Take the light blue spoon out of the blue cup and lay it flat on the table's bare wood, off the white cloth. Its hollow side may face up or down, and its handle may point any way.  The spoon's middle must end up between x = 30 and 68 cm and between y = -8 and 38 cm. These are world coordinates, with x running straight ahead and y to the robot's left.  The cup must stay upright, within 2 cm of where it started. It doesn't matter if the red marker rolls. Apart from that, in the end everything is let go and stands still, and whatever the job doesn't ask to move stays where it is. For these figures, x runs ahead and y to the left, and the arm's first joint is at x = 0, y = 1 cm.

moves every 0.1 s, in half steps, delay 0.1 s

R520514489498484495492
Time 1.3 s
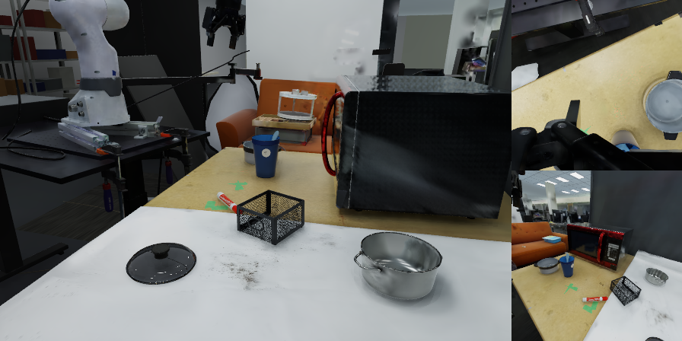C519 R470505542479598507565508576088e373394550

R540530475496468490492
R557544465493456486485
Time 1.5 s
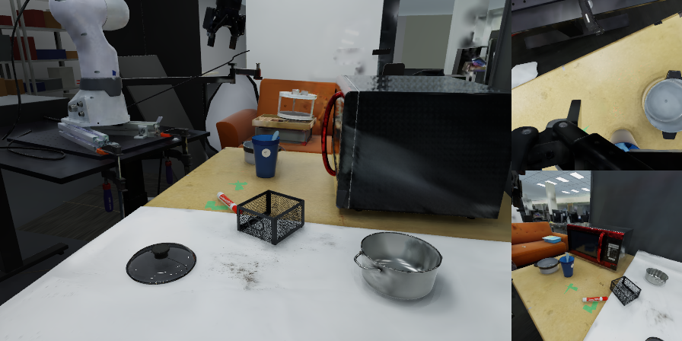C519 R471505541481598506562507578083e373394549

R564554459492448484492
R566558460493446484485
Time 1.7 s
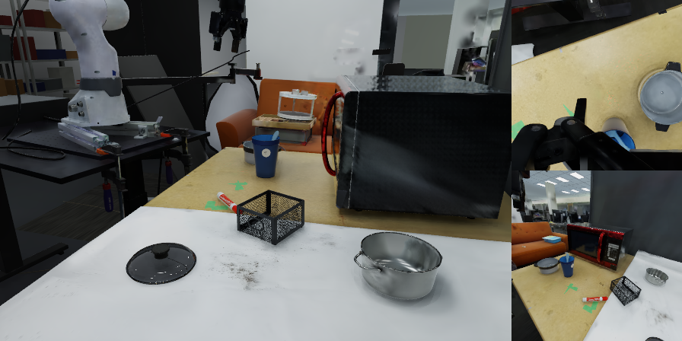C519 R475508539484599503554506584075e376394548

R568558460493444484493
R566558460494444483485
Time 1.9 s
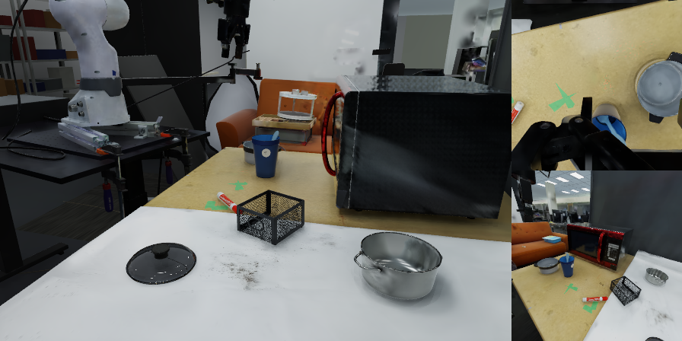C519 R480512536488599499543506590067e380394547

R567556458497444481492
R565558455497444481485
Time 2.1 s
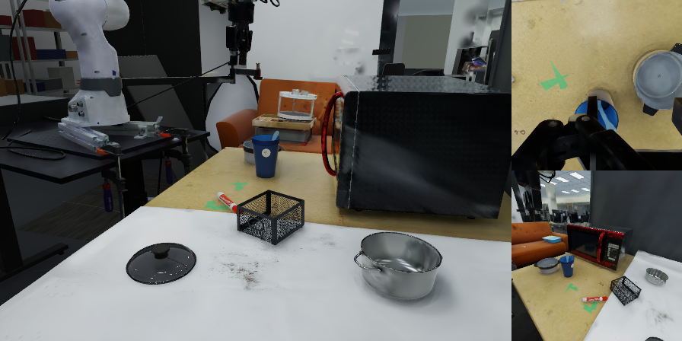C519 R485516534493600497531505595059e384394545

R564558453499444482492
R562560454499444482485
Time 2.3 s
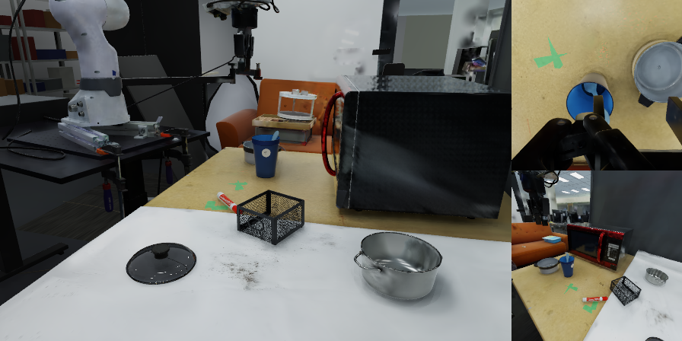C519 R489520532499600496518504598051e388394544

R562562454501444481492
R561566456501442481486
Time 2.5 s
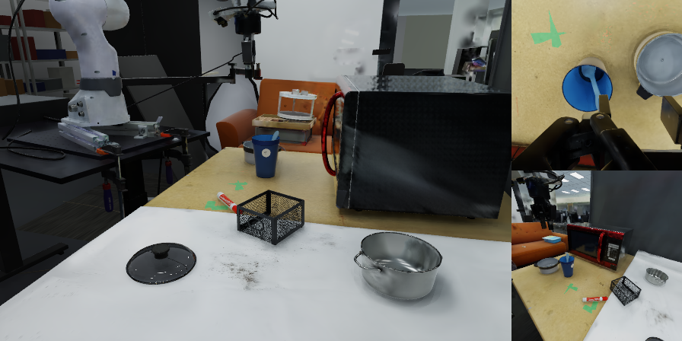C519 R494525529504600497504503600043e392395541

R558568457503444482493
R557570460505444483485
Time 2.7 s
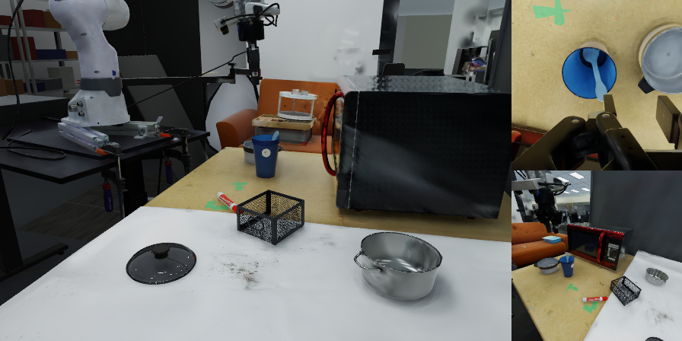C519 R498529526509600498490503599037e397396539

R555572464507446481489
R545550473508462486492
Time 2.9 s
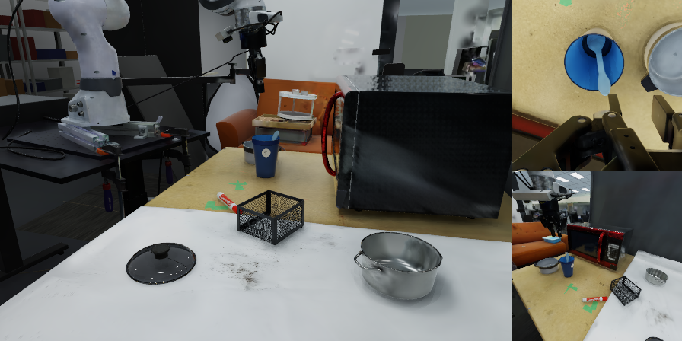C519 R501535524513599501476502597028e402397536

R542548476507466488500
R541542484507466488500
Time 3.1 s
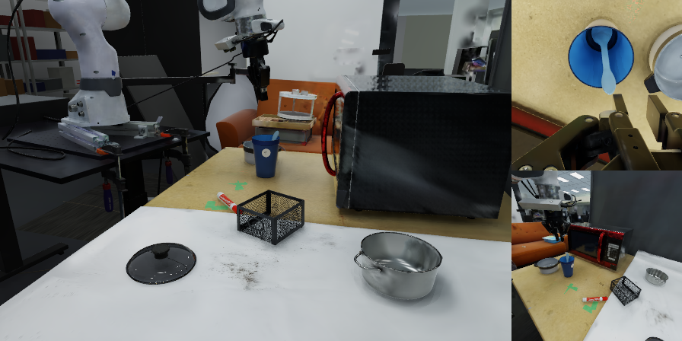C519 R503539522516599504467502594024e406399534

R539540488507466488500
R534532490506476490500
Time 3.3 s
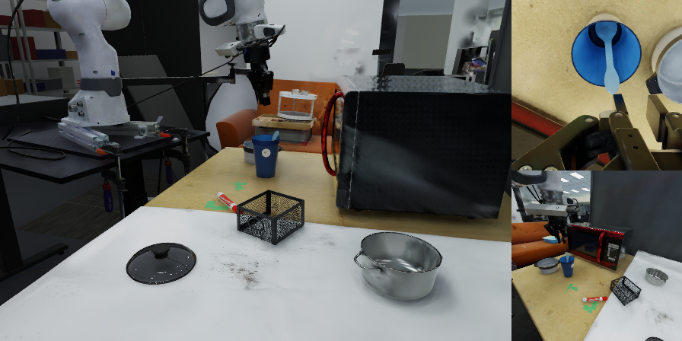C519 R504543521517598507459501591024e409401532

R530530490506480491500
R526526493506482491500
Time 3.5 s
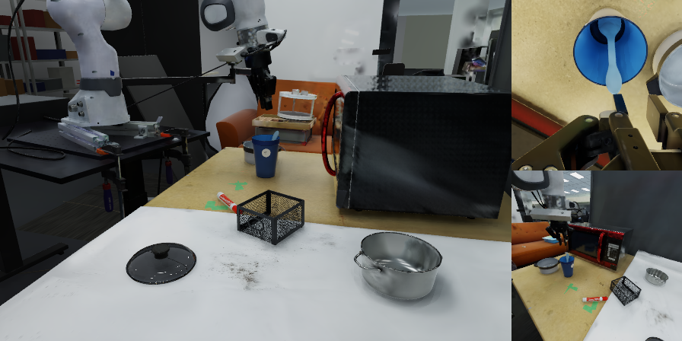C519 R506545520518598509454500589024e412402529

R524522494506482491500
R522520494506484491500
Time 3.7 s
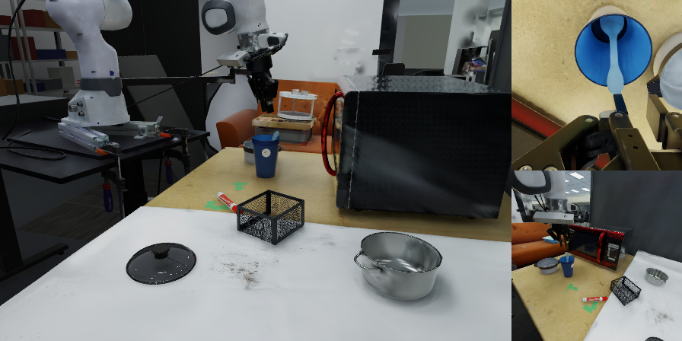C519 R506548520519598511450500586024e414403528

R520518493504486491500
R520516493503486493500
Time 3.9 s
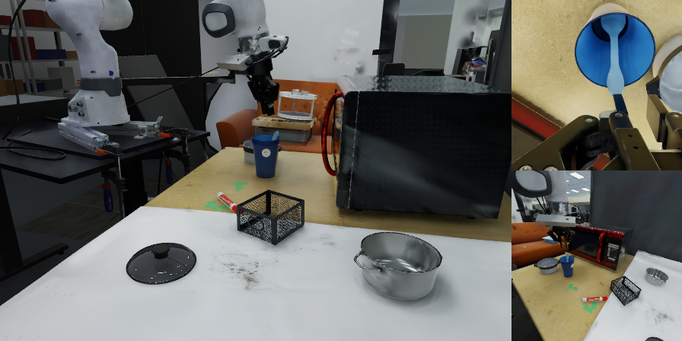C519 R507549520519597513446499584024e415404526

R519516495503488493500
R519512495505490493500
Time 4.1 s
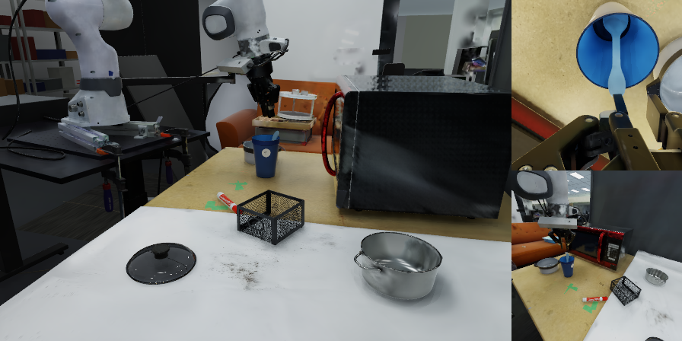C519 R507551520520597514444500583024e416405524

R517506494503494493500
R517502494502496494500
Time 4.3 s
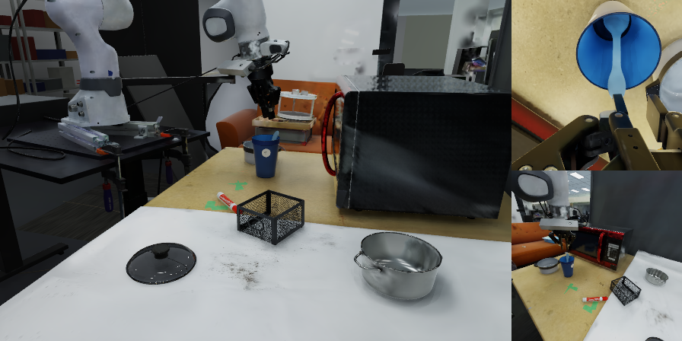C519 R507552520520597515442499581024e417406523

R516498493
R515496495
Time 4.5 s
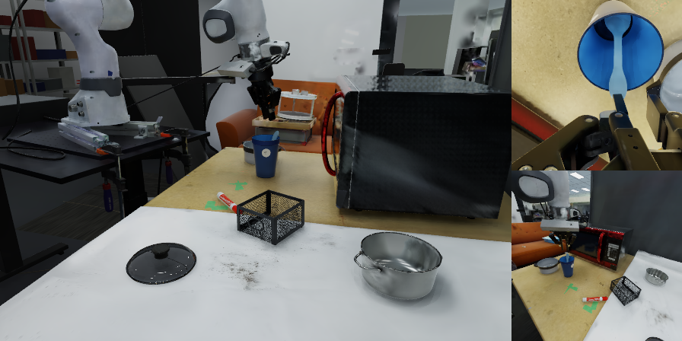C519 R507552520520597516441499581024e417406523

R515496495
R512496496
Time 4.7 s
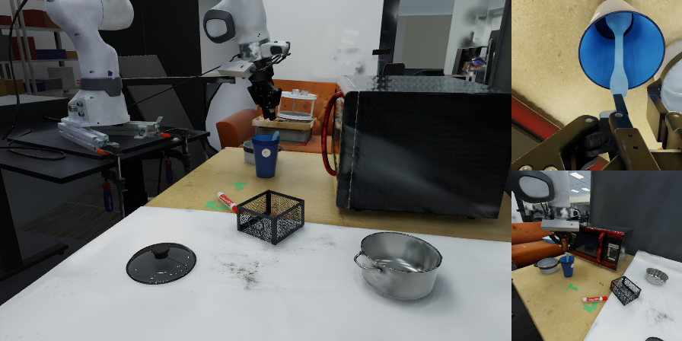C519 R508552520521597516441500581024e417407522

R508500497
hold
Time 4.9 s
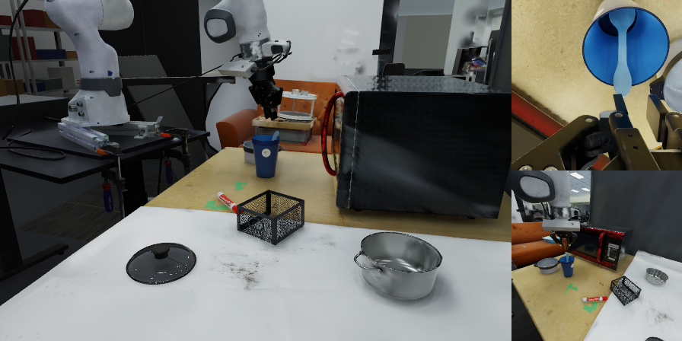C519 R509552519522596516441500581024e417407522

hold
hold
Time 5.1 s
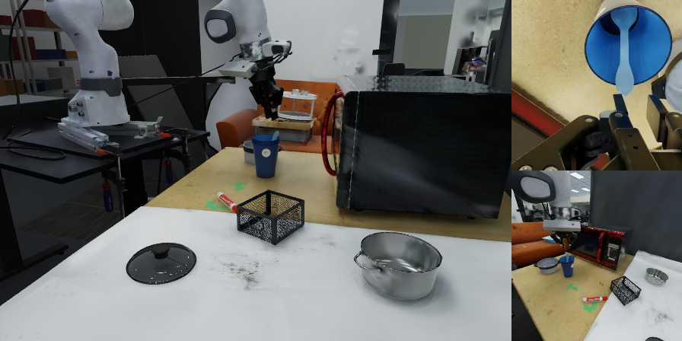C519 R509552519522596516441500580024e418407522

hold
hold
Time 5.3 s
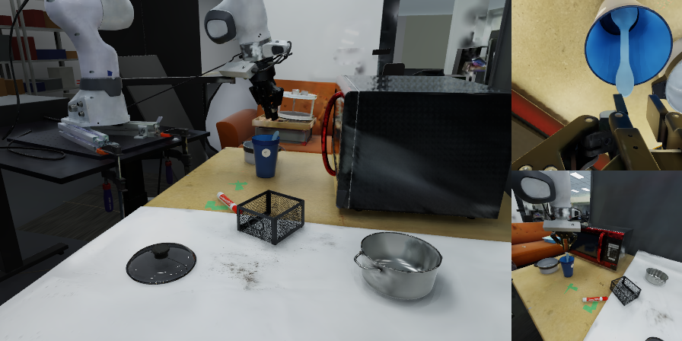C519 R509552519522596516441500580024e418407522

hold
R491526494500504500500
R483552489500506500500
R483574489500508500500
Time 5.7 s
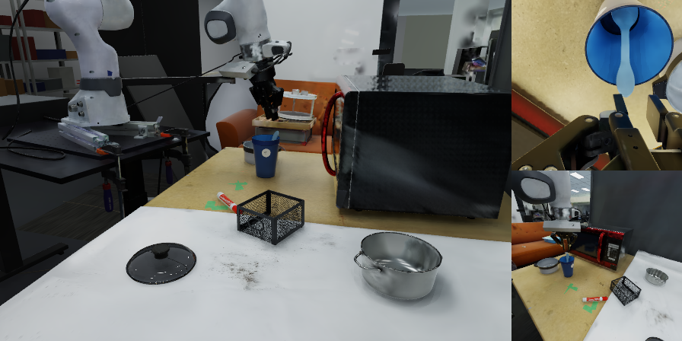C519 R509553519523596516441500581024e418408521

R482584491499506502500
R487570495
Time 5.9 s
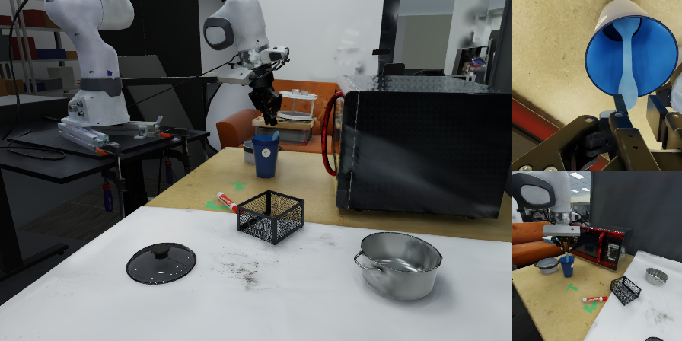C519 R508558518523596516443500582024e421410519

R493558497
R501546496
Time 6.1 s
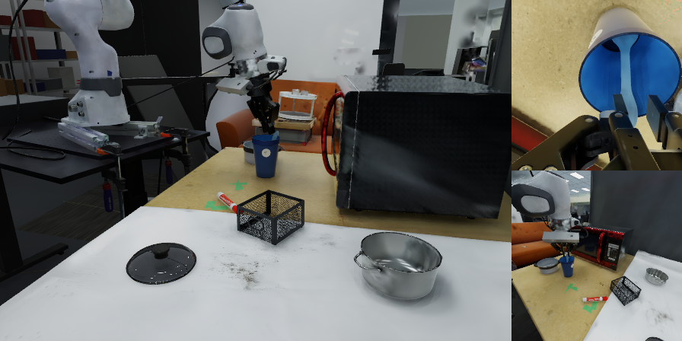C519 R507563518523596516444499583024e424413517

R504538495
R504528495
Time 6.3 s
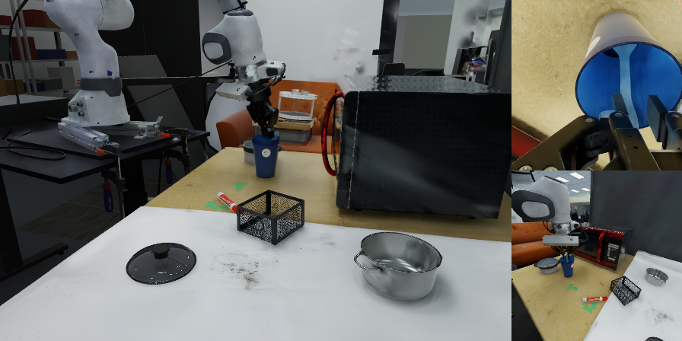C519 R507566518523596516445499583024e426415515

R504526495
R503524497
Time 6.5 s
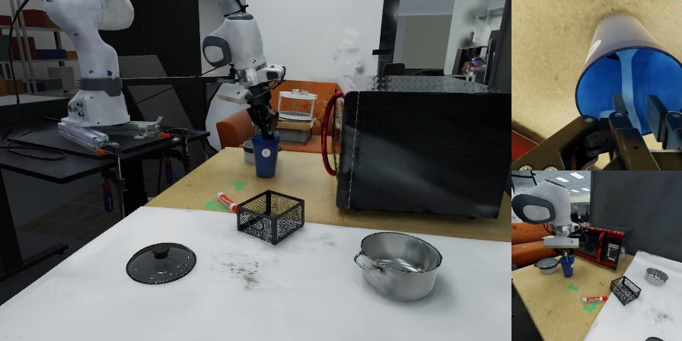C519 R507568518523596516445499583024e427416514

R505524498
R503524497
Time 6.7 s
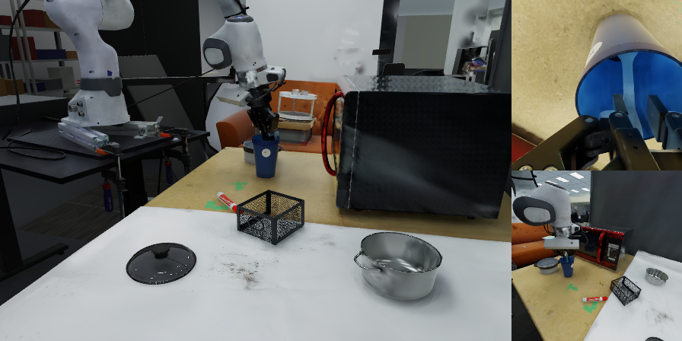C519 R507570518523596517445499584024e428417513

R503524497
R503522497
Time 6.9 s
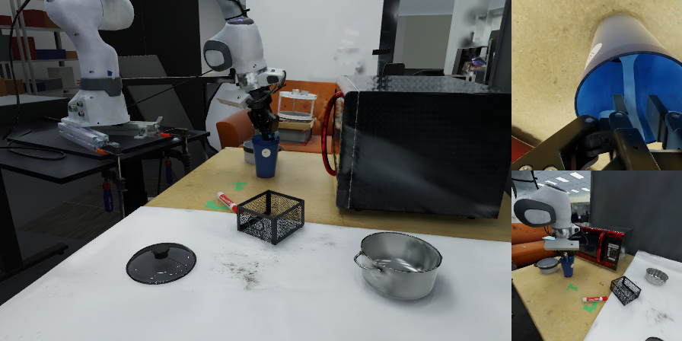C519 R507571519523596517445499584024e429418513

R503518497
R501512496
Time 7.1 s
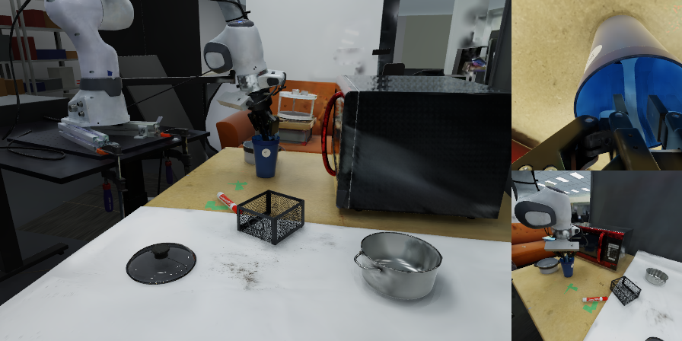C519 R508572519523596517445499584024e429419513

R501508496
R500506496
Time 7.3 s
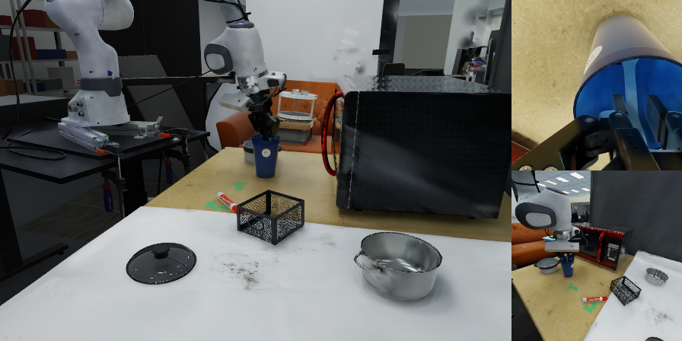C519 R508573519523596517445499584024e430420512

R500504496
R500504496
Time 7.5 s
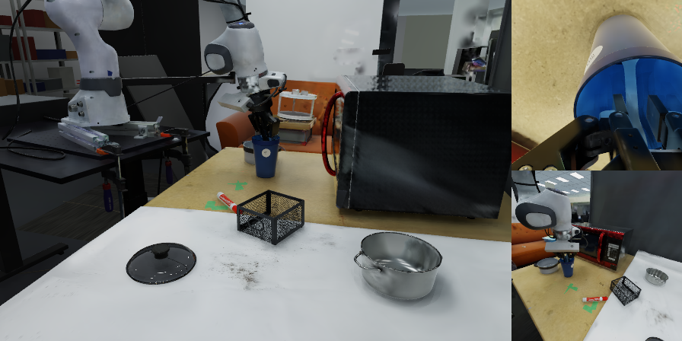C519 R508573519523596517445499584024e430420512

R499504497
hold
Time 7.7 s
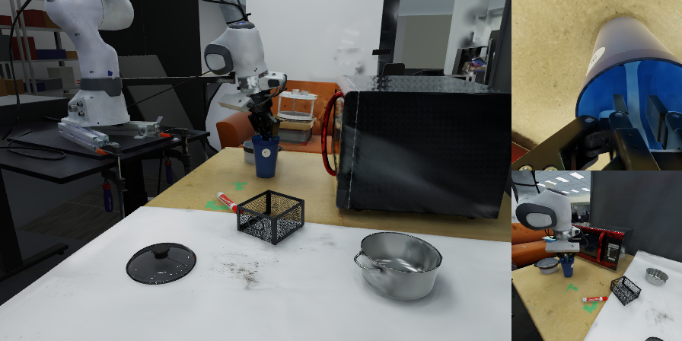C519 R508573518523596516444500583024e430420513

hold
hold
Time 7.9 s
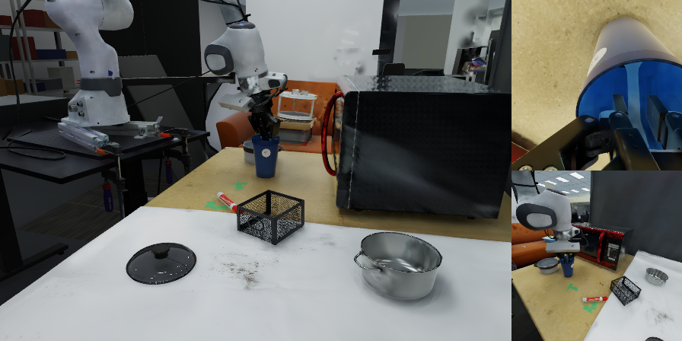C519 R508574518522596515443500582024e431420513

hold
hold
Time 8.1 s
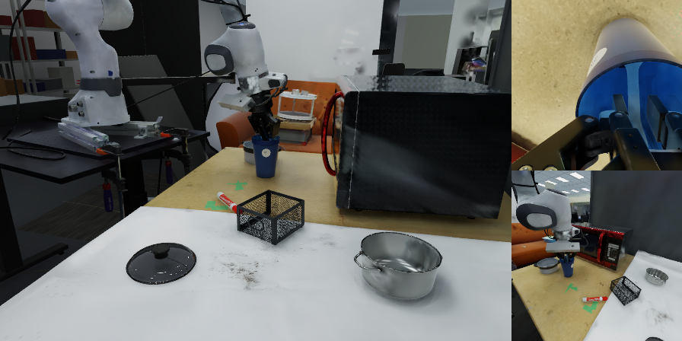C519 R508574518522596515443500582024e431420514

R500498500502504501476
R500498500502502501476
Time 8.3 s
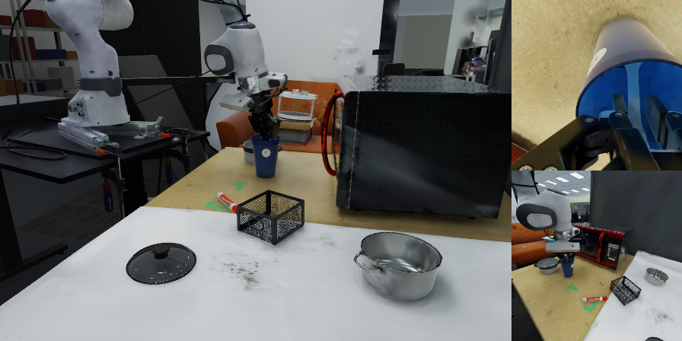C519 R508574518522596515444500583023e431420514

R500498500500502500478
R500500500500500500488
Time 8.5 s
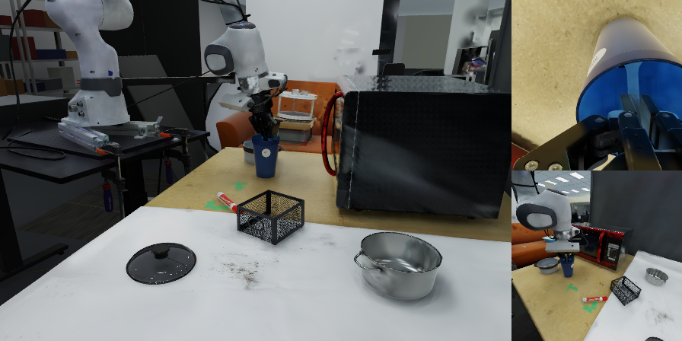C519 R508574518522596515444500583011e431420514

R500500500500500500489
R500500500500500500489
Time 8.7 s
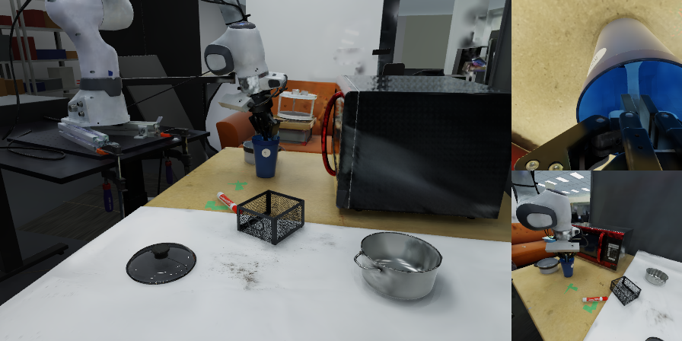C519 R508574518523596515444500583011e431420514

R500500500500500500489
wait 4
R506476502
R511452504
R518412509
R520380515
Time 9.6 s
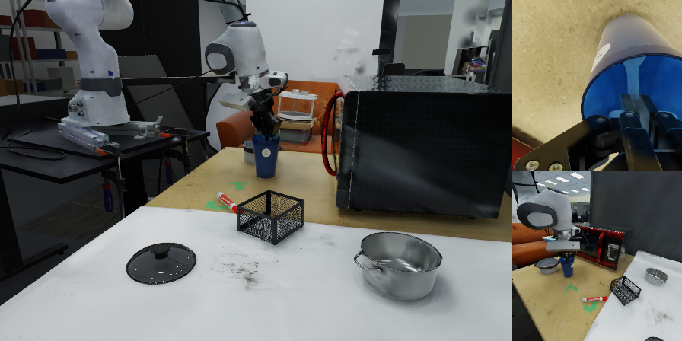C519 R510572518523596515445501583011e430419514

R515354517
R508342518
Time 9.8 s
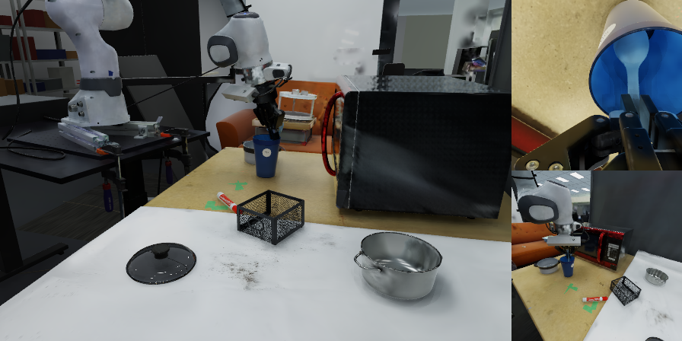C519 R512565518524596515445501584011e427415517

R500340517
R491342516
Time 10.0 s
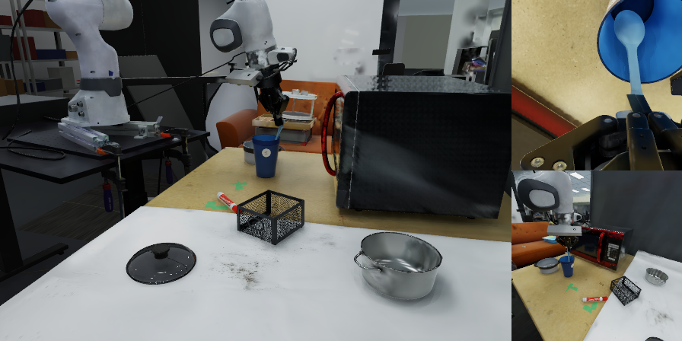C519 R515554519524596515445501583001e422410521

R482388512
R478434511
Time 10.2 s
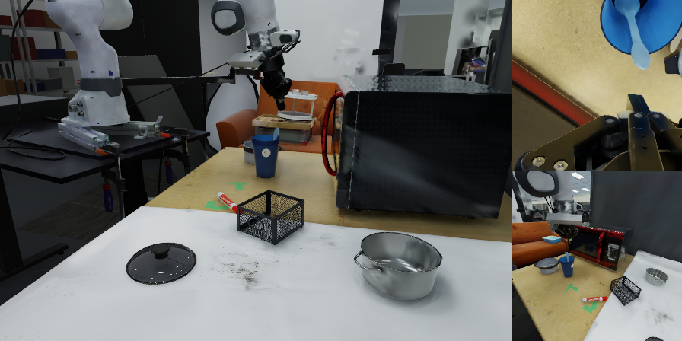C519 R517543519525596514445502583000e416405525

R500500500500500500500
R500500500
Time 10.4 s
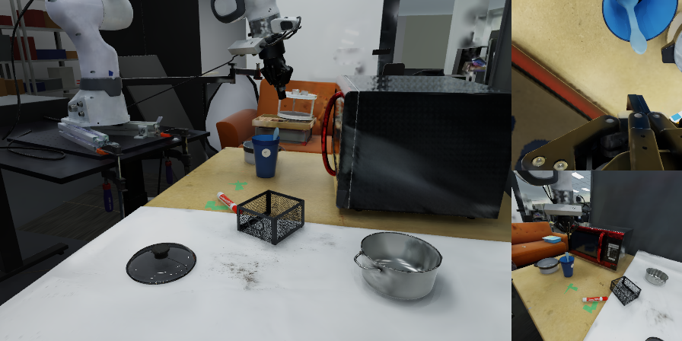C519 R517537519525596514445502583000e412403527

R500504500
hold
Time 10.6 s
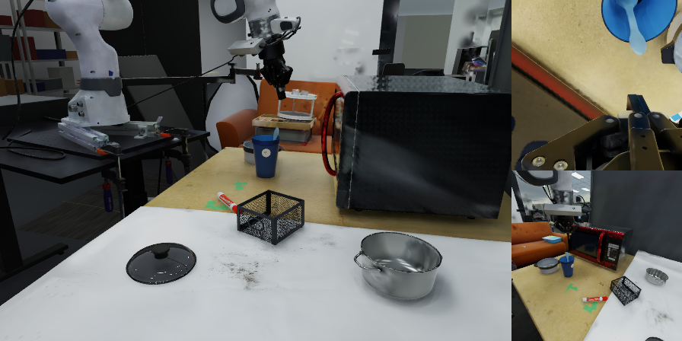C519 R517538519525596514445502583000e412403527

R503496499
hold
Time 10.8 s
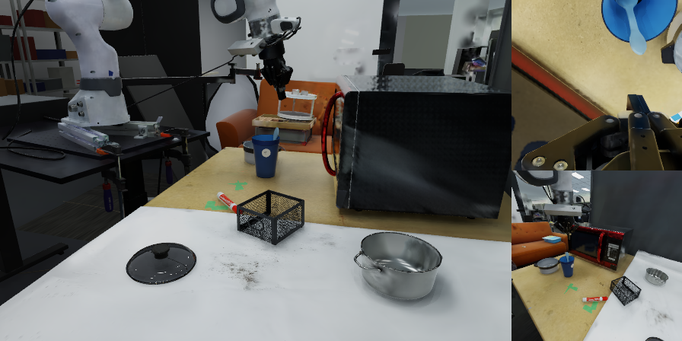C519 R517538519525596514445502583000e412403527

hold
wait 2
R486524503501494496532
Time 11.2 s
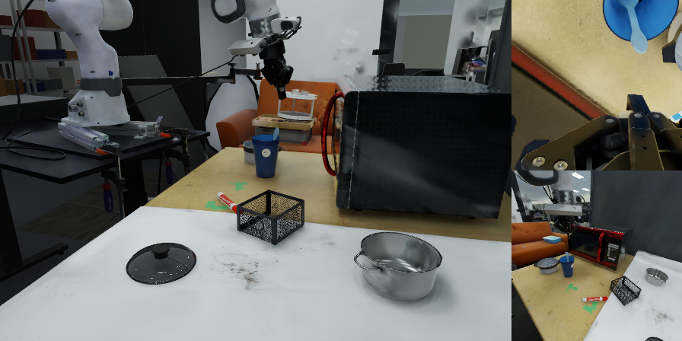C519 R517537519525596514445502583000e412403527

R475548507503488493532
R469572507504484489530
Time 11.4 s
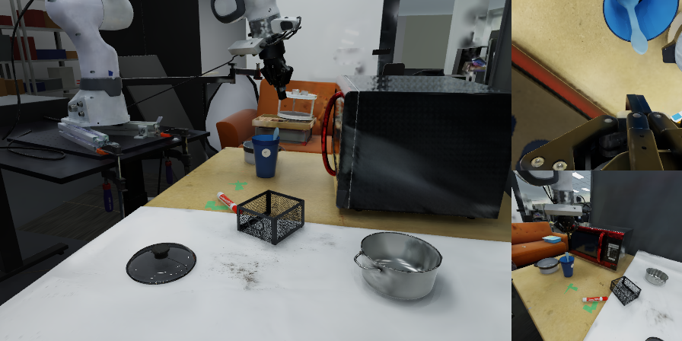C519 R517538519525596514444502583006e412403527

R467586506506482485521
R474586505506482485512
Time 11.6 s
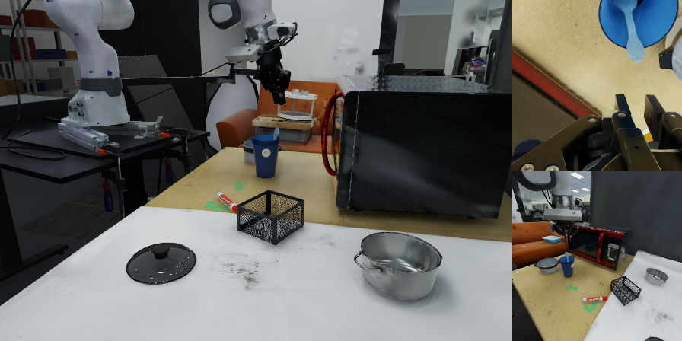C519 R515542520527595516441503581024e414404524

R482580501505482487500
R491556501504488491500
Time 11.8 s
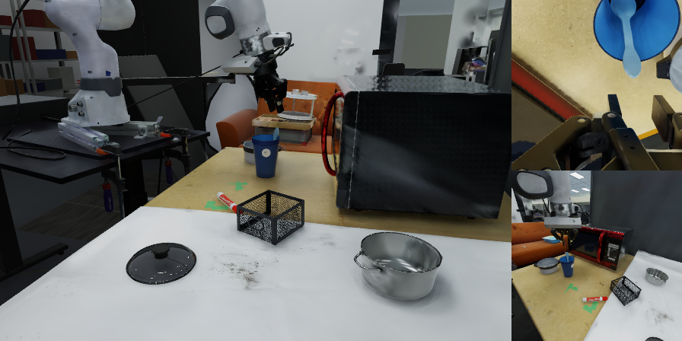C519 R513548520529594519438503578032e416406520

R499550504504490491500
R504544506504490491500
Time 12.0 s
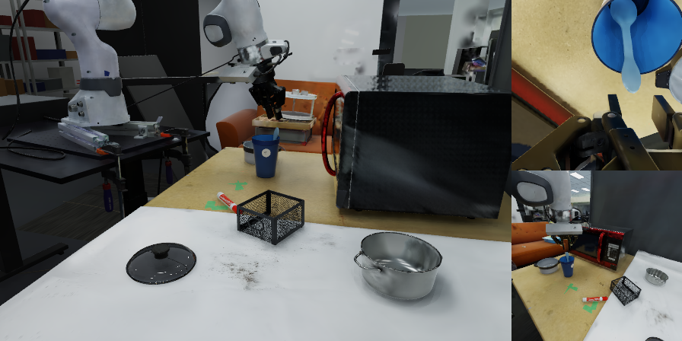C519 R512553520530593521436503577032e417409515

R506534507501492492500
R507534505500494494500
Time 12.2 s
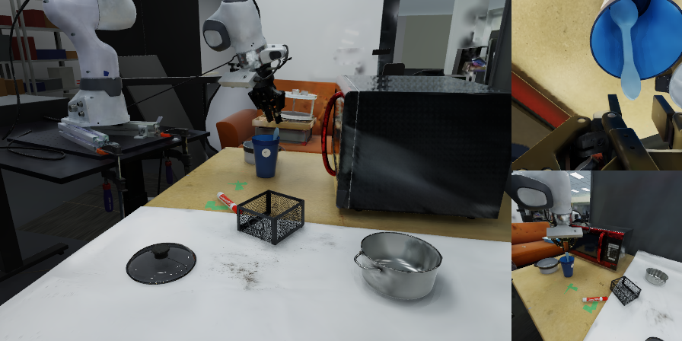C519 R512555520531593522434504575032e419411512

R507532503
R507530505
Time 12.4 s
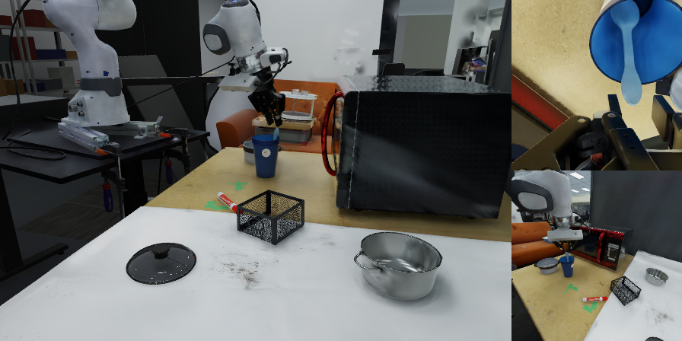C519 R512557521531592523434504575032e420413510

R506524502
R506524502
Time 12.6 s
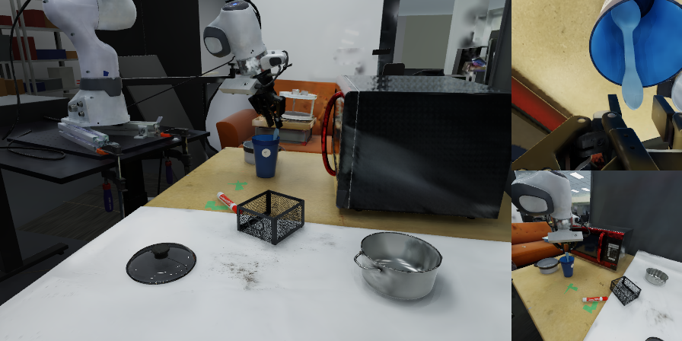C519 R512559521532592523434504575032e421414509

R506524502
R506524502
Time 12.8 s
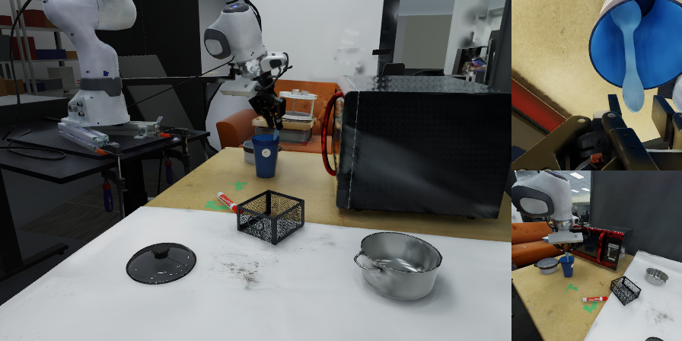C519 R512560521532592523434504575032e421415508

R503524503
R503524503
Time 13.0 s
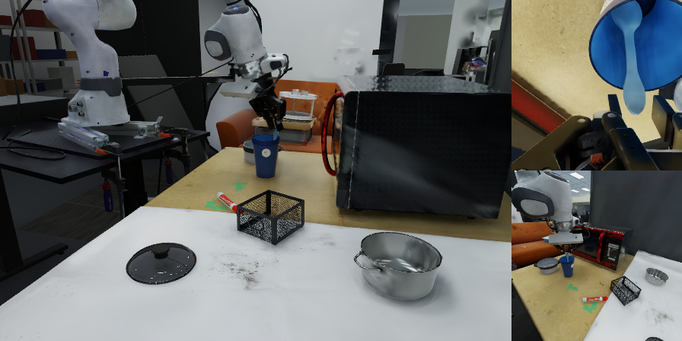C519 R513561521532592524434504575032e422416508

R503520503
R502516501
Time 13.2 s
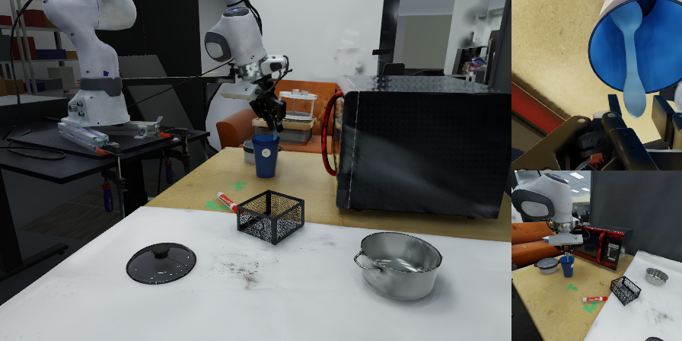C519 R513562521532592524434504575032e422416507

R502512501
R501512498
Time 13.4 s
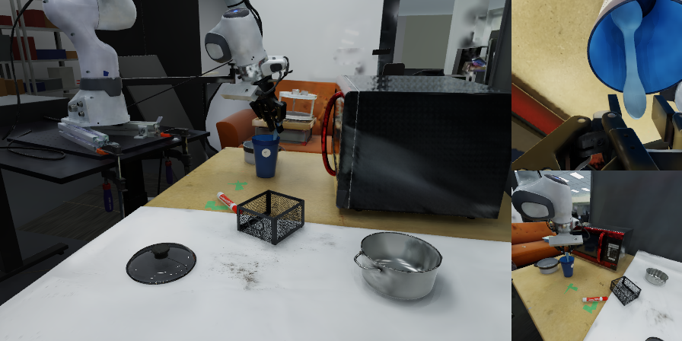C519 R513562522532592524434503575032e423417507

R500510500
R500512500
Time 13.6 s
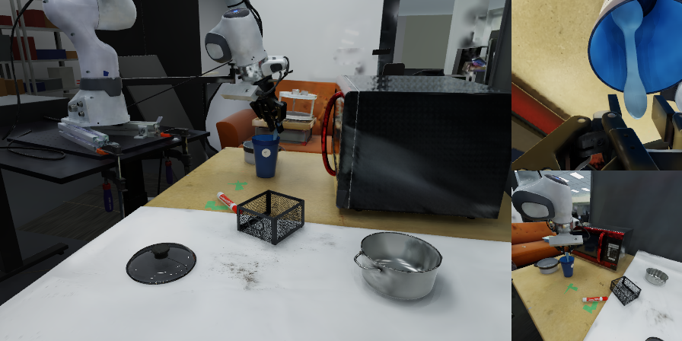C519 R513562522532591524434504575032e423417507

R498510499
R498508499
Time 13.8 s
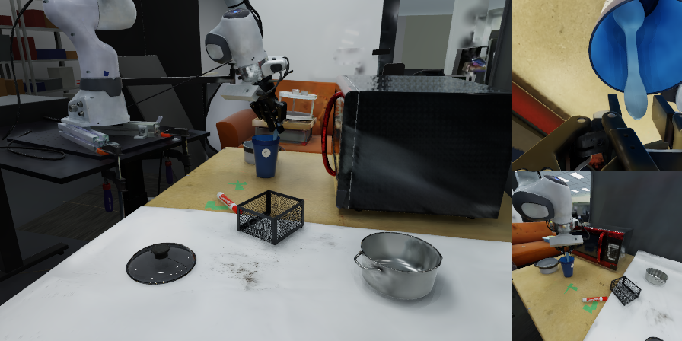C519 R513563522533592524433505574032e423417507

R499504497
hold
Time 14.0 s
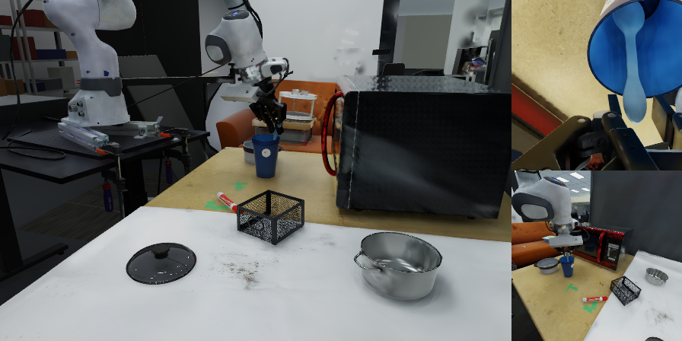C519 R513564522532592523432505574032e424417507

hold
hold
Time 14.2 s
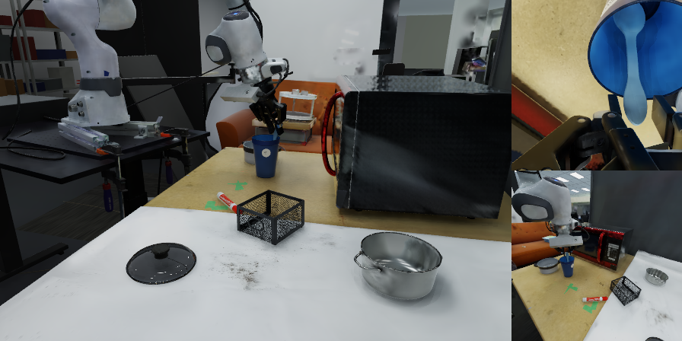C519 R513564522533592523433505574032e424418507

hold
hold
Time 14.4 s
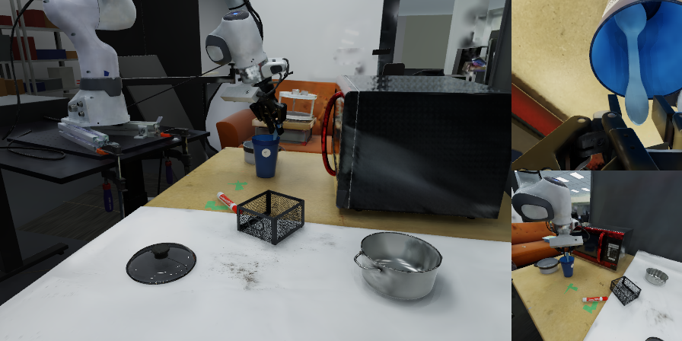C519 R513564521533592523433505574032e424418507

hold
R497502501
R497506501
R497506501
R497506501
R497504501
hold
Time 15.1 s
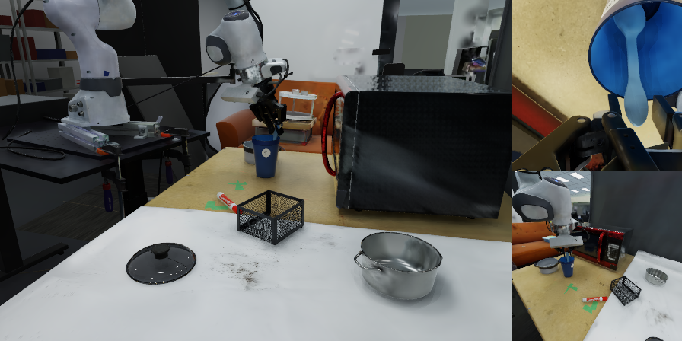C519 R513564522532592523433505574032e424418507

hold
hold
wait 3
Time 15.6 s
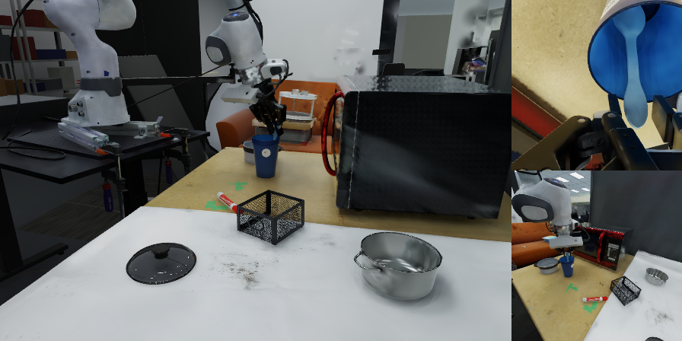C519 R513564522533592523433505574032e424418507

R500500500500500500468
R499500502500500500468
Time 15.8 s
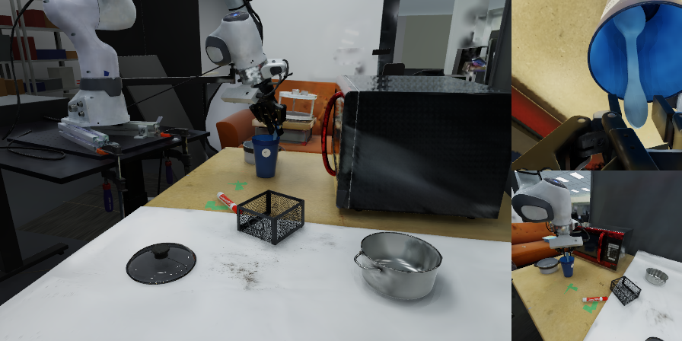C519 R513564522533592523433505574031e424418507

R499500502500500500470
R499500502500500500479
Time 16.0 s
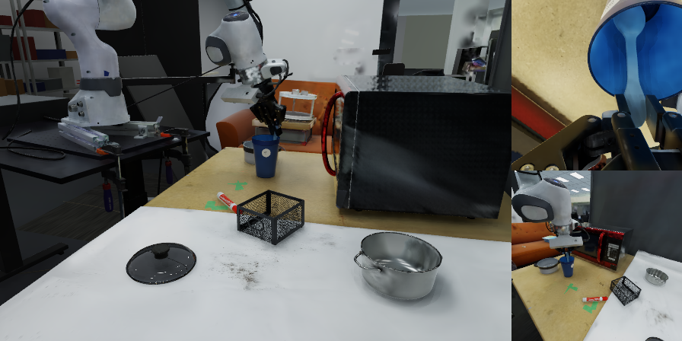C519 R513564522533592523433505574019e424418507

R499500502500500500481
R499500502502500501481
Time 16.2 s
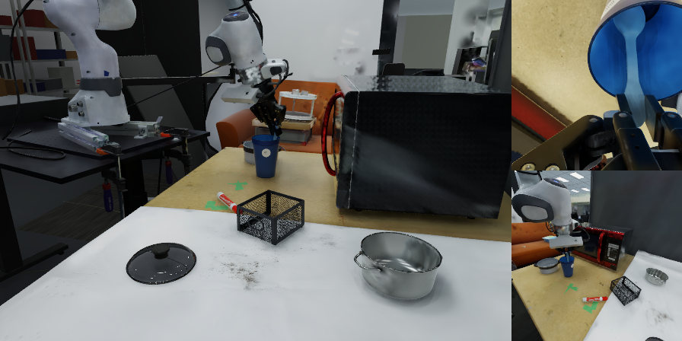C519 R513564522533592523433505574019e424418507

R499500502502500501481
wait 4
R497482501
R495464502
R491434501
R487406499
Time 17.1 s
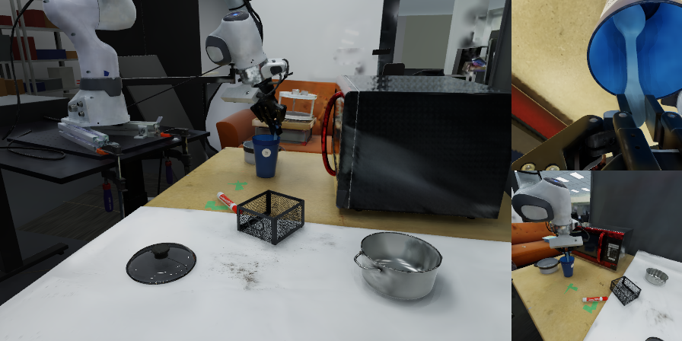C519 R514563522533591523433505574019e424417507

R479384498
R471372497
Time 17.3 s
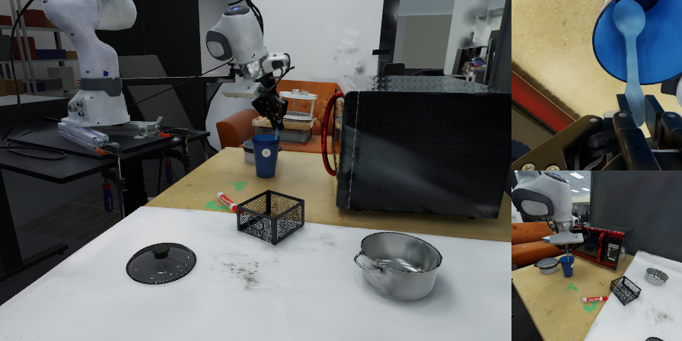C519 R515558522534591524432505573019e421415508

R467368497
R462370498496504505490
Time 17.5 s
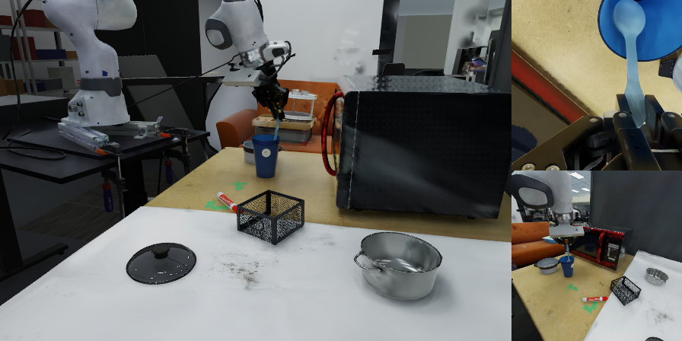C519 R515550522534591525432505573019e416410512

R462372498496504505490
R462376498496504505490
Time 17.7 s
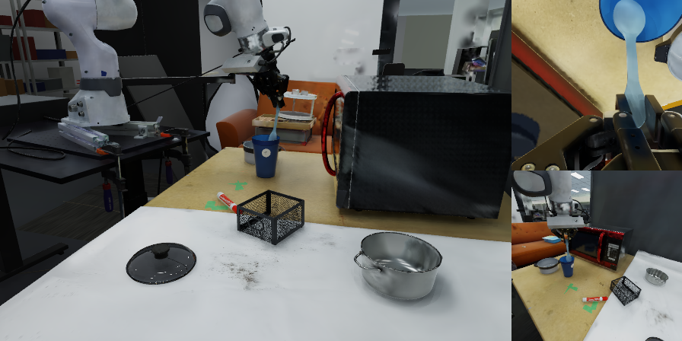C519 R515541522534590525432506573019e411405517

R467410497498504506490
R470444494496504505490
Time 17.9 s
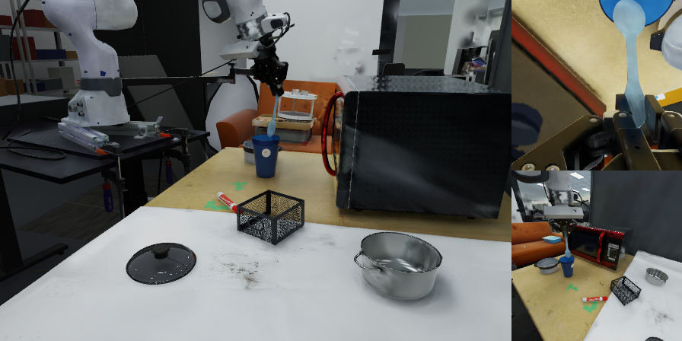C519 R514533522534590525432506573019e406401523

R472474495498504506490
R475490497500504506490
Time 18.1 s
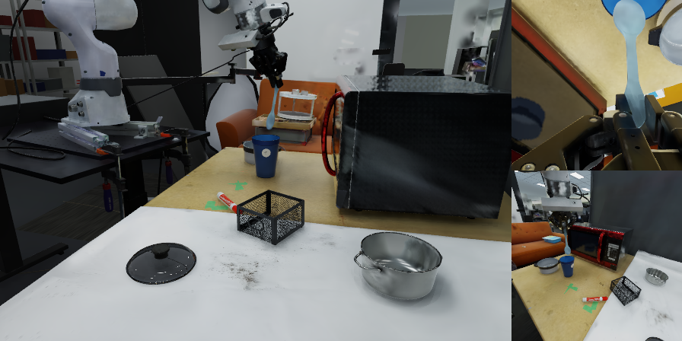C519 R513529522534591524432507573019e403399528

R479496498500504504490
R484494498
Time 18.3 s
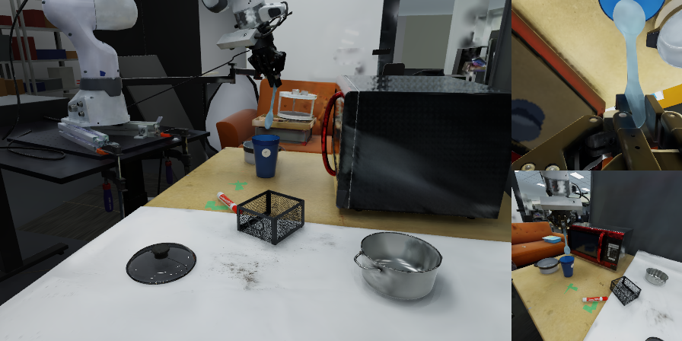C519 R512529522534591524432506573019e402398529

R487492499
R491492501
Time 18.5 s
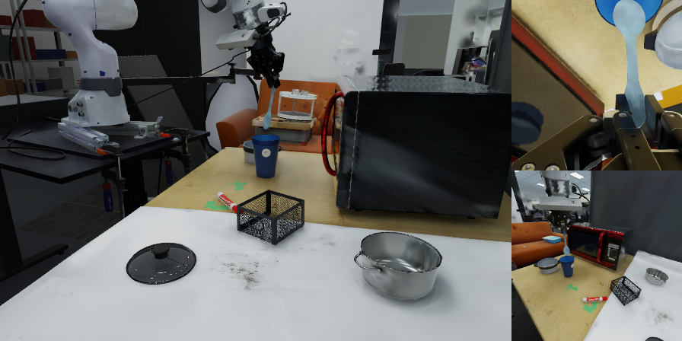C519 R511529522533591524432505573019e402398529

R496492500
R497496501
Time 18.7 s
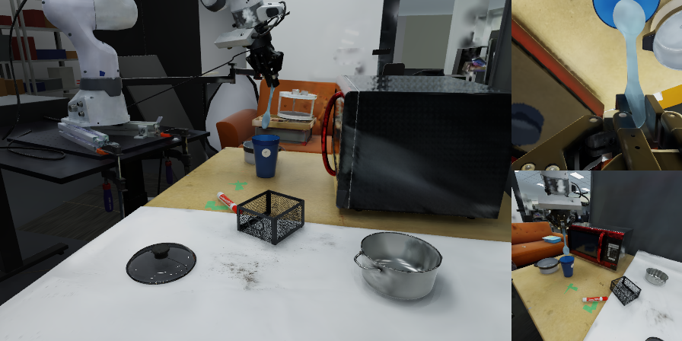C519 R510528522533592523433505574019e401398530

hold
hold
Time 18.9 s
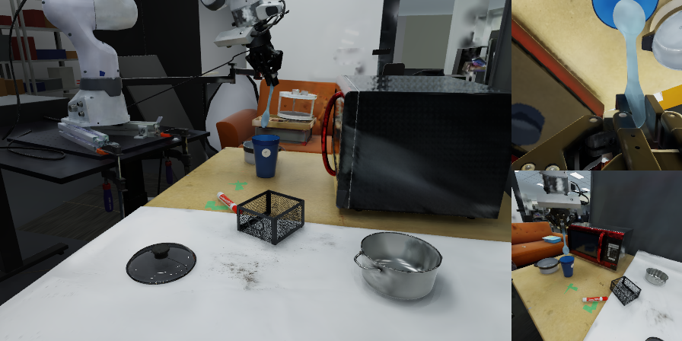C519 R510528522533592523433505574019e400397531

hold
R504502500
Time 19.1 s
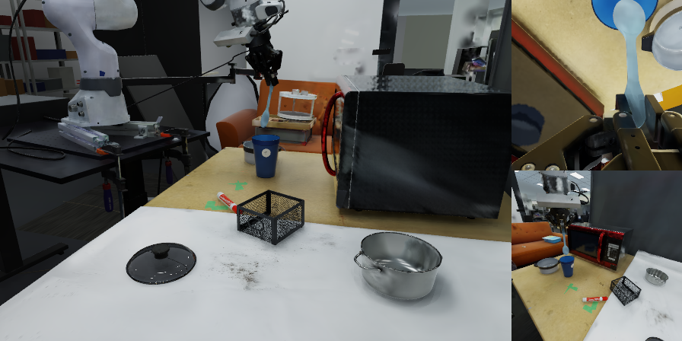C519 R510528522533592523433505574019e400397532

R504502500
R504502500
R504502500
R504502500
R504502500
R504502500
R504502500
R504502500
R504500500
R504500500
R505498498
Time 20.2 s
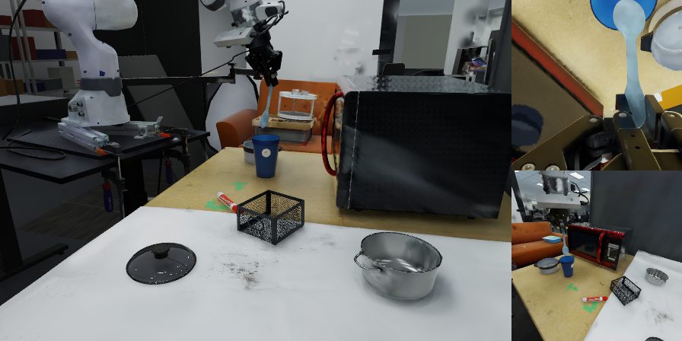C519 R510528522533592523433505574019e400397531

R503498497
hold
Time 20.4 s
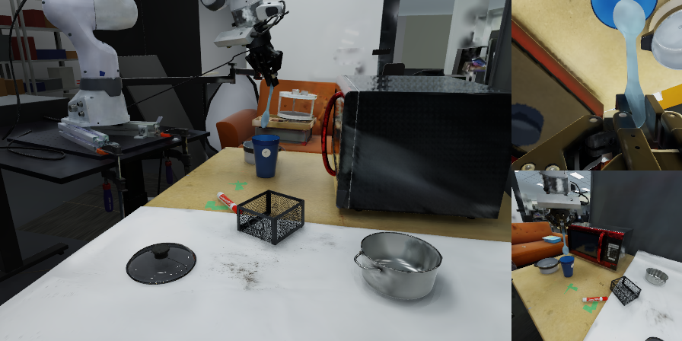C519 R510528522533592523433505574019e400397531

hold
hold
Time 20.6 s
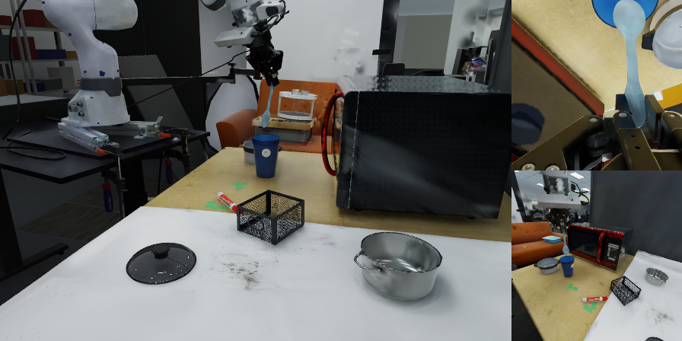C519 R510528522533592523433505574019e401397531

hold
R492504503495514507490
R488508508490528513490
R481510510485542520490
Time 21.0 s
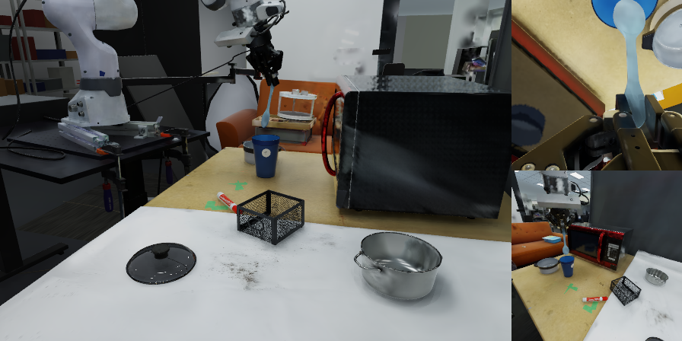C519 R510528522532592522435504576019e401397531

R477512514482548523490
R473512513482550523490
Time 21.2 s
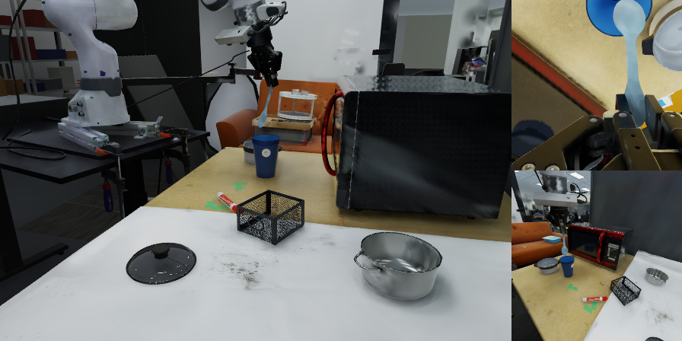C519 R509529522529594517443503582019e401397531

R471512508484552524490
R470510499484552524490
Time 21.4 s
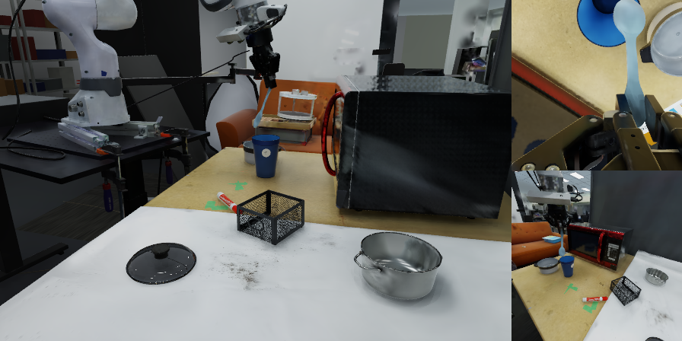C519 R508530523524596511453502588019e401398532

R467512495487554527490
R467512491491554529490
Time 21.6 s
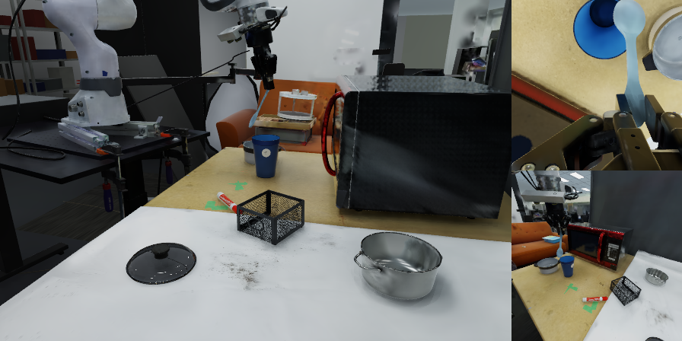C519 R506531523519598504464503593019e402398532

R471510491492552529490
R474514490494552530490
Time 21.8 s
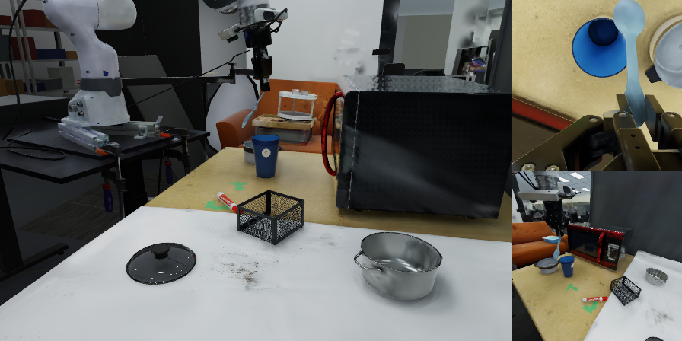C519 R504532522513599500477503597019e402398532

R475518488496552531490
R474522485499552530490
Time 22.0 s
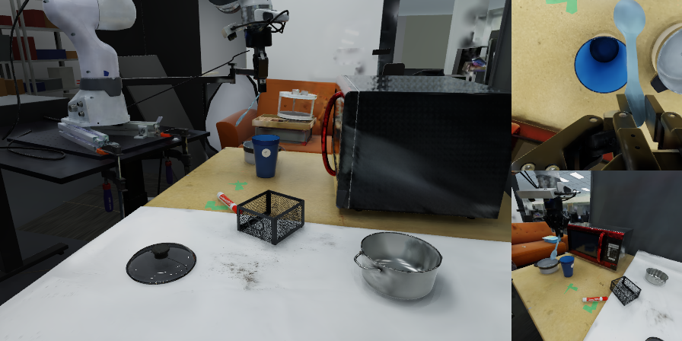C519 R501533521505600498489503599019e403398531

R473524482501552530490
R469528481501550530490
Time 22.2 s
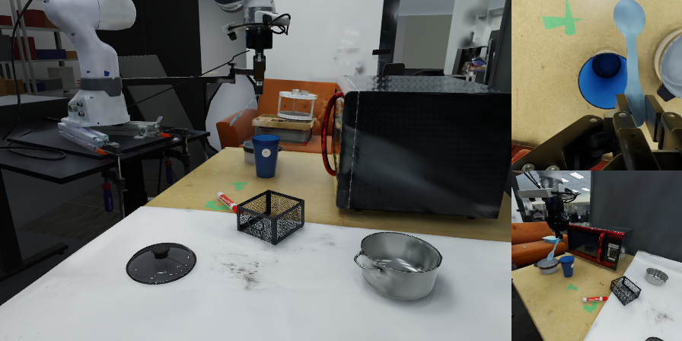C519 R499534520498600498502502600019e405399530

R467530480503550531490
R463534479505550530490
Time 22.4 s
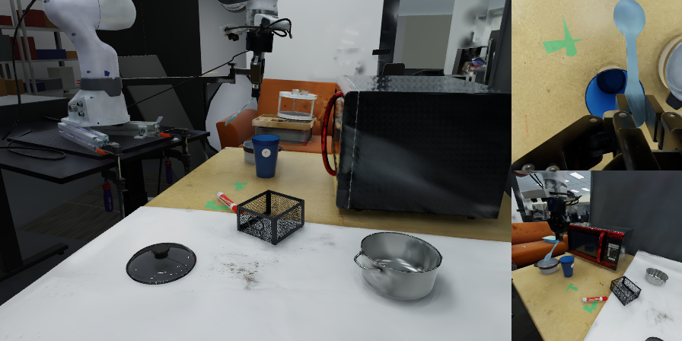C519 R496536518490600500515501599019e407400527

R461538478505550530490
R460544477508552529490
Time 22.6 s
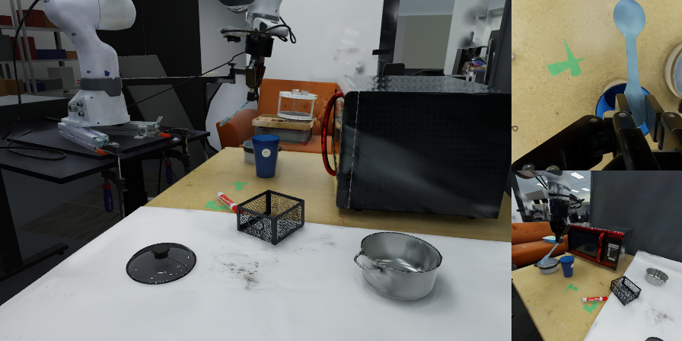C519 R493539515484599503527501596019e409402524

R458548481512552529490
R457554483515552528490
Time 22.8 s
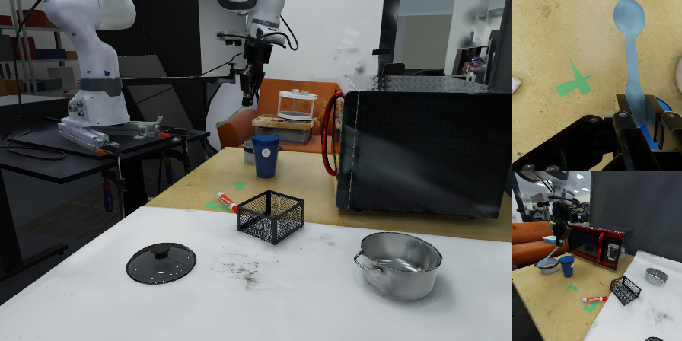C519 R490542512478597507538502592019e411404521

R457556483517552526490
R460562482520554525490
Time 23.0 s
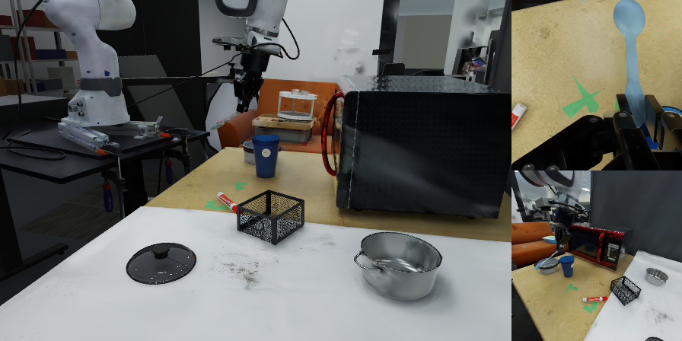C519 R486546510473595513549502587019e413406517

R461566480520554525490
R463570479523554524490
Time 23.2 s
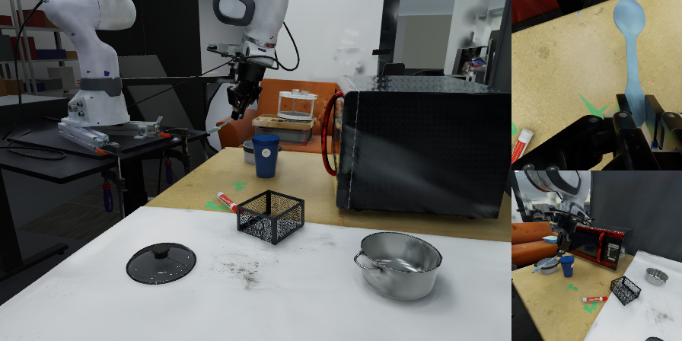C519 R482551508470593521560501580019e416409513

R465572479523554524490
R468572483525554523490
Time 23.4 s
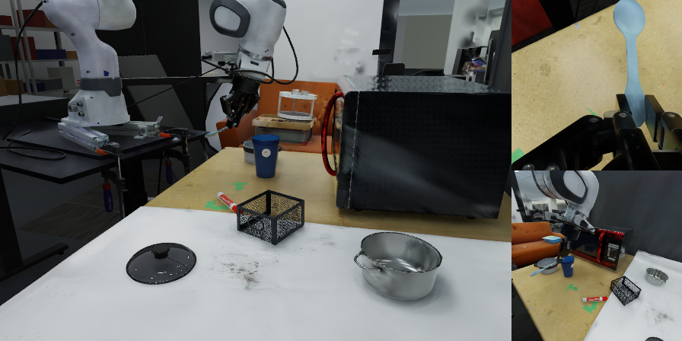C519 R479556505469590530569500572019e417412508

R467572485526554521490
R468572487527554519490
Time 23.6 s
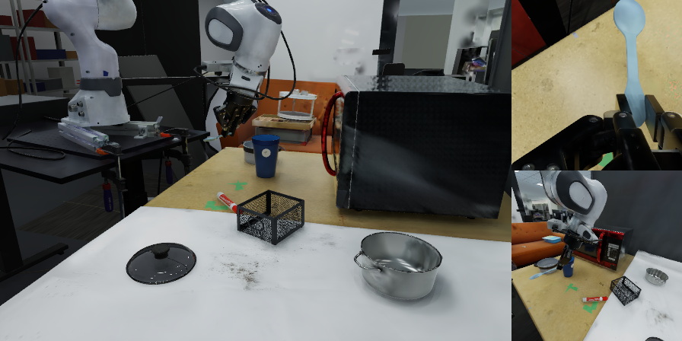C519 R476562503469587539578500562019e419417502

R466572488527552518490
R465574490528552516490
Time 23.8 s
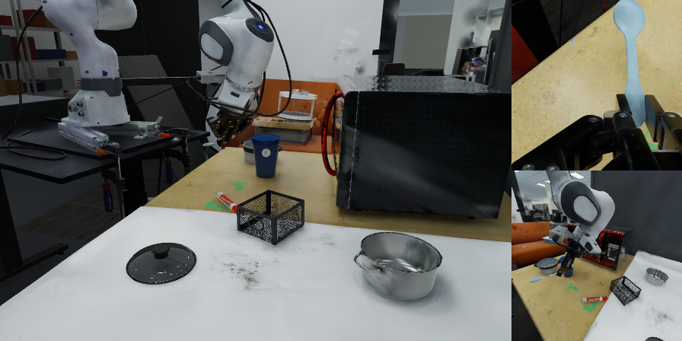C519 R473568501471583548586499552019e420421497

R466574493529552514490
R478552500522538511490
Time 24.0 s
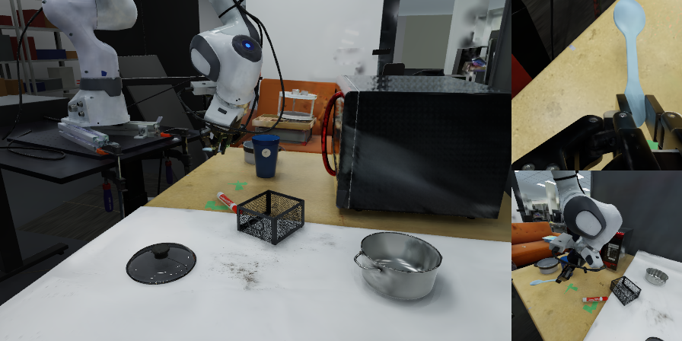C519 R469574499476579557591499540019e419426491

R486550503519532507490
R493546506517526505490
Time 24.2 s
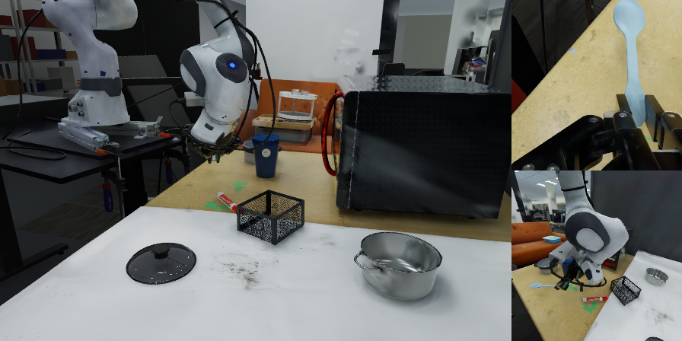C519 R466579498480575563595500531019e418431486

R497544507516522504490
R498538506512518503490
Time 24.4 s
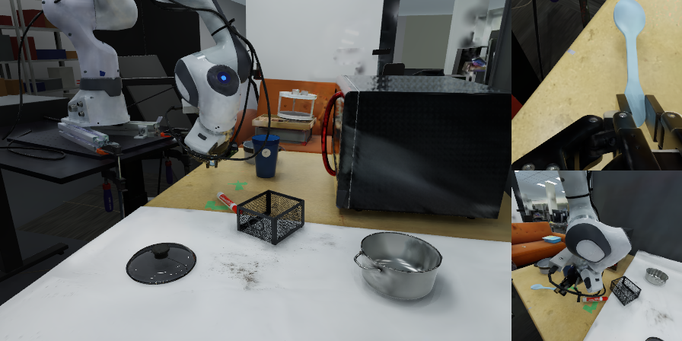C519 R465582498483572567597500525019e418434483

R500534506508512501490
R502528505506508500490
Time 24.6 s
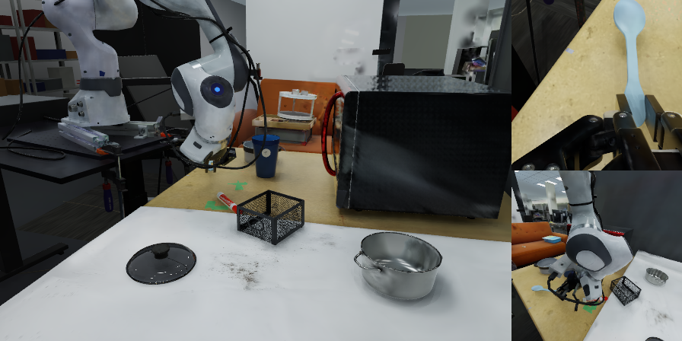C519 R464586498485570570598500520019e418437481

R507524505504506500490
R507522505503506499490
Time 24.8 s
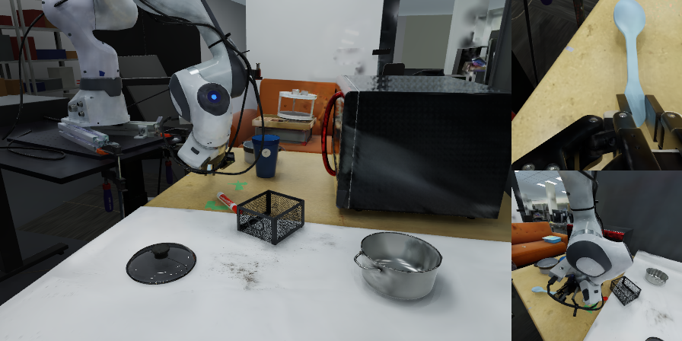C519 R463588498486569571598501519019e418439480

R507520505
R505516504
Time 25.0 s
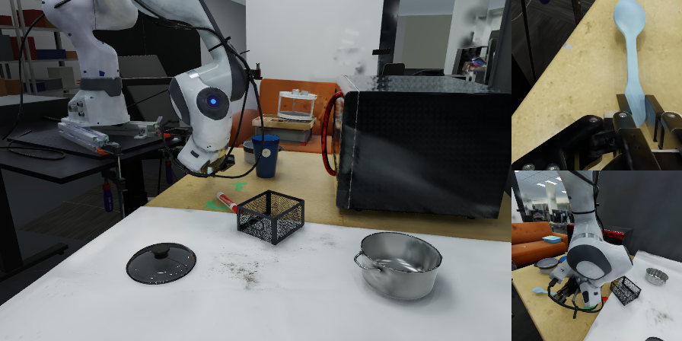C519 R464589498486568572598501518019e418441479

R506516502
R506516502
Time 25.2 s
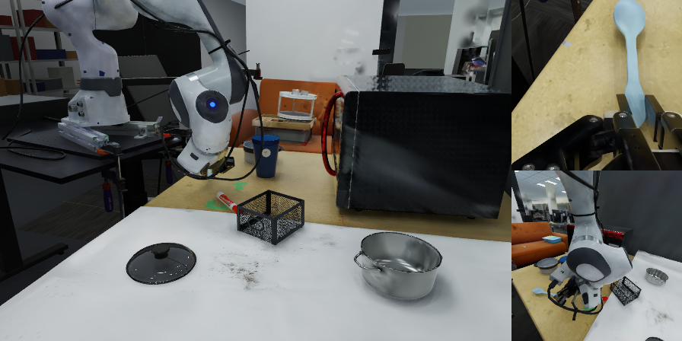C519 R463591498487568572598501517019e418442479

R507514503
R507510505
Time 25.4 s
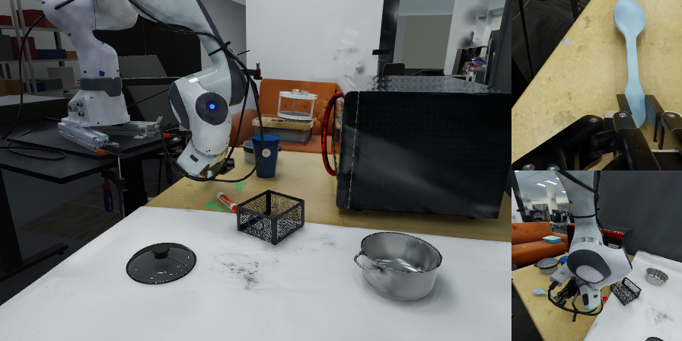C519 R464592498487568572599501517019e418443478

R507506505
R505504504
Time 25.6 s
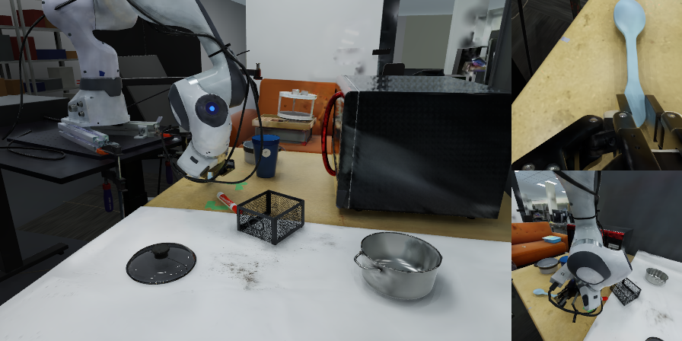C519 R464592498487568572599500517019e418443478

R505502504
R505500504
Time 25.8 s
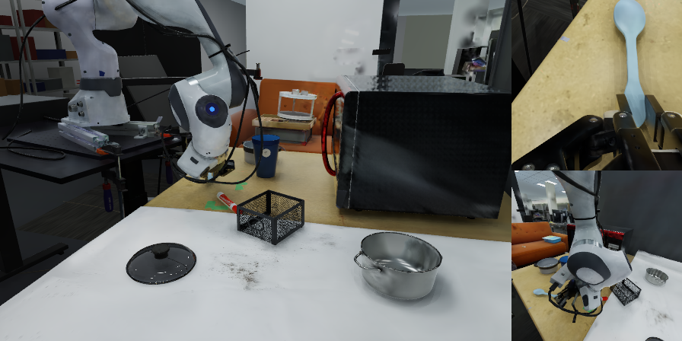C519 R464592498487568572599500517019e419444478

R503500503
hold
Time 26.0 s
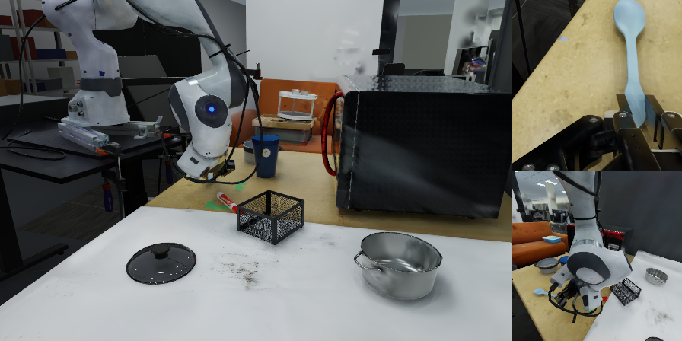C519 R464592498488568572599500516019e419444478

hold
hold
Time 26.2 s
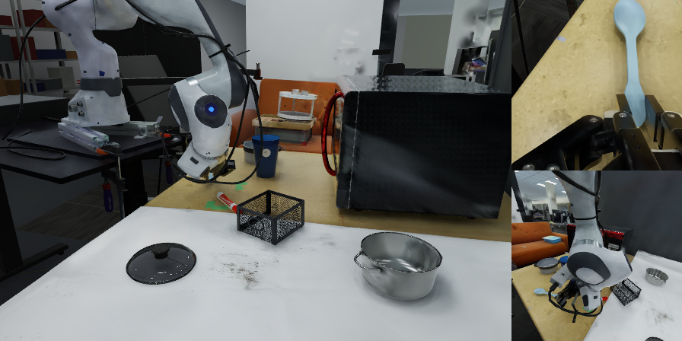C519 R464592498488568572599499516019e419444478

hold
R499500502500500500514
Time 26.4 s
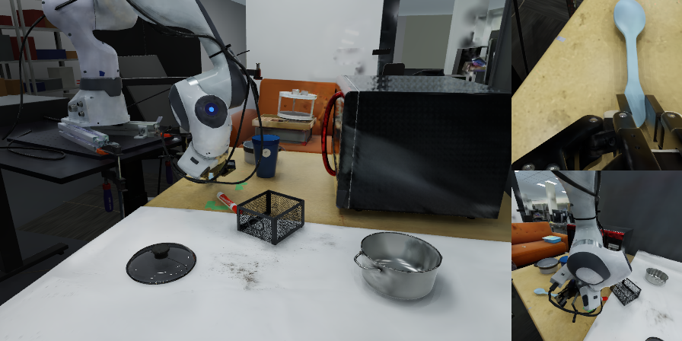C519 R464593499488568572599500516019e419444478

R497500501500500500513
R498498499500500500513
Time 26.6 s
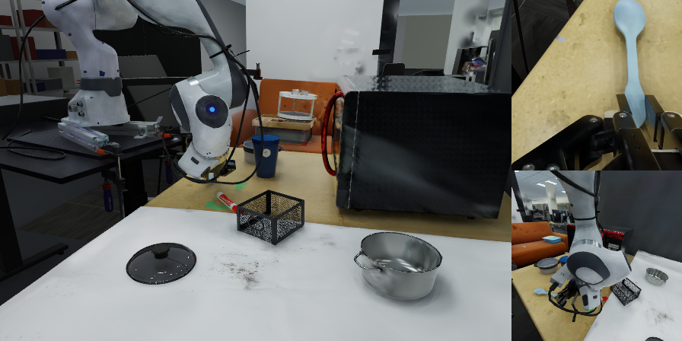C519 R465593499488568572599500516022e419444478

R498498499500500500507
hold
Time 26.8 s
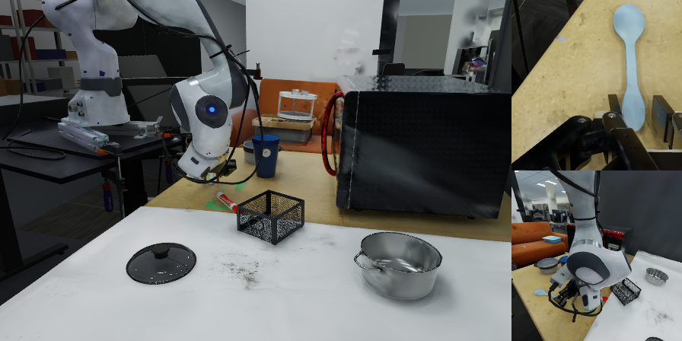C519 R464593499488568572599500516032e419444478

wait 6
R500480494
R502462486
R505420467500500500523
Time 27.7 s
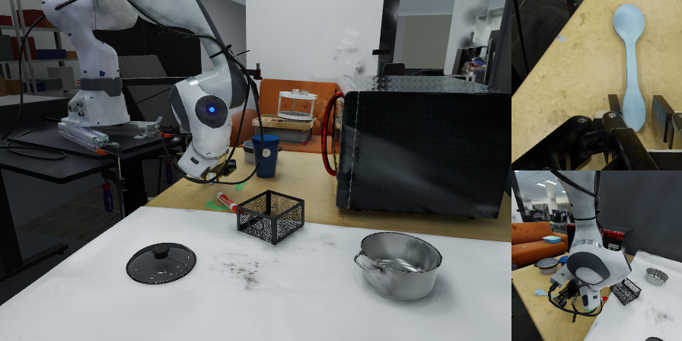C519 R465593498488568572599500516032e419443479

R505382455502500501523
R503352443502500501540
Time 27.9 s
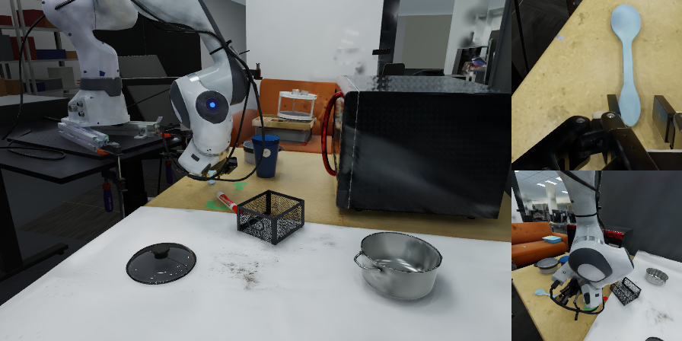C519 R465589496488569572599499517038e418441479

R503340439501500503540
R498378458501502503537
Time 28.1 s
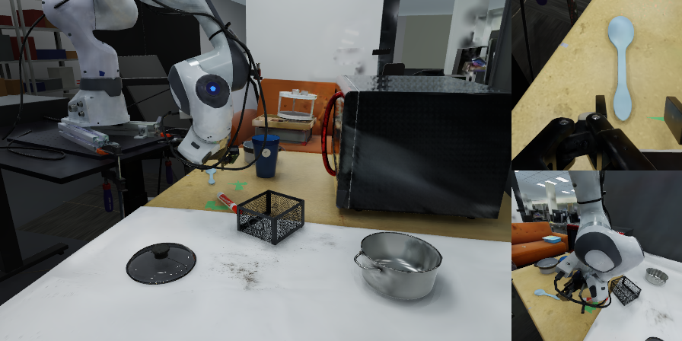C519 R466580492489569571598498517056e416435481

R496424479502502505528
R493466497504502506519
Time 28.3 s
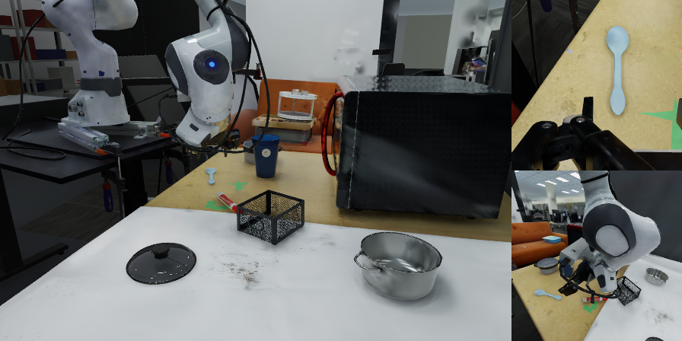C519 R467570488489570571598498518074e414430484

R490490509506502507510
R492496510506504507500
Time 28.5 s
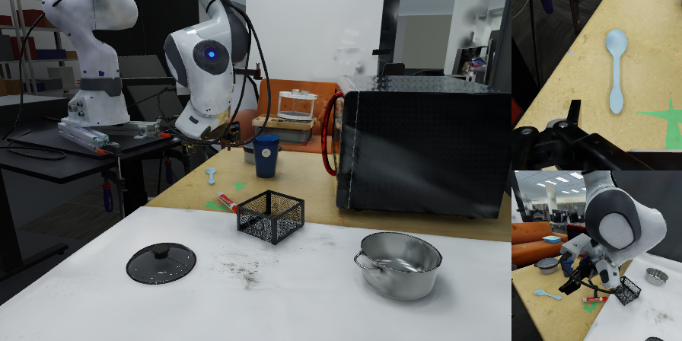C519 R467568487489570571598498518088e413428485

R493496506504504506500
R497496503502504505500
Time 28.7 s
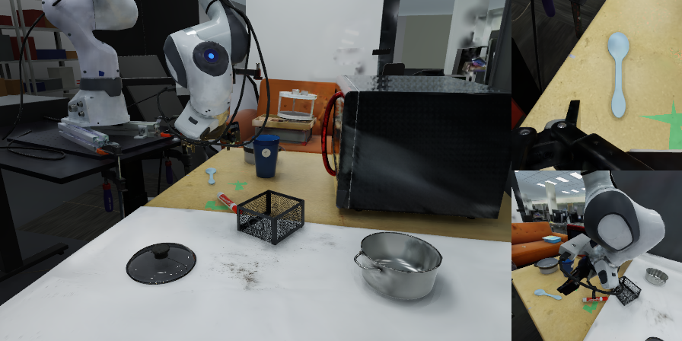C519 R466568488488569571598498518088e413428485

hold
hold
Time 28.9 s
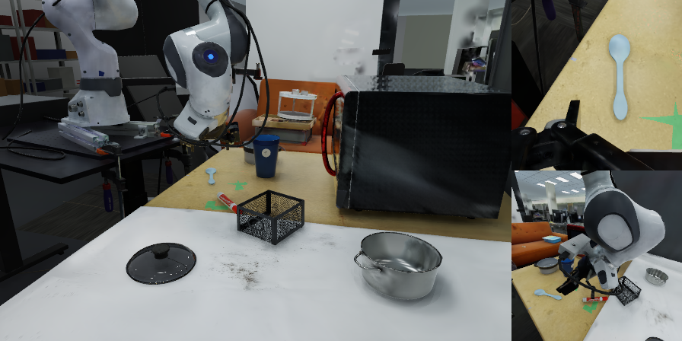C519 R466568488488569572599500517088e413428485

hold
hold
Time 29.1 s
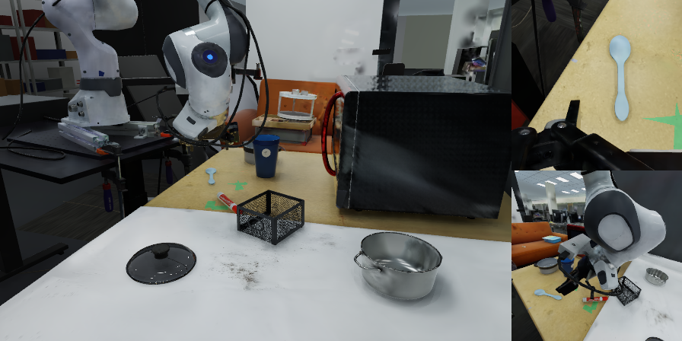C519 R466567488488568572599500516088e413428485

hold
hold
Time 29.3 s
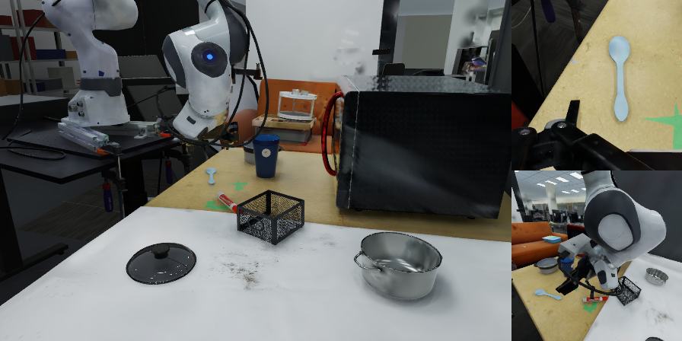C519 R466567488488568572599500516088e413428484

hold
hold
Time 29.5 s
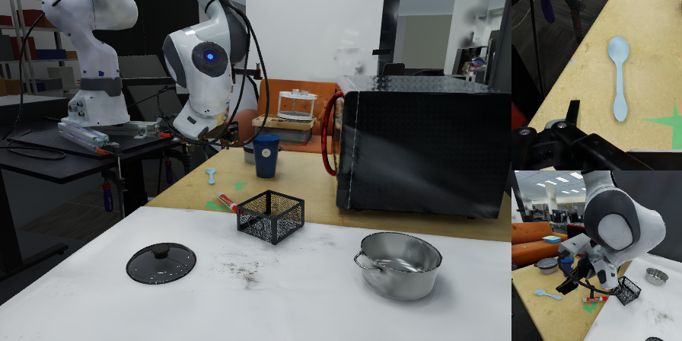C519 R466567488488568572599500516088e413428484

R500502496
R500502496
R500502496
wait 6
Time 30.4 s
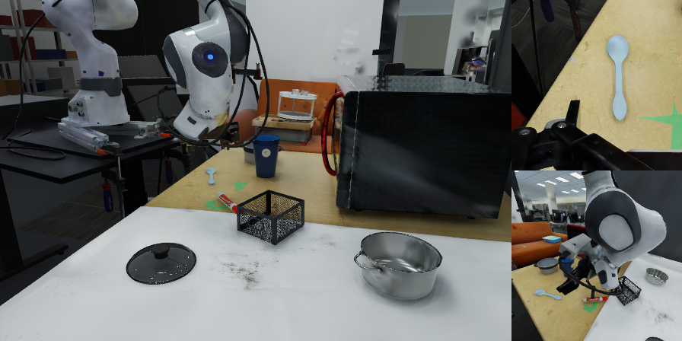C519 R466567488488568572599500516088e413428484

hold
hold
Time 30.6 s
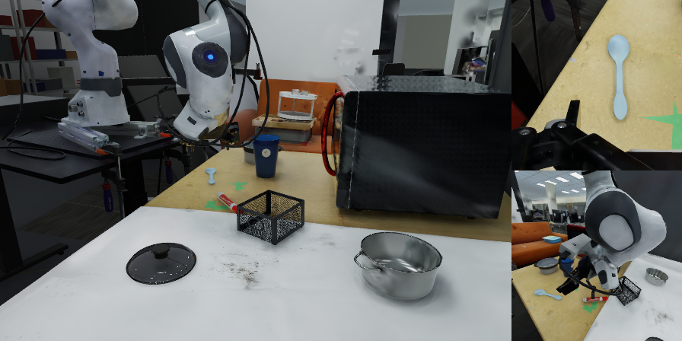C519 R466567488488568572599500516088e413428484

hold
hold
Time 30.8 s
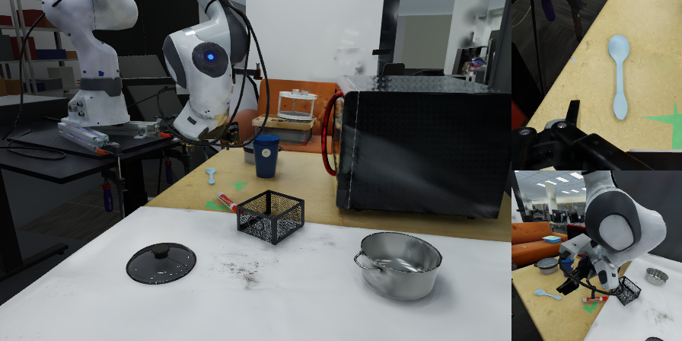C519 R466567488488568572599500516088e413428484

done
